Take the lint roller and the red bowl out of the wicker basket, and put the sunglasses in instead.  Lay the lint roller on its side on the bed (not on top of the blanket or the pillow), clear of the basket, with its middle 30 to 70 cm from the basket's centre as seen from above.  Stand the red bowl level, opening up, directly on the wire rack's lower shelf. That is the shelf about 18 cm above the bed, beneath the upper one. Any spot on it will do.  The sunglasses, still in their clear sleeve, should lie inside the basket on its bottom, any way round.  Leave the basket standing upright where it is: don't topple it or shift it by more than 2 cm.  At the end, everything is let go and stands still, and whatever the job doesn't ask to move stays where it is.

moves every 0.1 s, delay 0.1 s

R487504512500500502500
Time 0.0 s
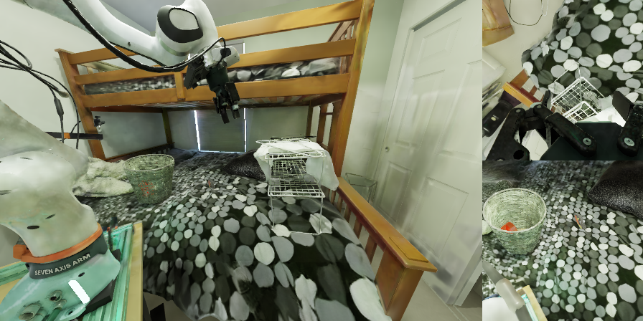C517 R488507386528596492454520587088e369448325

R474507524499501504500
R455513541499501506500
R441516553499502508500
R431518559499503510500
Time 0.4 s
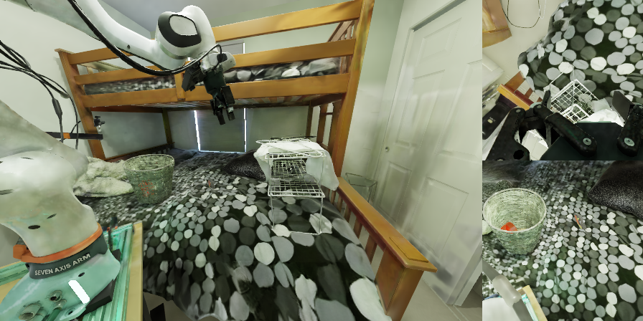C517 R482510393525596492453519586088e369448326

R428519559499503511500
R427519558499503511500
R428517557498503511500
R427517556498504511500
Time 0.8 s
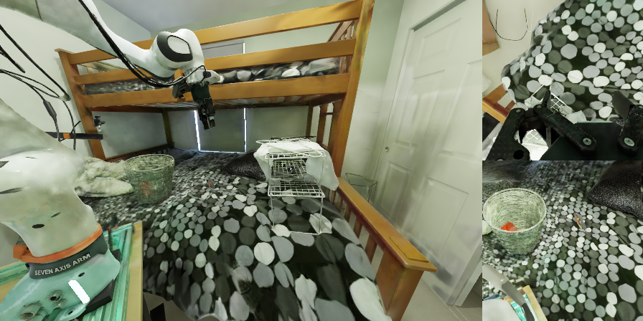C517 R460516412516598491453516587088e369448328

R426516556498504512500
R425516555498504512500
R424516554498503512500
R423516553498503512472
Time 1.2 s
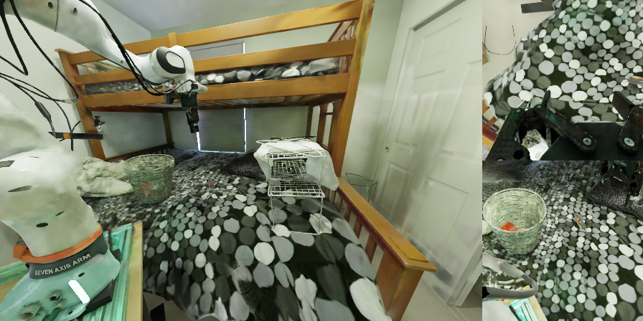C517 R438522429507599490453512587088e372448332

R422517552497503512472
R421516551497504512475
R420516550497504513485
R419516548497504513494
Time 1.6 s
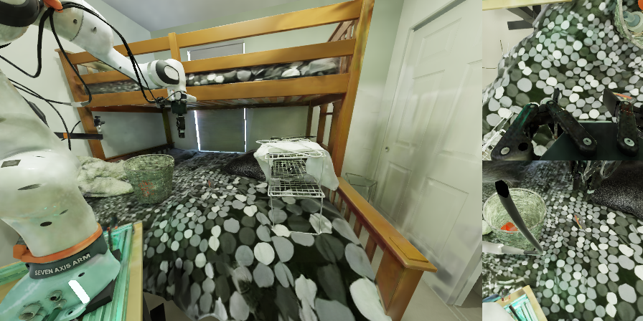C517 R415528444497599489453508588063e377448339

R418516547497503513500
R418516547497503513500
R416516547497503512500
R416516548498504512500
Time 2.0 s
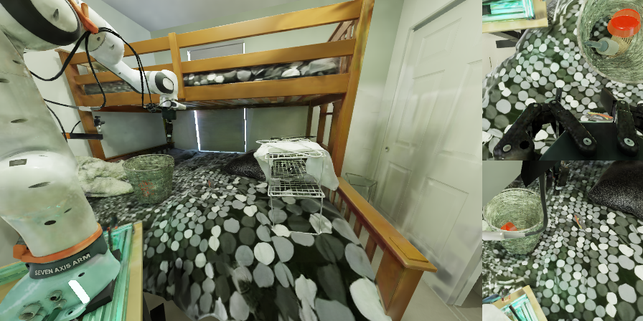C517 R390533457486598486454506588060e384449348

R416517548498504512500
R421516545498504512500
R426515541498504511500
R443511534499503509500
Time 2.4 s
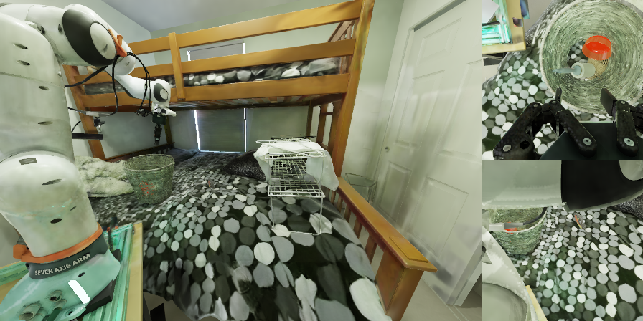C517 R366539469476596485455503589060e389453360

R457508528499503507500
R476504519500502504500
R489500513
R497498509
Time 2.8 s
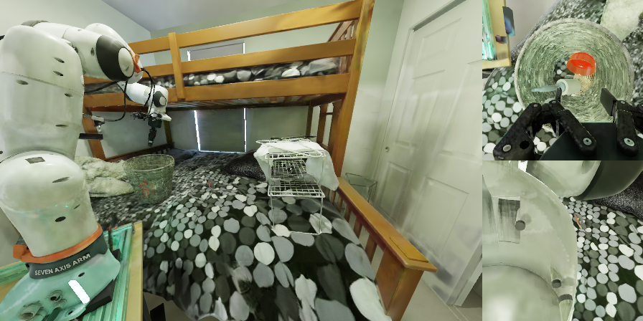C517 R353542475469594484456500590060e392458368

R500498506
R500498505
R500499503
R499499503
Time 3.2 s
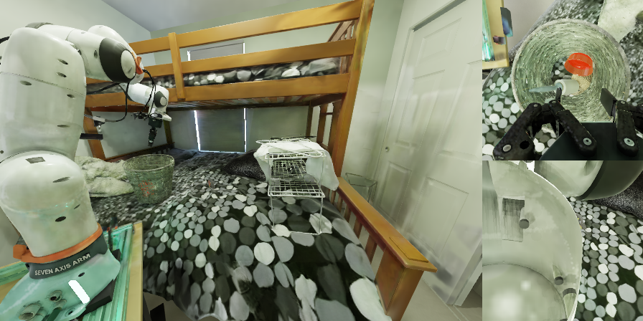C517 R352541476468594485456500590060e393458369

R499500502
hold
hold
hold
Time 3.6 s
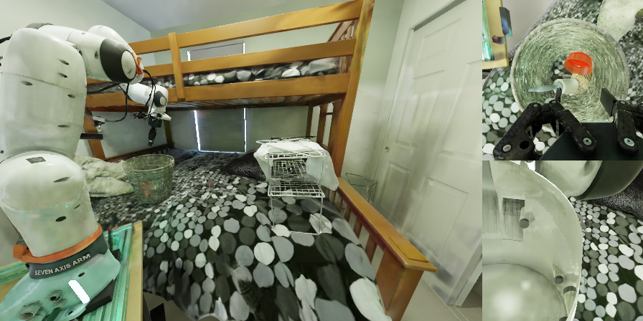C517 R352541477469594485457500590060e393458370

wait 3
R502507497500491500490
R503515494500481500490
R505525490499467500493
R506532487498457501500
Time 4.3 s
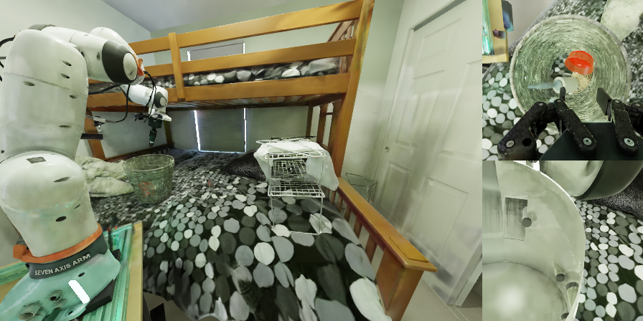C517 R353544477471594484449499586050e393459371

R507535485498450501500
R507536485497447502500
R508536485497446502500
R508535484497446502500
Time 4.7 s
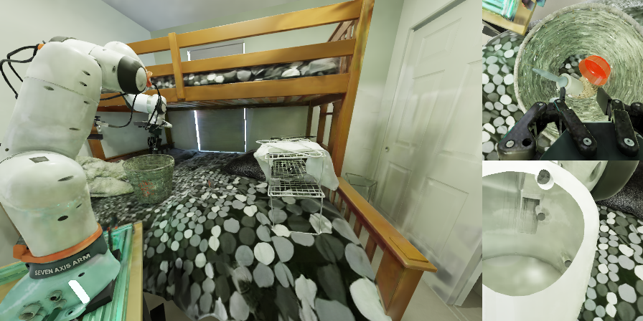C517 R355555473483595473416501554050e395464378

R509534484497446501500
R510534483497446501500
R511537481497446501500
R513541478497446500500
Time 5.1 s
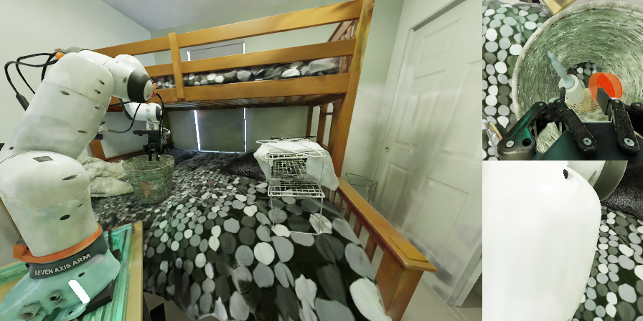C517 R356567471499595468400501504050e396469383

R515549475497451500500
R515556475498457500500
R515555475498471501500
R514552476499482501500
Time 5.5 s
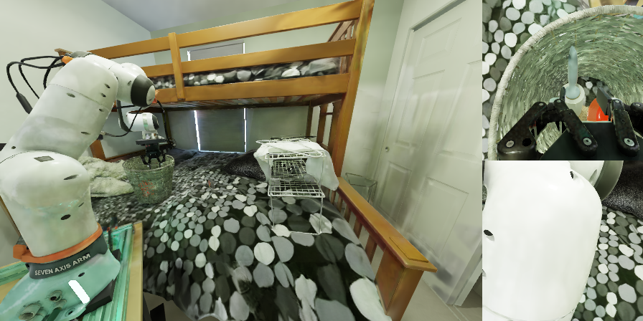C517 R359581466515594469409501459050e396471386

R515543479499491501500
R516535483500495501500
R514522487500496500460
R511511491500497500460
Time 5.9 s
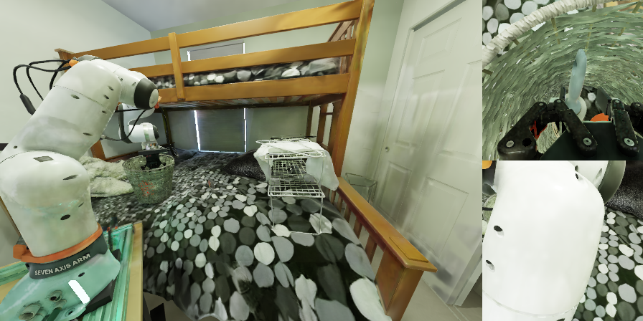C517 R361594461517594470413500451048e397473387

R509503493500497500460
R508500495500498500463
R508499495500498500473
R508499495500498500481
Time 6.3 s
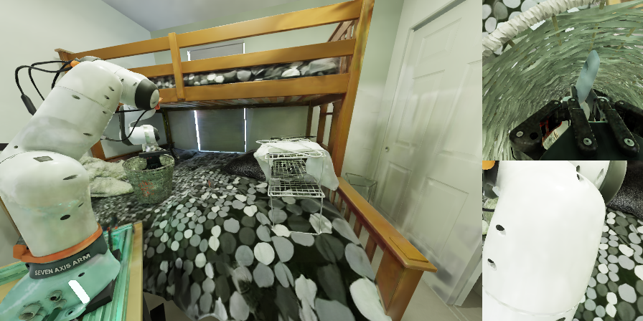C517 R361596460517594470413500450019e398473387

R508499495500498500482
R507499495500498500482
R506499495
R503499496
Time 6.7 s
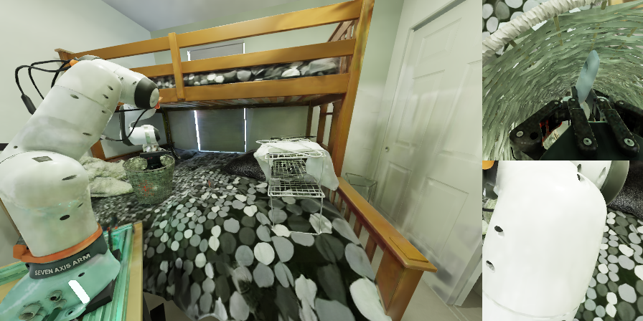C517 R363597460517594470414500449019e398473387

R501498498
R499498500
R498498501
R498498501
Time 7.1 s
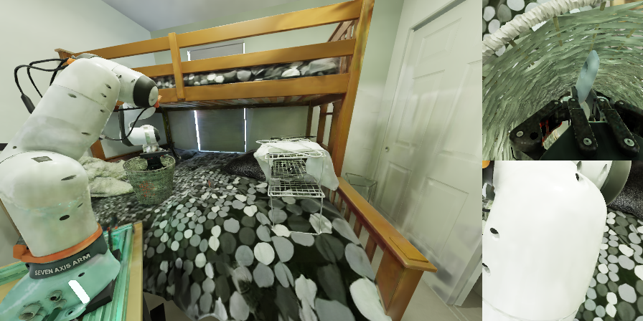C517 R364597459518594471414500448019e398472386

R498498501
R498499501
R498499501
R497499501
R497499501
R498499501
R498499501
R498499501
R499500501
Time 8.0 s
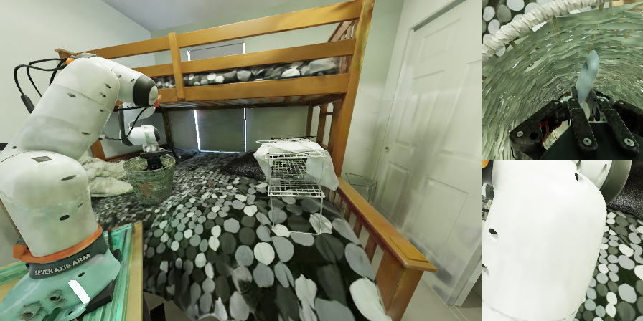C517 R363596459518594471414500448019e398472386

R499500501
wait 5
R500482499
R500463497
R501436494
R503413490499501498490
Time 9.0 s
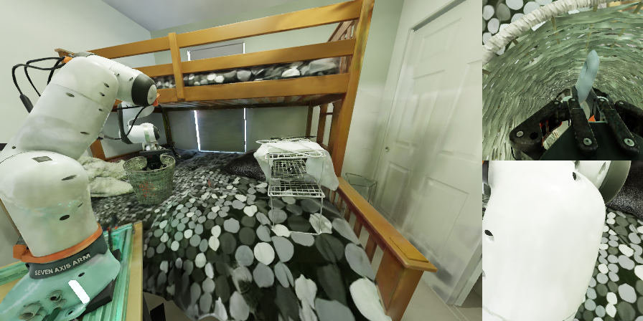C517 R362592460516594471414499449019e397470384

R506400487501506496490
R508395486503511494490
R509396484507520492490
R510398484509528490490
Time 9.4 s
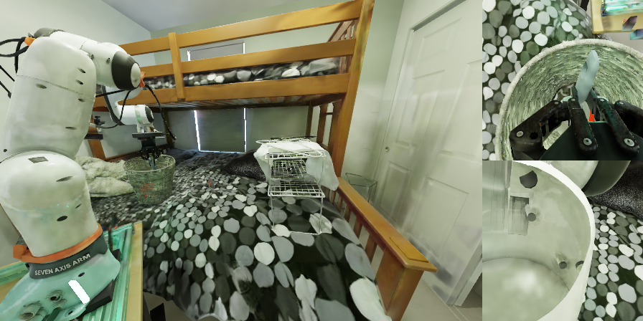C517 R361564459516595472411501455019e391460372

R515404483511537487490
R519408482512542486490
R531427482513545486490
R543443482514547486490
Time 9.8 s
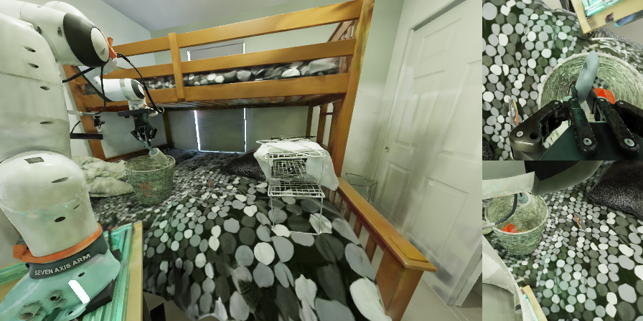C517 R362535456516596478402514487019e383452356

R560469482514549486490
R572490480514550485490
R584513478513550485490
R590529479514549485490
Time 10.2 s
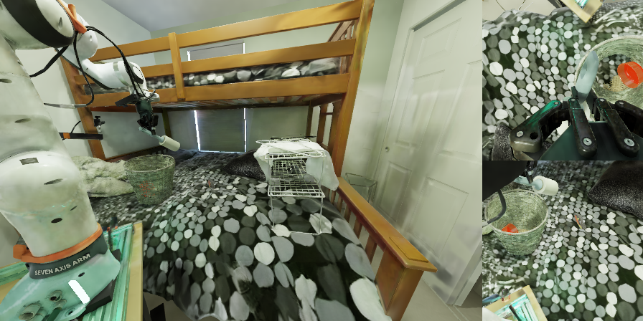C517 R377522453520597484409524535019e376449344

R593542479515549485490
R594548479515548485490
R592555478515546485490
R590558478514545484490
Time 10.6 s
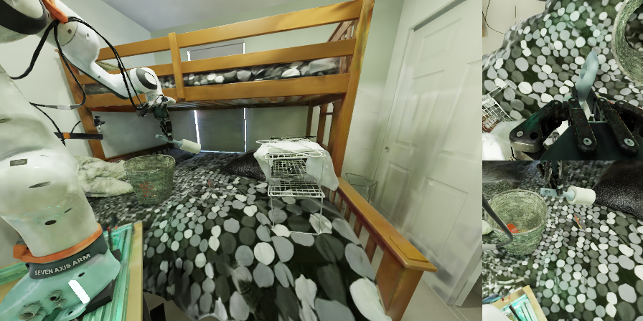C517 R402532449523596487439525576019e373448339

R585565479513542484490
R579569480512540485490
R571577483511536487490
R564583487510533489490
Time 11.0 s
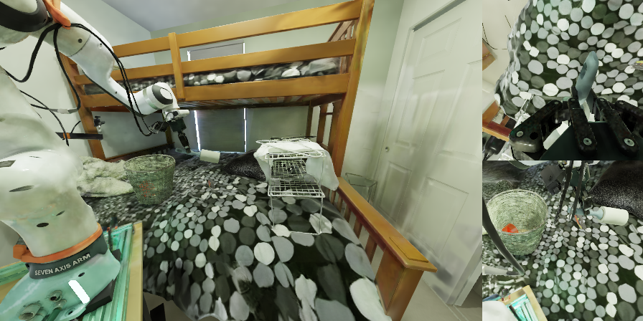C517 R427549443531594489480518596019e376448341

R554591490509529491490
R546596494508526493490
R537600497507522495490
R531603500507519496490
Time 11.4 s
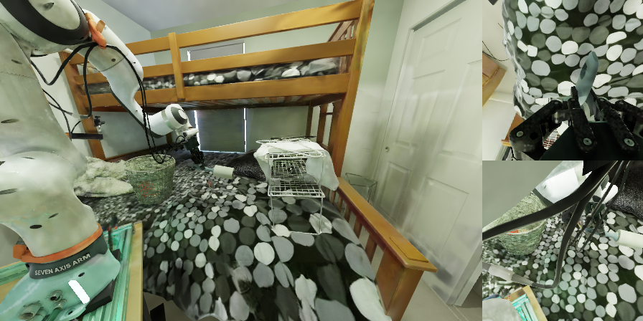C517 R445572438538591487510510599019e390450349

R526601501507516498490
R523598503506514498490
R517583506505511499490
R512569509504509499490
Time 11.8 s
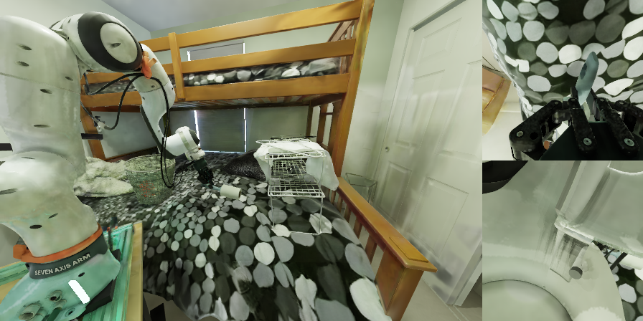C517 R453599435540591485527504596019e411459360

R507555510504506499490
R505545510503504498490
R503539508502502498490
R501536507
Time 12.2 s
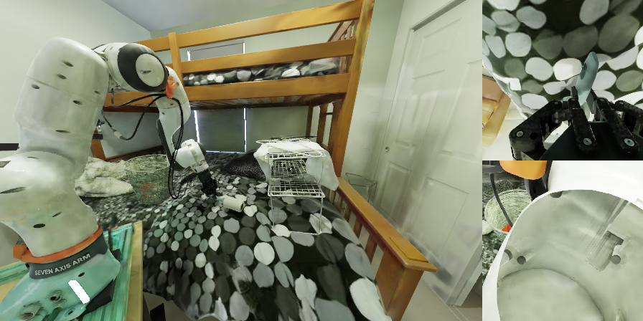C517 R456614436539591484533502594019e421468368

R500527506
R499519505
R499514503
R498511502
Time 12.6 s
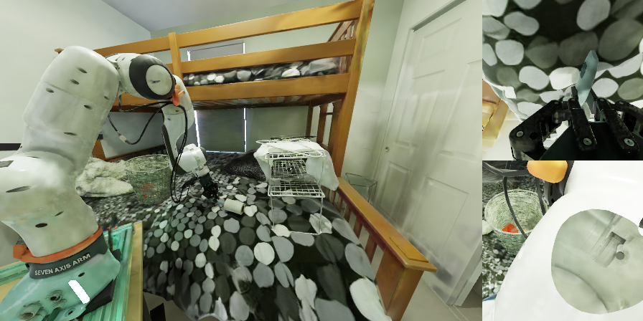C517 R457620437540590484534501594019e424472371

R498510501
R498507501
R498504501
R499502501
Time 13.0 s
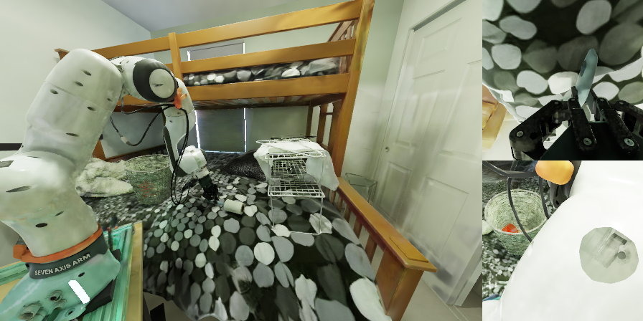C517 R457622437541590485534501594019e425473372

hold
hold
R499501501501500501540
R499501501501500501540
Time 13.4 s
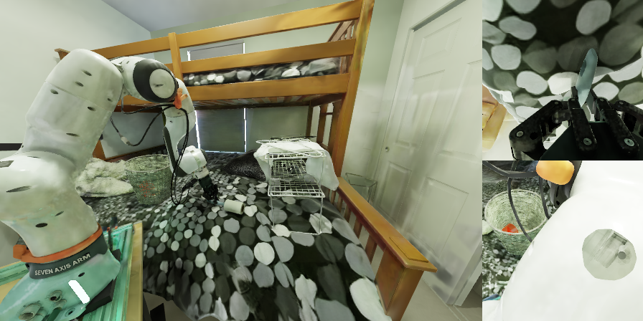C517 R457622437541590485534501594019e425473372

R499501501501500501540
R501499498500501500537
R502497498499501499528
R502496498499501499519
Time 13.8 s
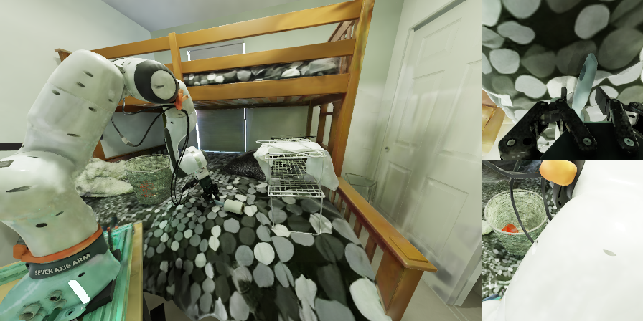C517 R456623438539591486534500594051e425474372

R501496498499500499510
R501497497
R501497497
R501497497
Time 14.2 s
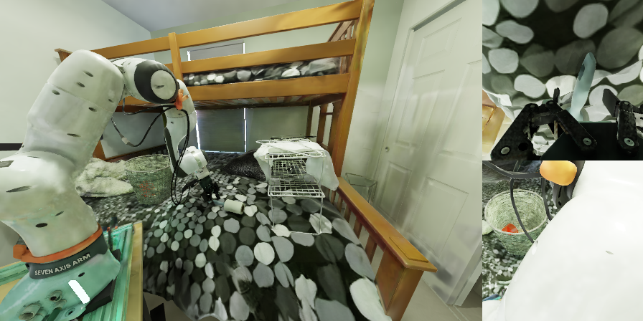C517 R456623438539591486534500594066e425474372

R501497497
R500497497
R500497498
R500497499
R499497499
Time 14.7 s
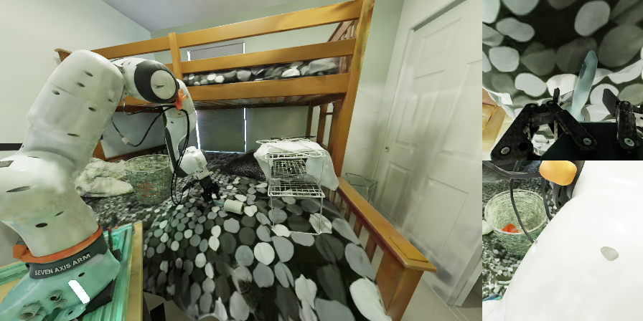C517 R457623438540590485534500594066e425474372

R498498499
R498499499
R498500499
R498500498
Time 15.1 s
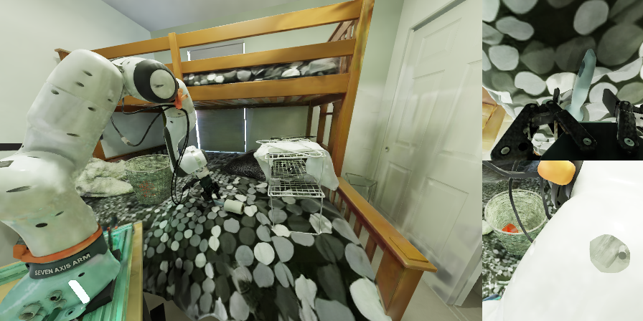C517 R457622438540590485534500594066e425473372

R499500498
hold
hold
hold
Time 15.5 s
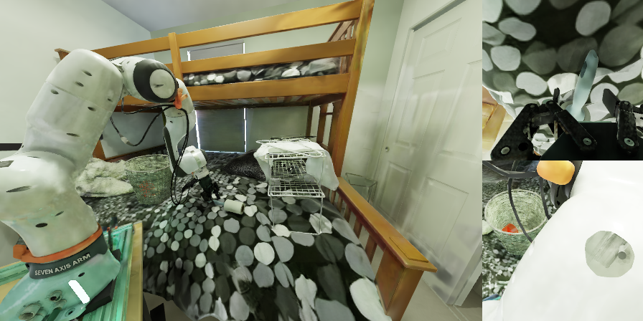C517 R457622437540590485534500594066e424473372

R498481501
R496463502
R488436504497493503500
R482416504495486504500
R474410504490475507468
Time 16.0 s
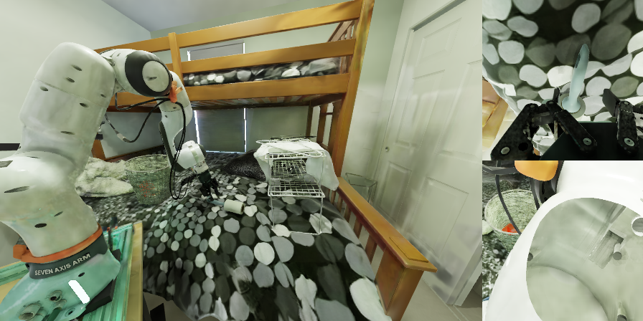C517 R454613440538591485531502595066e420468368

R468411502486466509468
R464420501484459510471
R462428503483456511481
R462435505484454512491
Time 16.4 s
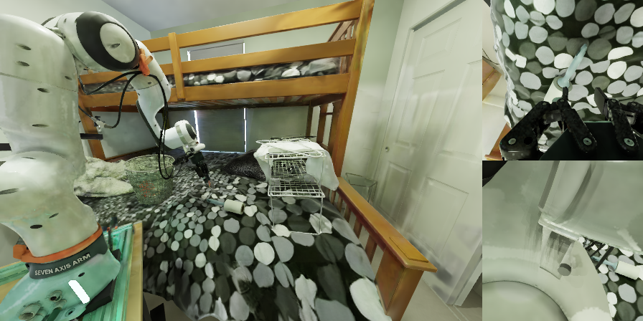C517 R444587443534593485497517599038e405456358

R461438507484454513500
R460441510486454513500
R460442514487454514500
R457444518489453514500
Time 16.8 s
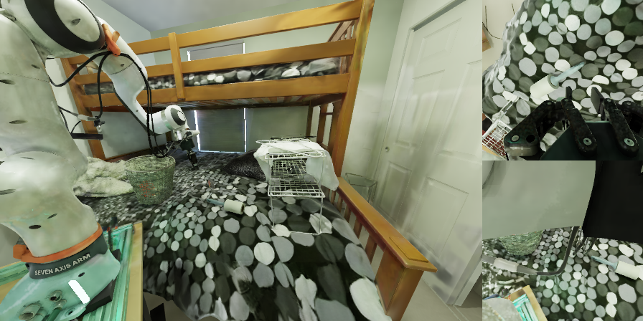C517 R430570444528595484451529582033e390450351

R454445521490453515500
R450449523491453516500
R448452524492453517500
R445456525493453519500
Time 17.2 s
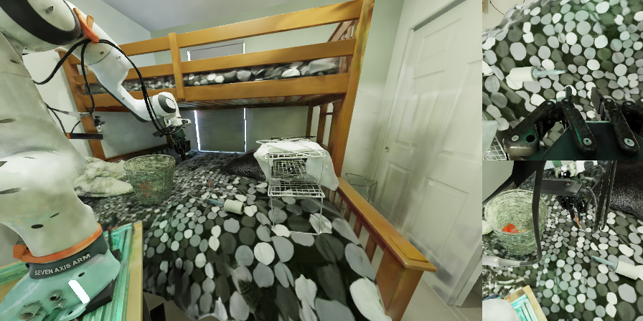C517 R415556448521596484415526546033e381449347

R444459526494453520500
R443465527496453520500
R442469528498453521500
R442476529499453521500
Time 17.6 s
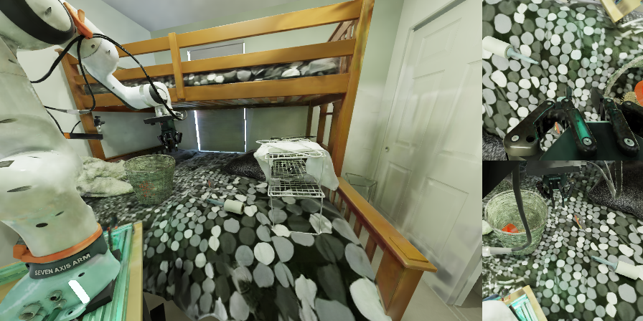C517 R397545452511598485401511499033e379449346

R442481530500453522500
R442486532502454522500
R442490533503454523500
R443495533504454523500
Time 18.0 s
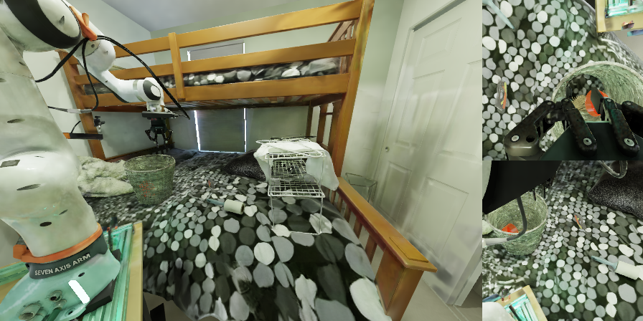C517 R378540457500599487412493452033e380449348

R443498533505454524500
R442504533506455524500
R441510534507456524500
R441530534507463522500
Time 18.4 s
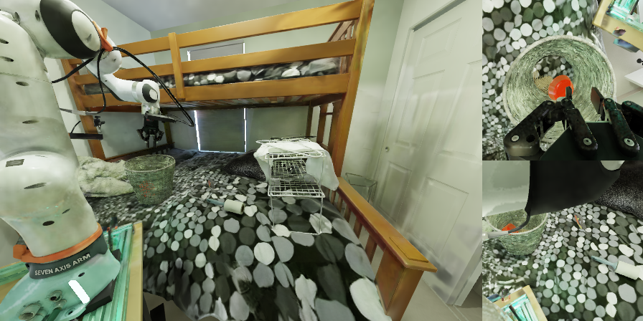C517 R361541462486598486447481417033e385451355

R441548534507469520500
R448569530506481515500
R456584527504489510500
R464588522503496506500
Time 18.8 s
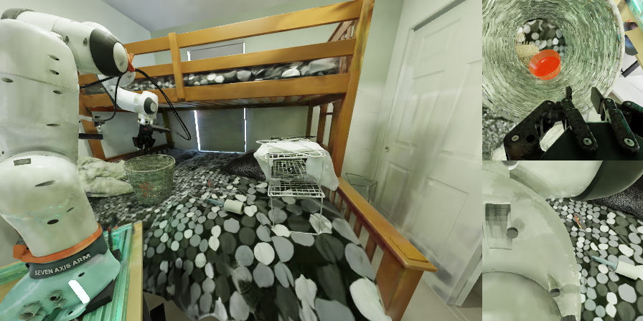C517 R344554466475595483478478405033e392456366

R470585519503499504500
R475577516503502502500
R479571514503503501500
R484558513503504500500
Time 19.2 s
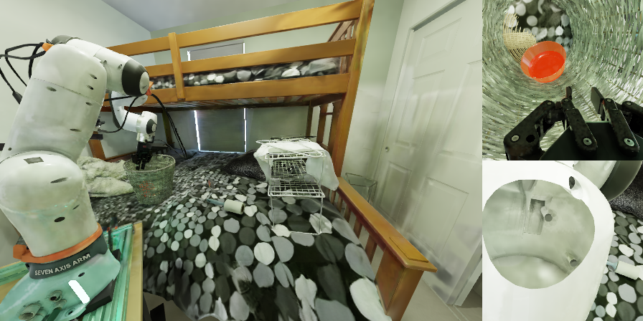C517 R334579466472594482484477404033e397465378

R488547513503504500500
R494530514503504500500
R499517516503503499500
R502509517504503499500
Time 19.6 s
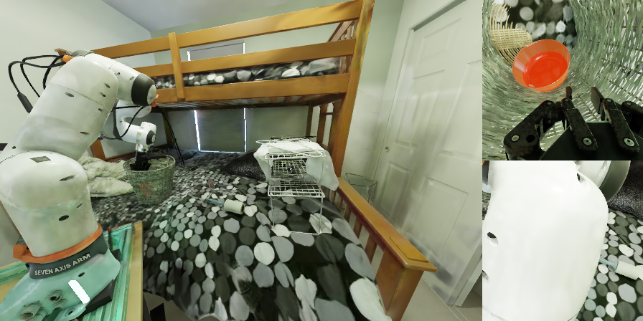C517 R329591465471594481484476404033e397470385

R503506518504504499500
R502505517504504499500
R502505517504504499500
R502505514503503499500
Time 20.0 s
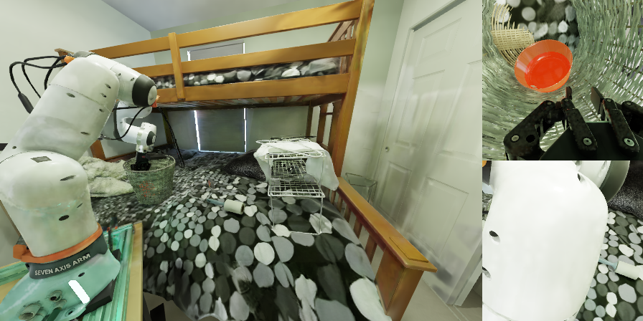C517 R330592466472594483483478404033e397471385

R500504510
R499502506
R499501503
hold
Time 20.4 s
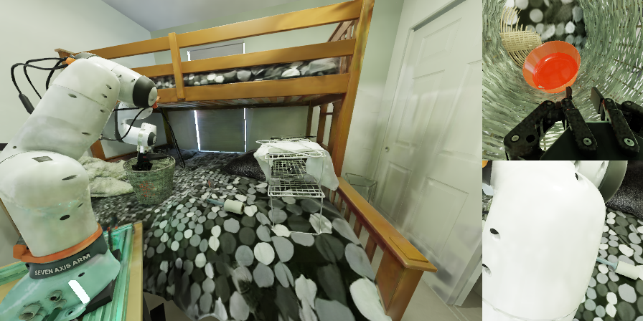C517 R330593469472595486481480404033e397472386

hold
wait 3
R505508495499499499500
R509516491
R513524486499499497500
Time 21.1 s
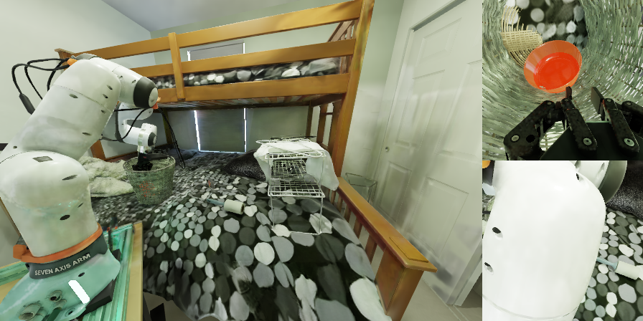C517 R330594469472595486481480404033e397472387

R515529483499499497500
R511532483499499497500
R506532484
R500532487
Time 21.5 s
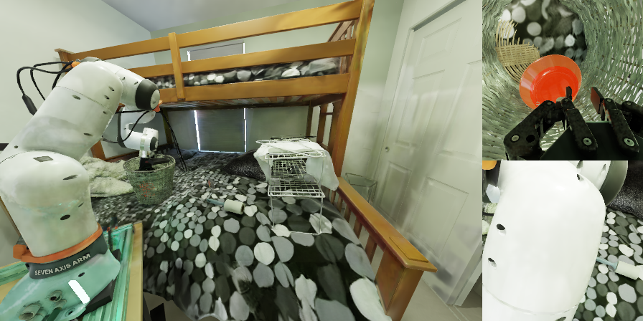C517 R334602466475596484481479404033e398474388

R495533489
R493531490
R492530491
R495521493
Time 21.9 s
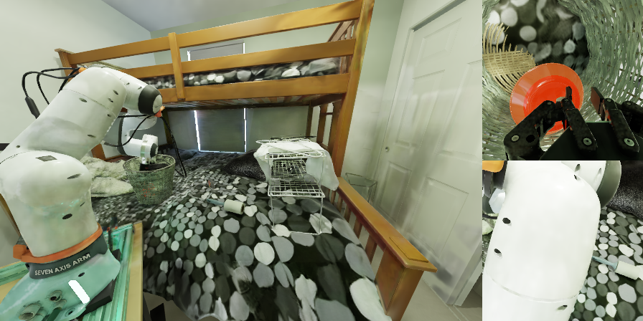C517 R333611463476596484481479404033e398478391

R497512495
R500504497
R501500498
R501499499
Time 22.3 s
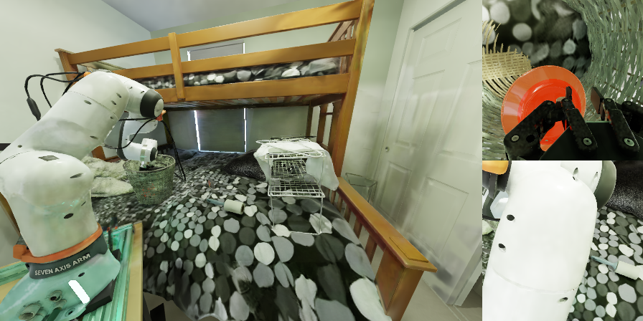C517 R332615462475596483481479404033e398480393

R501499498
R502499498
R502499498
R502499498
R502499497
R502499498
R502499498
R502498499
R501498499
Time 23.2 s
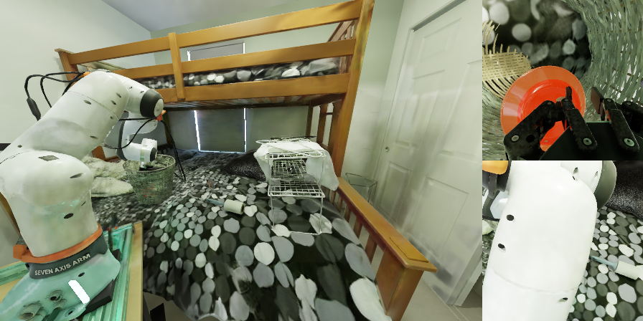C517 R332615462476596484481479404033e397480393

hold
hold
hold
R500500500500500500467
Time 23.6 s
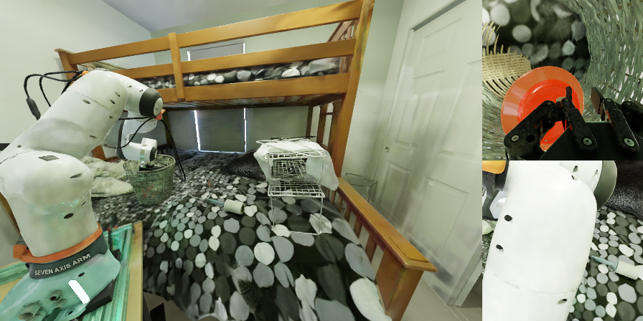C517 R332615462476596484481479404033e397480393

R500501500500500500467
R500501500500500500470
R500500500500500500480
R500500501500500500490
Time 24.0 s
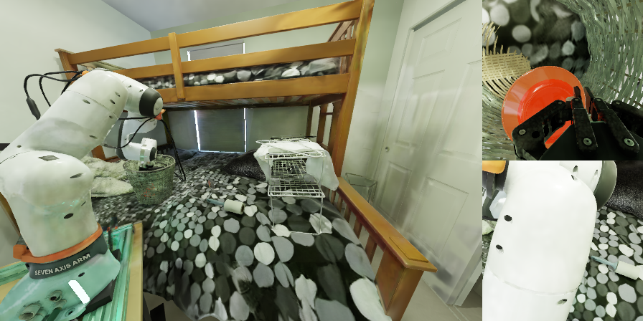C517 R332615462476596484481479404009e397479393

R500501500500500500493
R500501500500500500493
R499501500500500500493
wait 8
R504482497
R509464494
R513441491
R516423487
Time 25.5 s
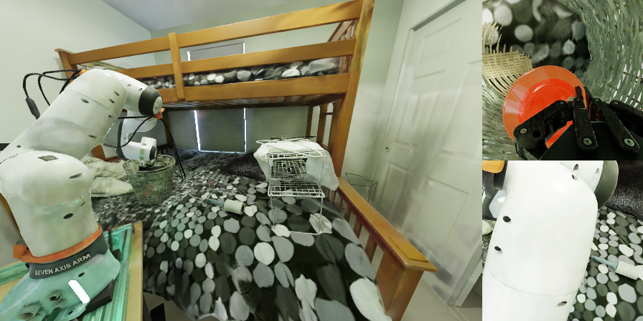C517 R333612462476596485481480404007e398477391

R521405484
R524394483498498499493
R529389485498497499493
R533388487498497499493
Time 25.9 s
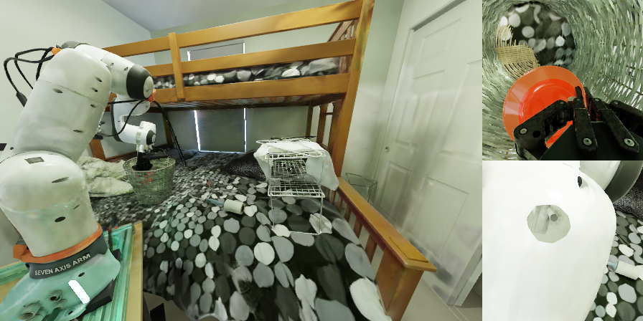C517 R337587462475596486479480404007e397465378

R536389490498498500493
R536389493
R545396490495507503493
R553403486493515505493
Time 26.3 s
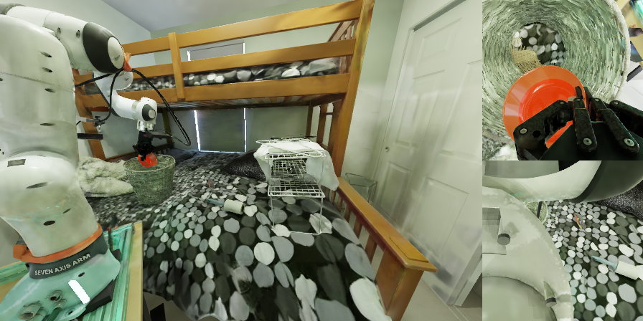C517 R348557461477596485476480405007e390454360

R564427478489528507493
R571448474486537509493
R571469470484543510493
R567482469483546511493
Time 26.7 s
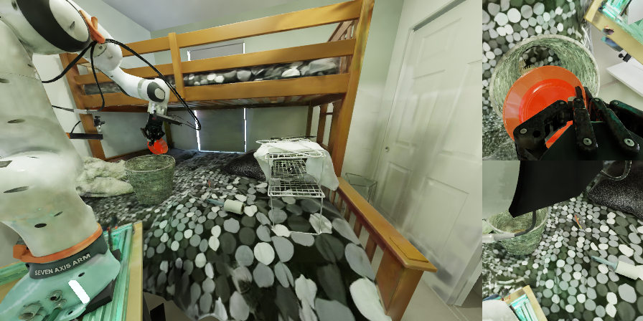C517 R369537456470594484450470419007e382450349

R563490468483548512493
R561493468483548512493
R560493468483549512493
R559492469483549512493
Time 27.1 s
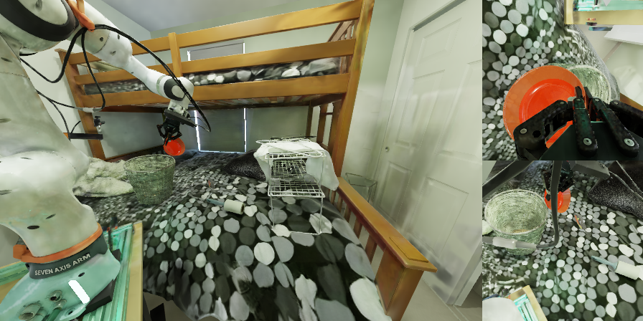C517 R393536448455588488421454460007e383449346

R558493469484549513493
R558493469484548514493
R558495469485548516493
R558495469486548517493
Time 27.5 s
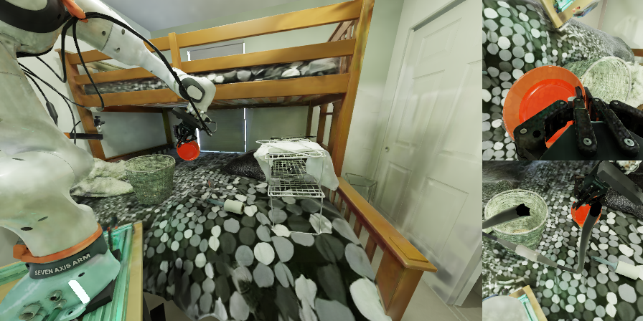C517 R415537438444583500418444512007e386448344

R558497470488548519493
R558498470489548520493
R558500471490548521493
R559502472491548522493
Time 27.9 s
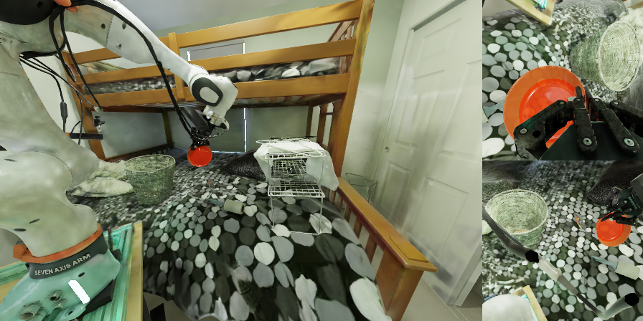C517 R437539426438576520444440558007e390448342

R560505473493548523493
R563507474494548523493
R565510474496549523493
R566511473497549523493
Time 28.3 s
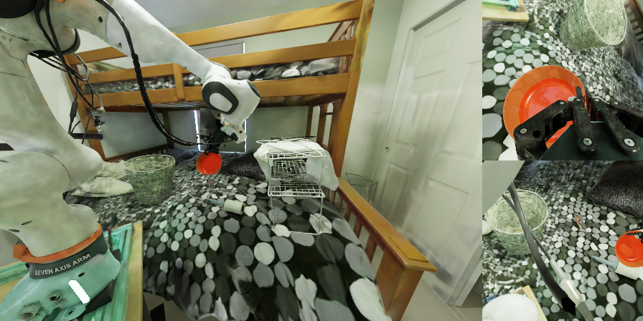C517 R456542414441568544493441581007e396449339

R566512472499549523493
R566513471500549524493
R567514471501548524493
R567515470501548524493
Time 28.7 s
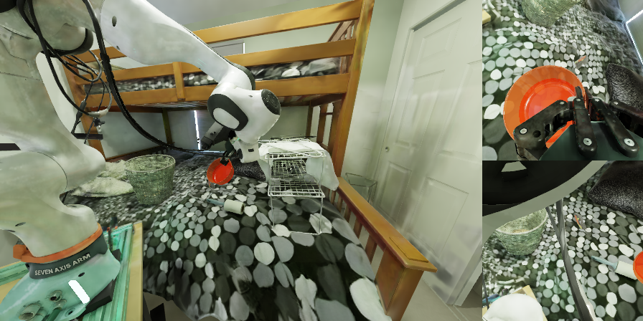C517 R477548403457559568546450573007e402450335

R569516472503548524493
R571516473505548524493
R573517476508548523493
R575518477510548523493
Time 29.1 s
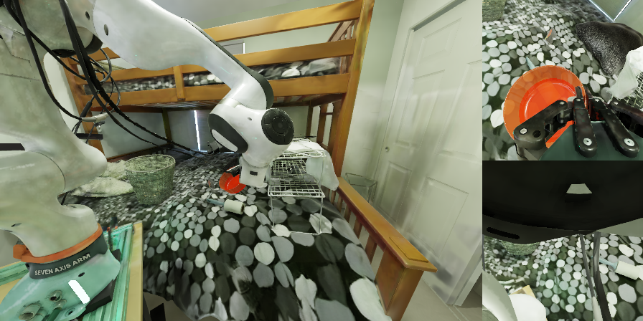C517 R497554391483553583585465539007e409451332

R577520480512548523493
R578521482514547522493
R580522486517547521493
R582522488520546519493
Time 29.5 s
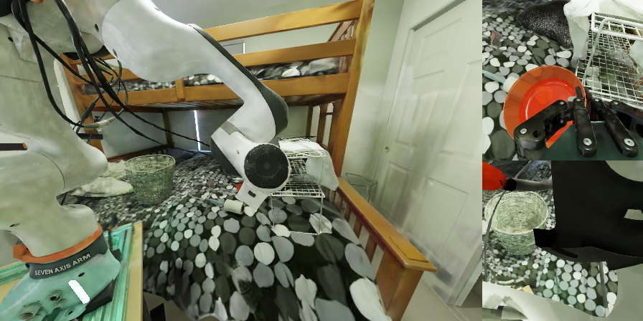C517 R519562383517545587598485489007e416454330

R582520492521544517493
R580520496521541515493
R567516502518533512493
R556511505515525509493
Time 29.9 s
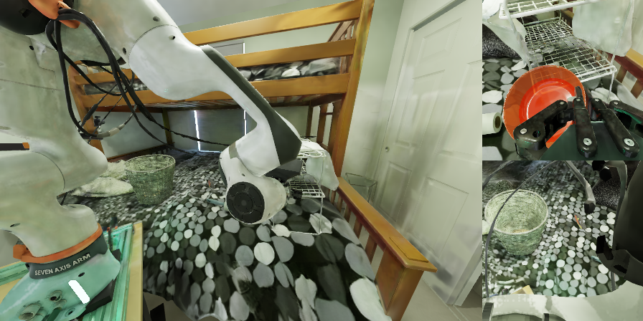C517 R539570377549537579583507445007e425459330

R539504507510515505493
R528497507507508502493
R520493507505504500493
R516492506505503499493
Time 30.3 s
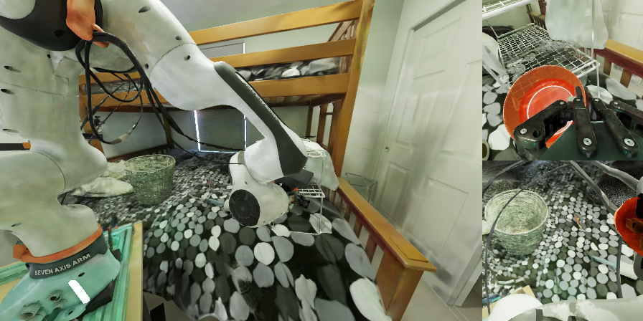C517 R547573376558536573573516434007e431463330

R513492507504502498493
R512493507504502498493
R510495507503501498493
R507497505
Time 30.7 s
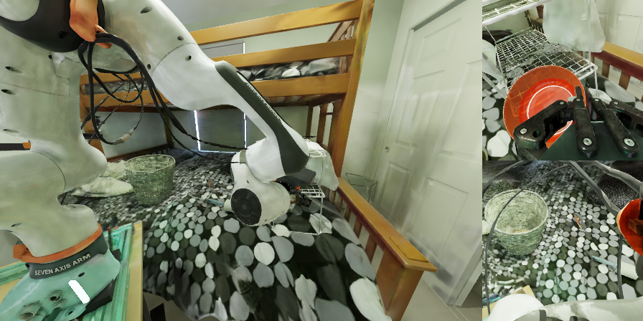C517 R549572377560534573572518433007e431463330

R504499502
R502499499
R500499498
R499499498
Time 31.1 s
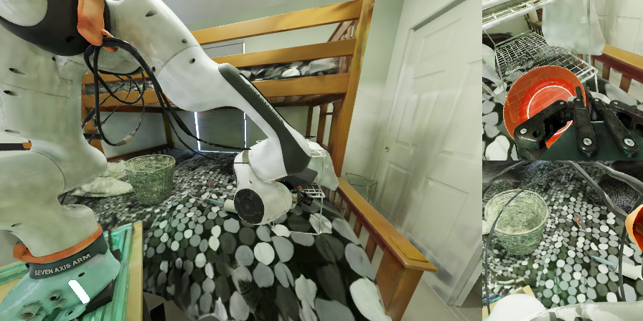C517 R551572378560533573572518433007e432464331

R499498499
R498499500
R498499500
R498499500
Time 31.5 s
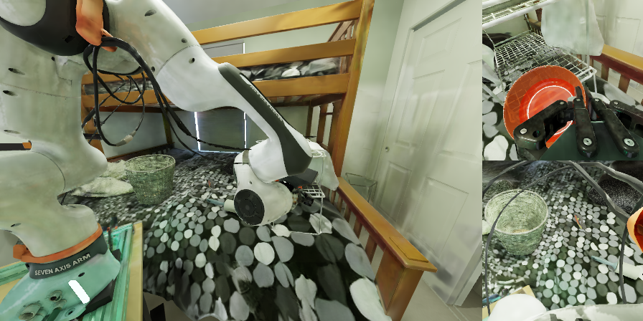C517 R551572378561532573572518432007e432464330

R498499500
R498499500
R498499500
R498500500
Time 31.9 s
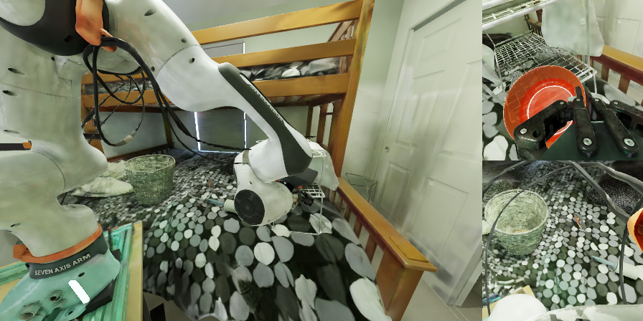C517 R551571378560532573572518433007e432464330

R498500500
R498500500
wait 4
R504499516
R509499533
R515499550501500501493
R520501560
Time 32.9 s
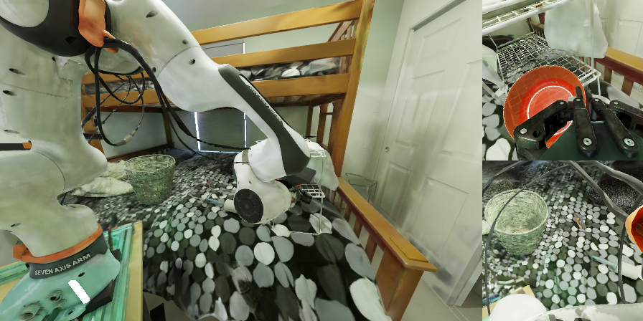C517 R551570382560530574572518433007e433464331

R524505562
R526507560499502502493
R525511548498502502493
R523514537498502502493
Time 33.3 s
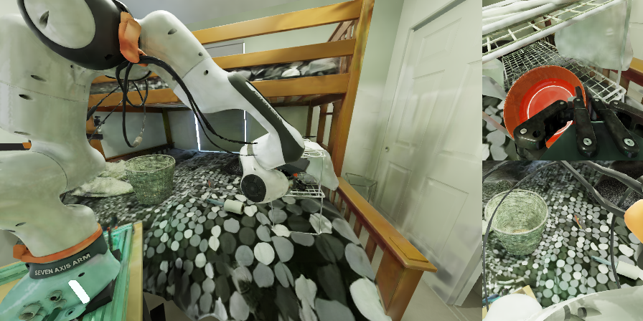C517 R554569400559529575573520435007e436467336

R520520524498502502493
R517525517498502502493
R514529512498502501493
R512530510497502501493
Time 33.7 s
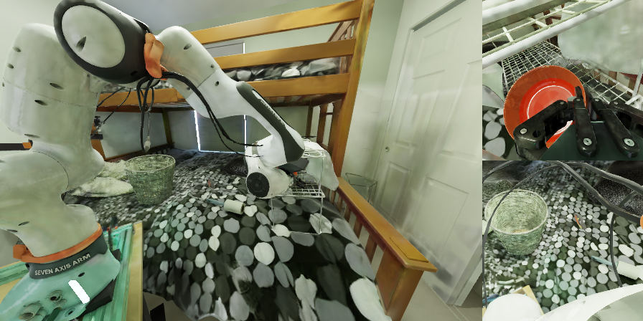C517 R557572408559529575573521435007e440471339

R510524508497502501493
R509516507497502501493
R509509505498502501493
R508506504498502501493
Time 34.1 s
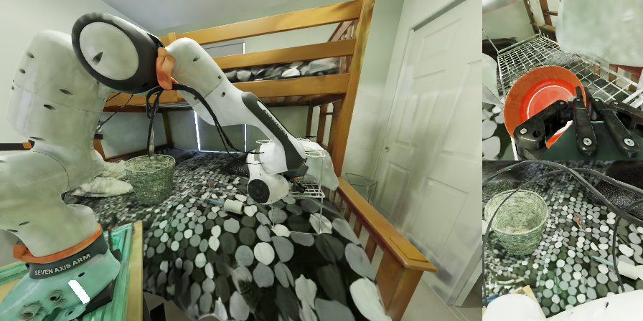C517 R558577409560529575572521434007e443475339

R507505504497501501493
R506506504497501501493
R505506504
R503506503
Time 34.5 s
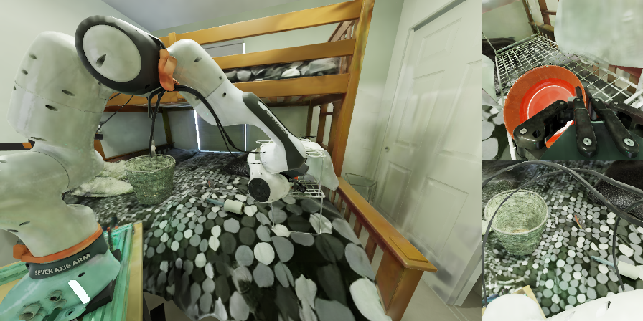C517 R559577409560530574572520434007e443475340

R502504501
R502502498
R501500497
R500499498
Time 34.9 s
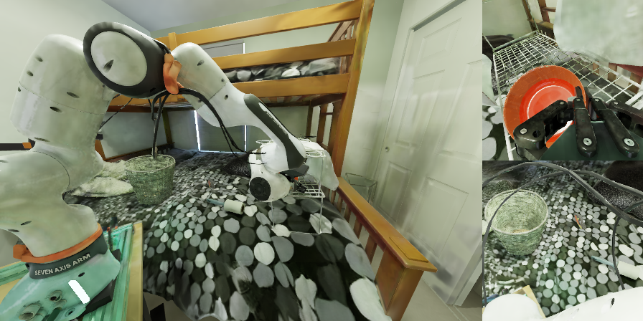C517 R560579410560531573572519433007e444476341

hold
R499499501
R498499501
R499499500
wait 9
R499499500501500500523
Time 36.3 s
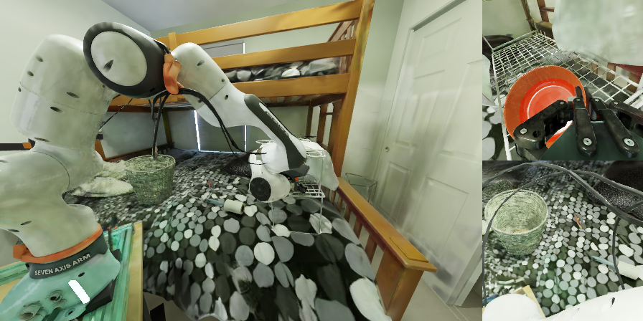C517 R560579410560532573571519433007e444476341

R499499500501500500523
R499499500500500500522
R499499500500500500513
hold
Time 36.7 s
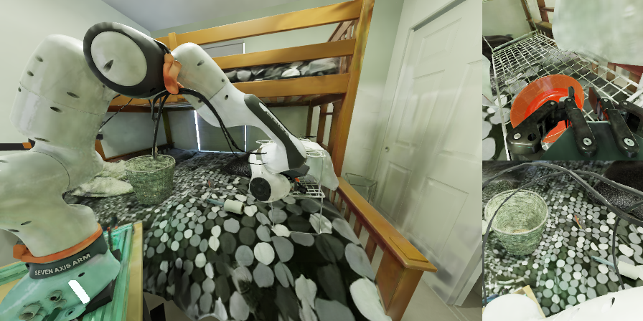C517 R560579410560532573571520433029e444476341

hold
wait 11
R496491496
R493483492
R488480484
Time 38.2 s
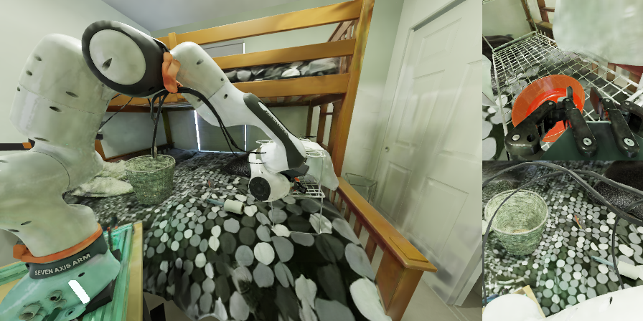C517 R560578410560532573571520433031e443475341

R483480477
R472485462
R462488451
R446490442499494498500
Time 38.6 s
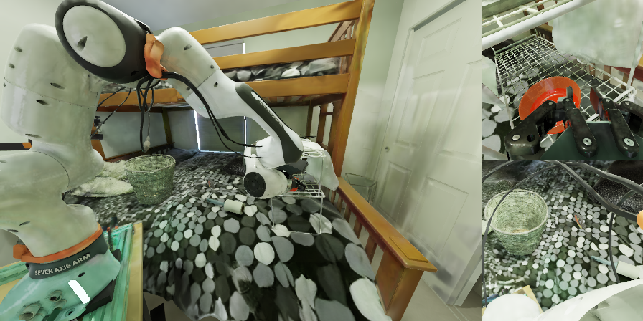C517 R556573403561532572570520432031e438469339

R433489437497489495500
R424490454493479488540
R420490472489471482540
R424492497486465478537
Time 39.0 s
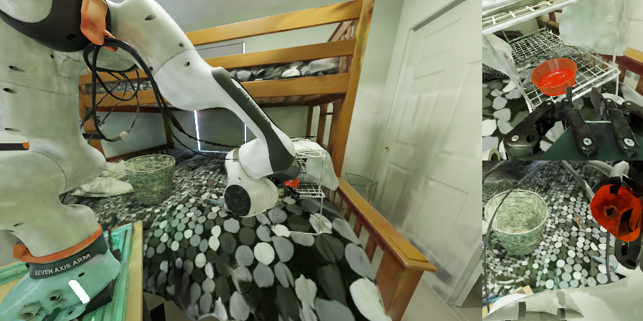C517 R539572387555531577578514439038e428461333

R431495513484461476527
R438497523483459474518
R444498527483459473509
R448500529484459472500
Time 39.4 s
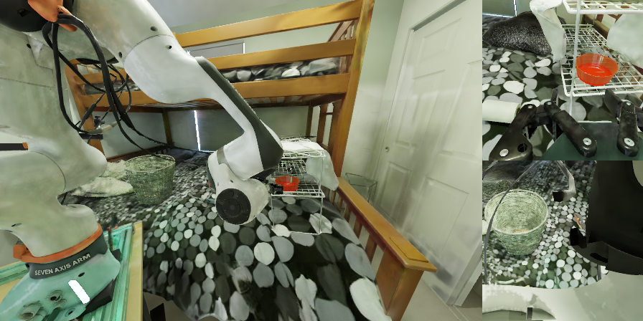C517 R519570389531534589595488472070e421457331

R449502532484458471500
R450503536485458471500
R451503538486457471500
R453503540486457470500
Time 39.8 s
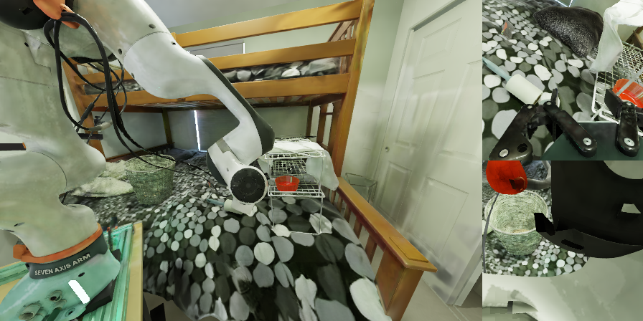C517 R503571399504544590591462515070e418455334

R456504542487457470500
R461505544488458469500
R465507547488458468500
R469508551489458468500
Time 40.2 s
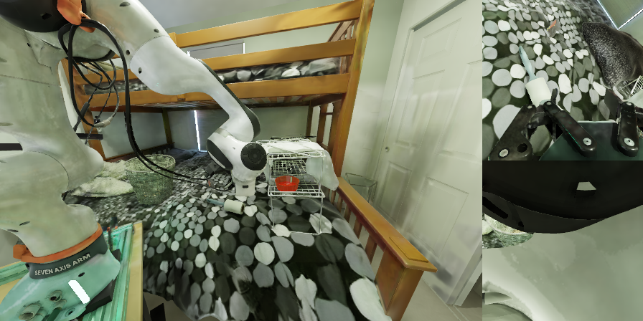C517 R486572412480556581564445554070e414454338

R471508555490457468500
R473508560491457468500
R475509563493457468500
R477510567494456469500
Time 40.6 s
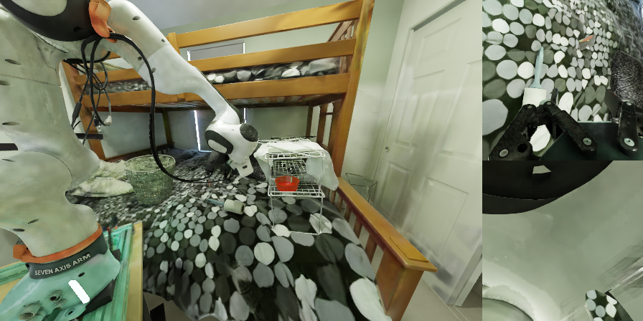C517 R473574428467571562519440578070e411454344

R479512570495456470500
R481515573496456470500
R481516577497456471500
R481519580497455471500
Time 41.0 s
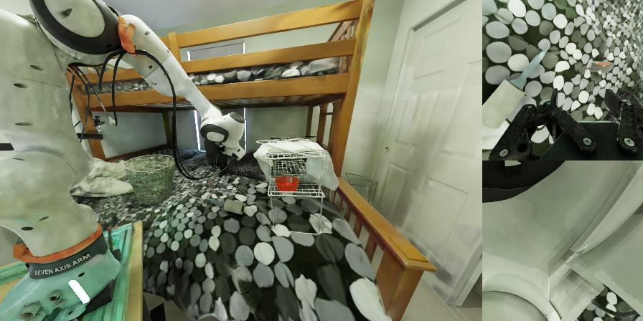C517 R461576446466585541468449580070e411455351

R480520583498455472500
R479523586498456473500
R478525589498457474500
R477528592498458474500
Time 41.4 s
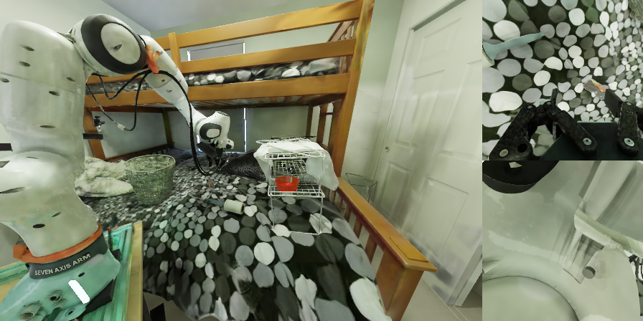C517 R449581465476595521424468557070e413461362

R478531595498458474500
R477535597499458474500
R476539598498458474500
R478541593498461476500
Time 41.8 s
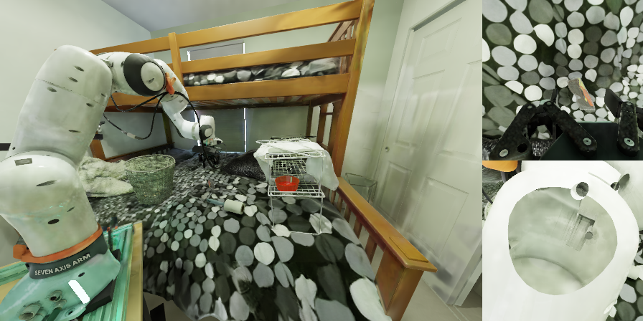C517 R438588488494599511402492519070e413471378

R480540588497463477500
R489534573498470482500
R496527559498476485500
R506518541499485490500
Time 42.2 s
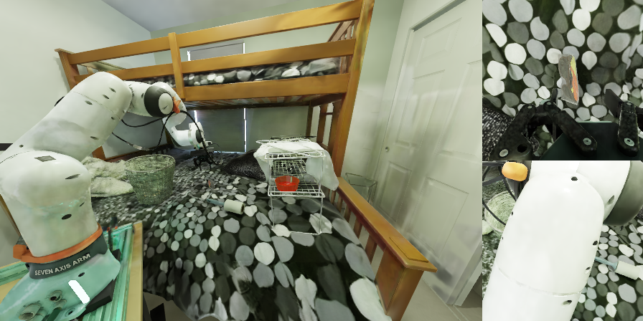C517 R427598509511599509402512486070e408485393

R512510528500490493500
R514505519500494496500
R513503514500495497500
R510503511500496497500
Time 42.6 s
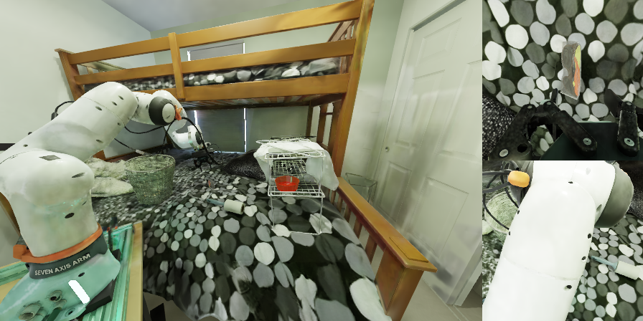C517 R427601514515598509404517478070e406491398

R508504510500496497500
R506504509501497498500
R504503508
R502501505
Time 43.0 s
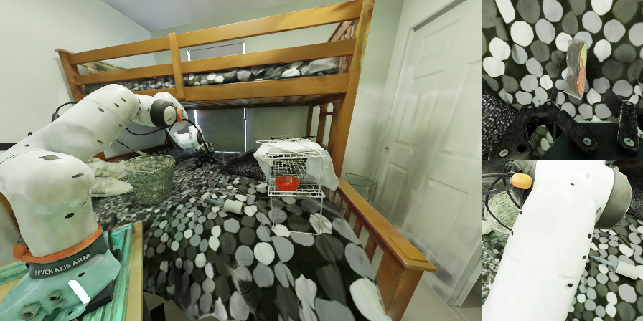C517 R429602516517598509405518476070e407493399

R500499503
R499498501
R499498500
R500498499
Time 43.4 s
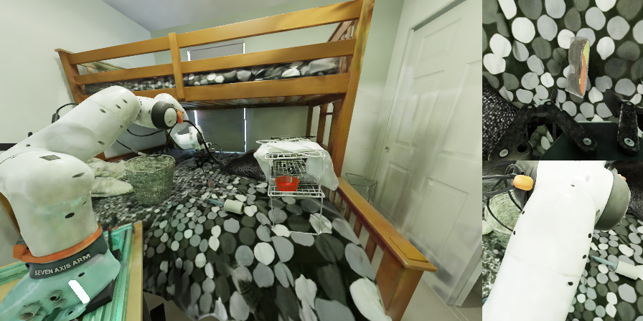C517 R429602517517598510405519475070e407495400

R500499498
R500499498
R500499498
R500499498
R500499498
R500499498
R500499498
R499499498
R499499498
R499499498
R499499498
R499499498
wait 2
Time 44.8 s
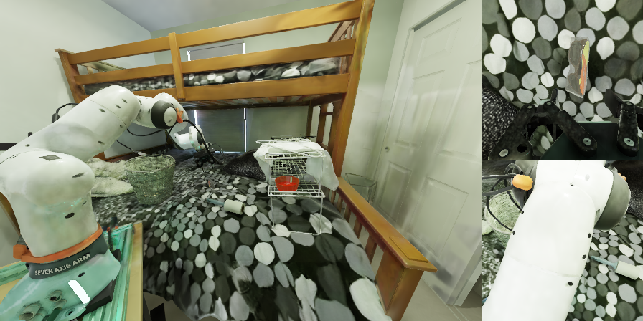C517 R429601517517598510405519475070e407494399

hold
hold
hold
hold
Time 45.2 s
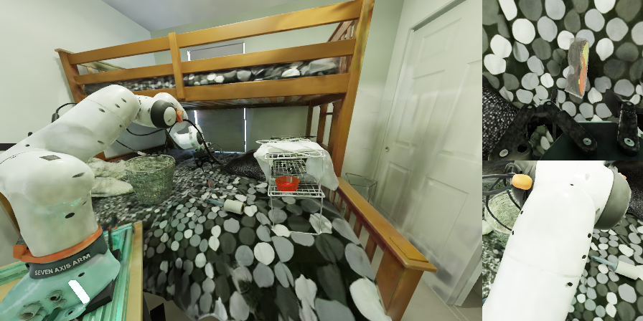C517 R429601517517598510405519475070e407494399

hold
R501520501500502500500
R502539500500505500500
R503555501500506500500
R503566504500505500500
R504565507500504499500
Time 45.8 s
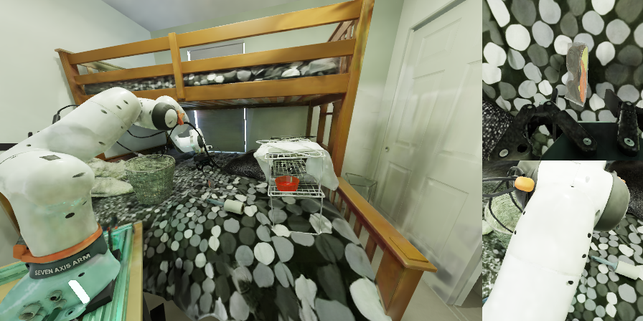C517 R430610515517598509404518479070e407497401

R506559512
R507549516
R507541518
R506528517501500498460
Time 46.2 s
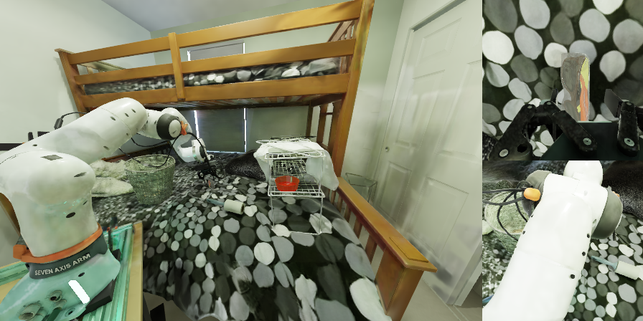C517 R431626514516598507403517482070e408507404

R504517515501500498460
R503509514501499498460
R502505512501499498460
R502504510501499498460
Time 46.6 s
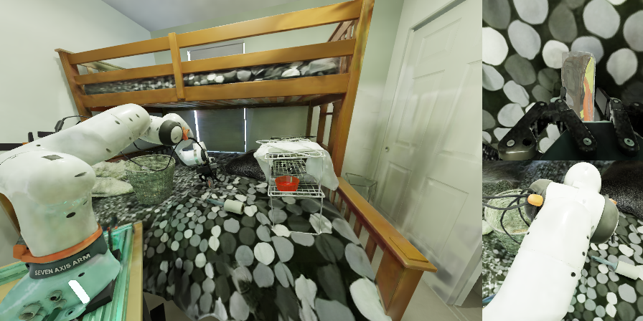C517 R432630515516598508403517483043e408512405

R501505508500499498462
R500508506500499499472
R498508504499500499481
R497510500499500500488
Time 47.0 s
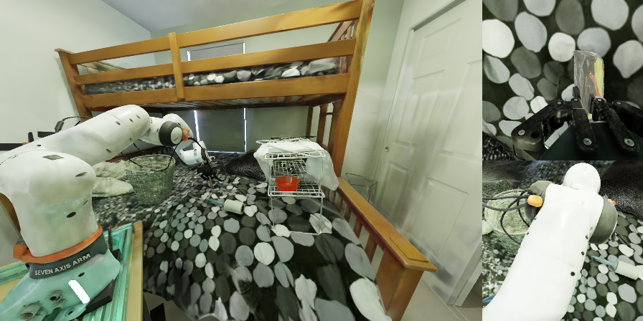C517 R433629518518598510404520482012e407513406

R497508497498500500491
R498508497498500501491
R498508496498500501491
R498508496
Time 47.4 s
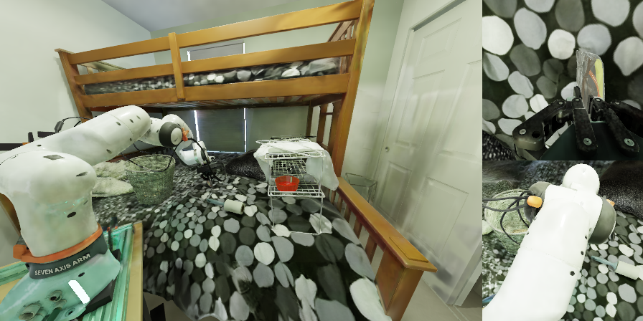C517 R433629519518598510404520482010e407513406

R498508496
R498508496
R498508495
R498508495
R498508495
R498508495
R498508495
R498508495
R498508495
R498508495
R498508495
R494489493
R490471490
R481444484498502502491
R474418478497504502491
R466400468496508503491
R460393459495511505491
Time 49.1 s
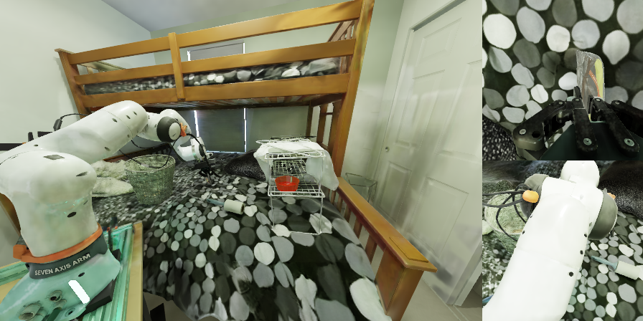C517 R429619519518598511403520484010e406506404

R455395451495514506491
R454400446495516507491
R453405444495517507491
R453408443495517507491
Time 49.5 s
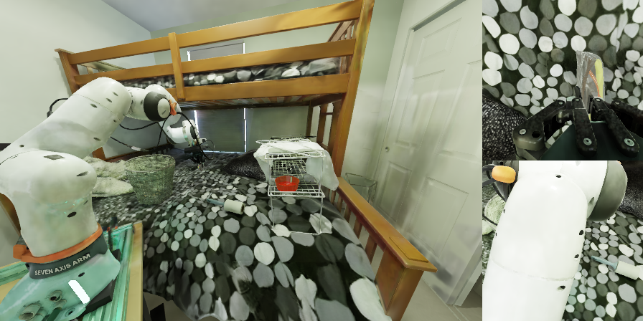C517 R417589513514599507401515496010e401485396

R450411442495517507491
R447415442495518507491
R440423439495519507491
R435430437495521507491
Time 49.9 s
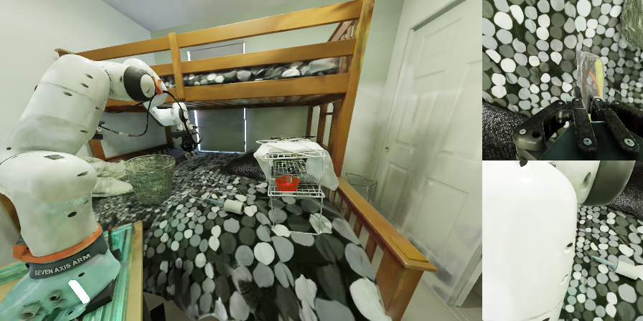C517 R402564502508600502401508513010e396470384

R428442433495522508491
R424451431495523508491
R422466429495524508491
R421477428495524508491
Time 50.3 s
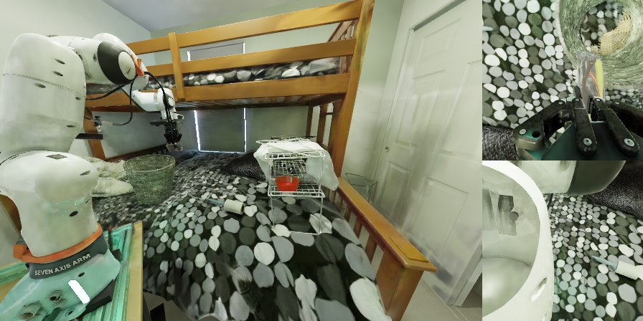C517 R381547489500600497406501534010e389460372

R429505436495521507491
R438528445496518506491
R455558463498512504491
R468579478499508503491
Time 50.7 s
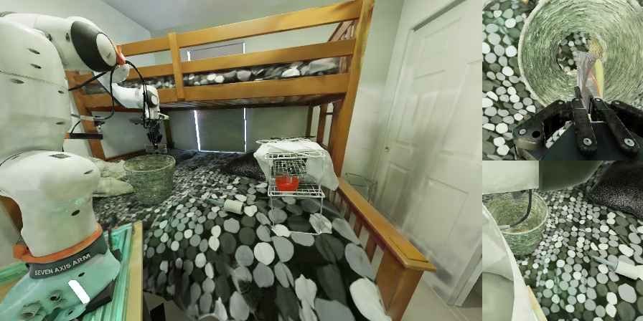C517 R358548475492599493415497552010e384455364

R478592489500505502491
R482597497500503501491
R484598502
R483597505
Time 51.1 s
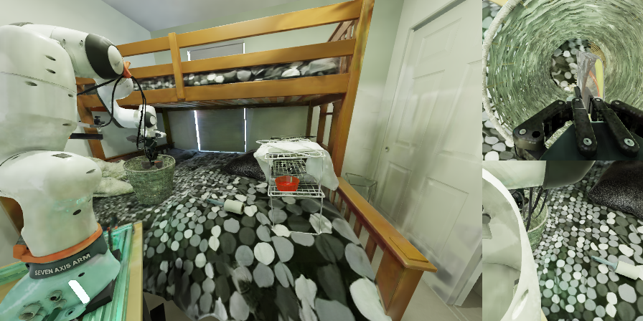C517 R351575471491599493418496557010e384459371

R484588506
R485580507
R488562507
R491546509
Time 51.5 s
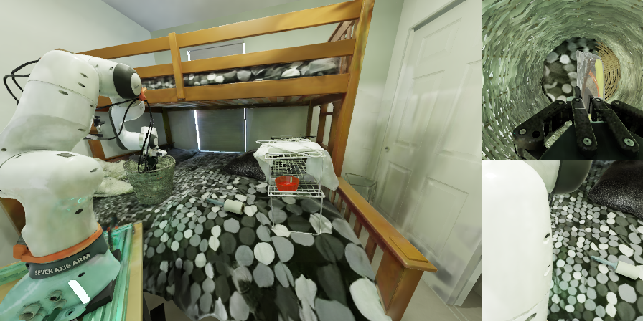C517 R347604471490599492418497557010e385469385

R493534511
R494527511
R495524510
R495523509
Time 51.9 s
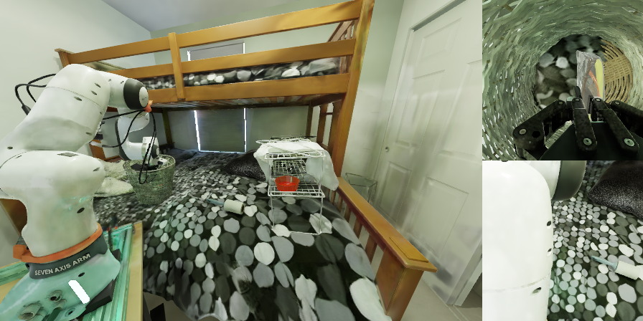C517 R345617472490599492418497557010e384477392

R496515508
R497507507
R498499507
R499498506
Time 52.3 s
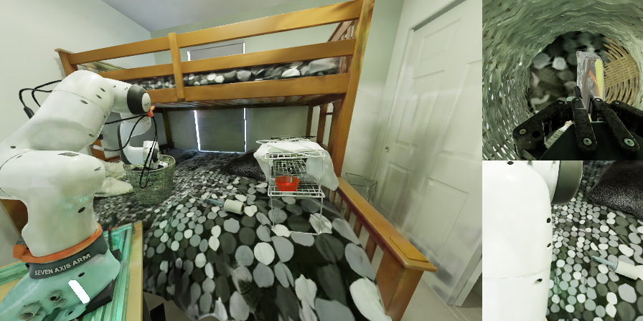C517 R344622473490599492418497557010e384480395

R499498504
R499497503
R500497501
R500498501
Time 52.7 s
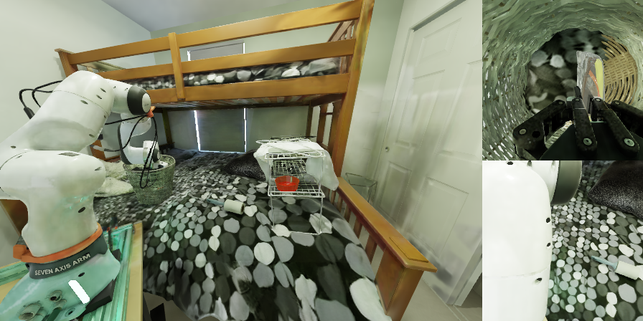C517 R344622474490599493418496557010e384481395

R501498500
R501498499
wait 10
R500500498
R500500498
R500500498
hold
hold
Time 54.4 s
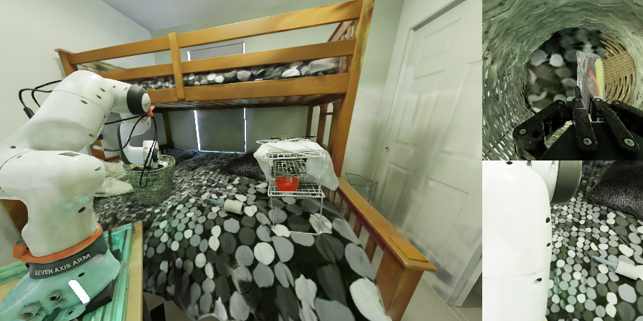C517 R344622474491599493418496557010e384480395

hold
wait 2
R500500500500500501540
R500500500500500501540
R500500500500500501539
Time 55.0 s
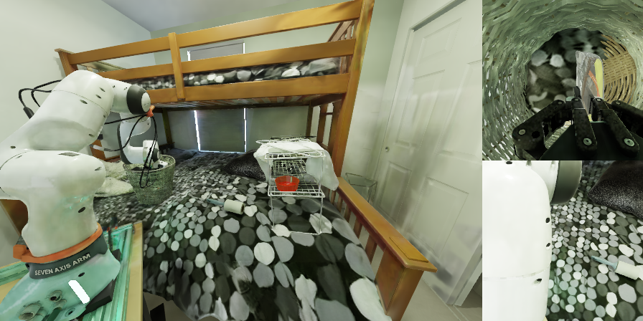C517 R344622474491599493418496557016e383480395

R500500500500500501529
R500500500500500501521
R500500500500500501512
hold
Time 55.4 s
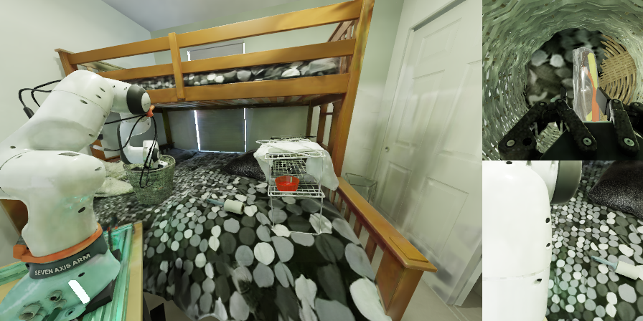C517 R344621474491599493418496557049e384480395

hold
hold
hold
hold
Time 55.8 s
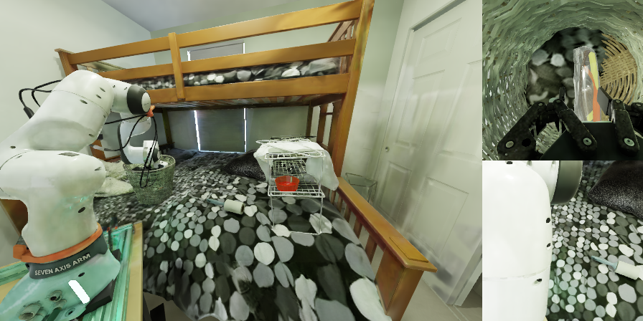C517 R344622474491599494418496557051e384480395

R498500500
R498500500
hold
R501487499
R503474497
R505462496
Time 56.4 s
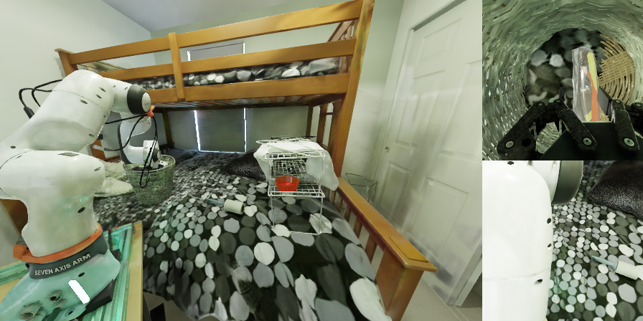C517 R344621475489599494418495557051e384479394

R507454493
R508450490
R509450488498500498500
R510444487497500498500
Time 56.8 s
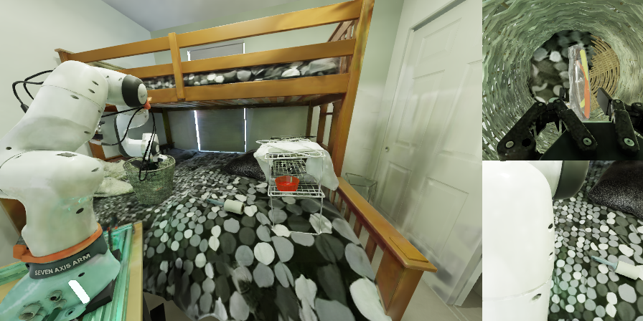C517 R345608475488599496418493557051e385473389

R511438486497499498500
R512426486497499498500
R514416486
R514409485
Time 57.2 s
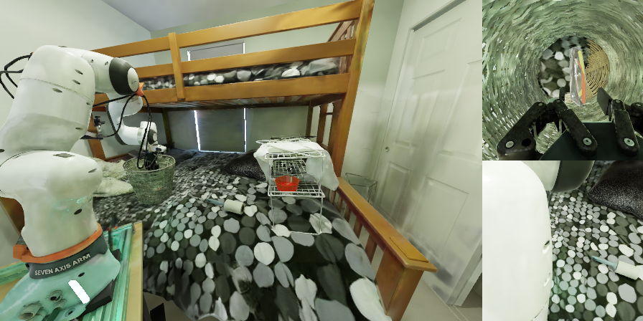C517 R347591473489599495418494557051e385464379

R514406484
R513413485
R512420488
R509438492
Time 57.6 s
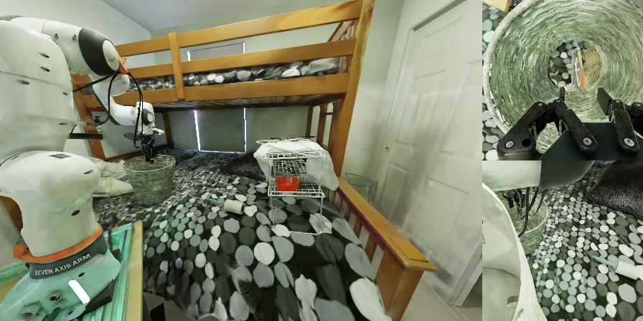C517 R350564470490599495418495557051e383455365

R507453495
R504472498
R502486500
R501493501
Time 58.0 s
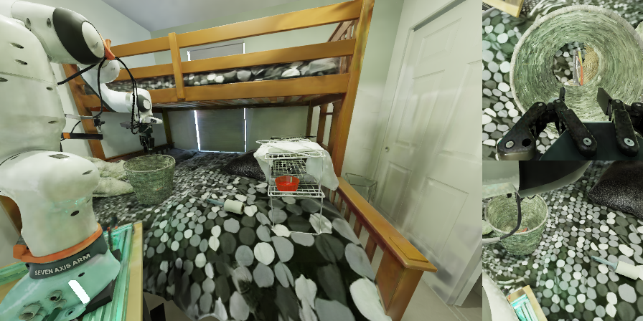C517 R352551468491599495418495557051e382452357

R500496501
R500496502
R500496502
R500496503
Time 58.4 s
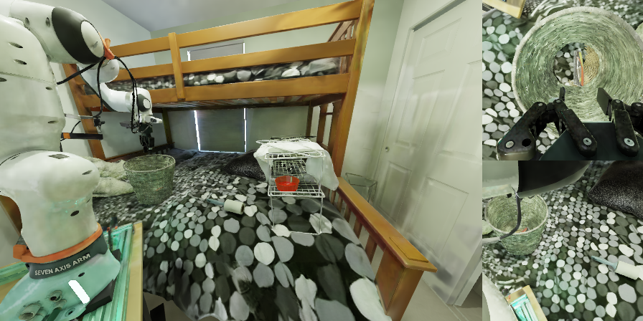C517 R352551467491599494418496557051e382452357

R499497504
R499499504
R499501503
R499501501
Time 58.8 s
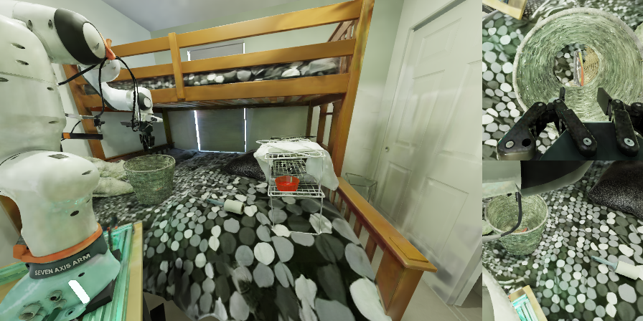C517 R353549468490599493418496557051e382452358

hold
hold
hold
hold
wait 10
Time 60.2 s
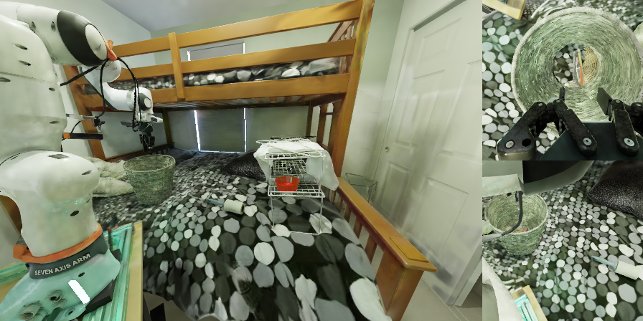C517 R352549468490599493418496557051e382452358

done
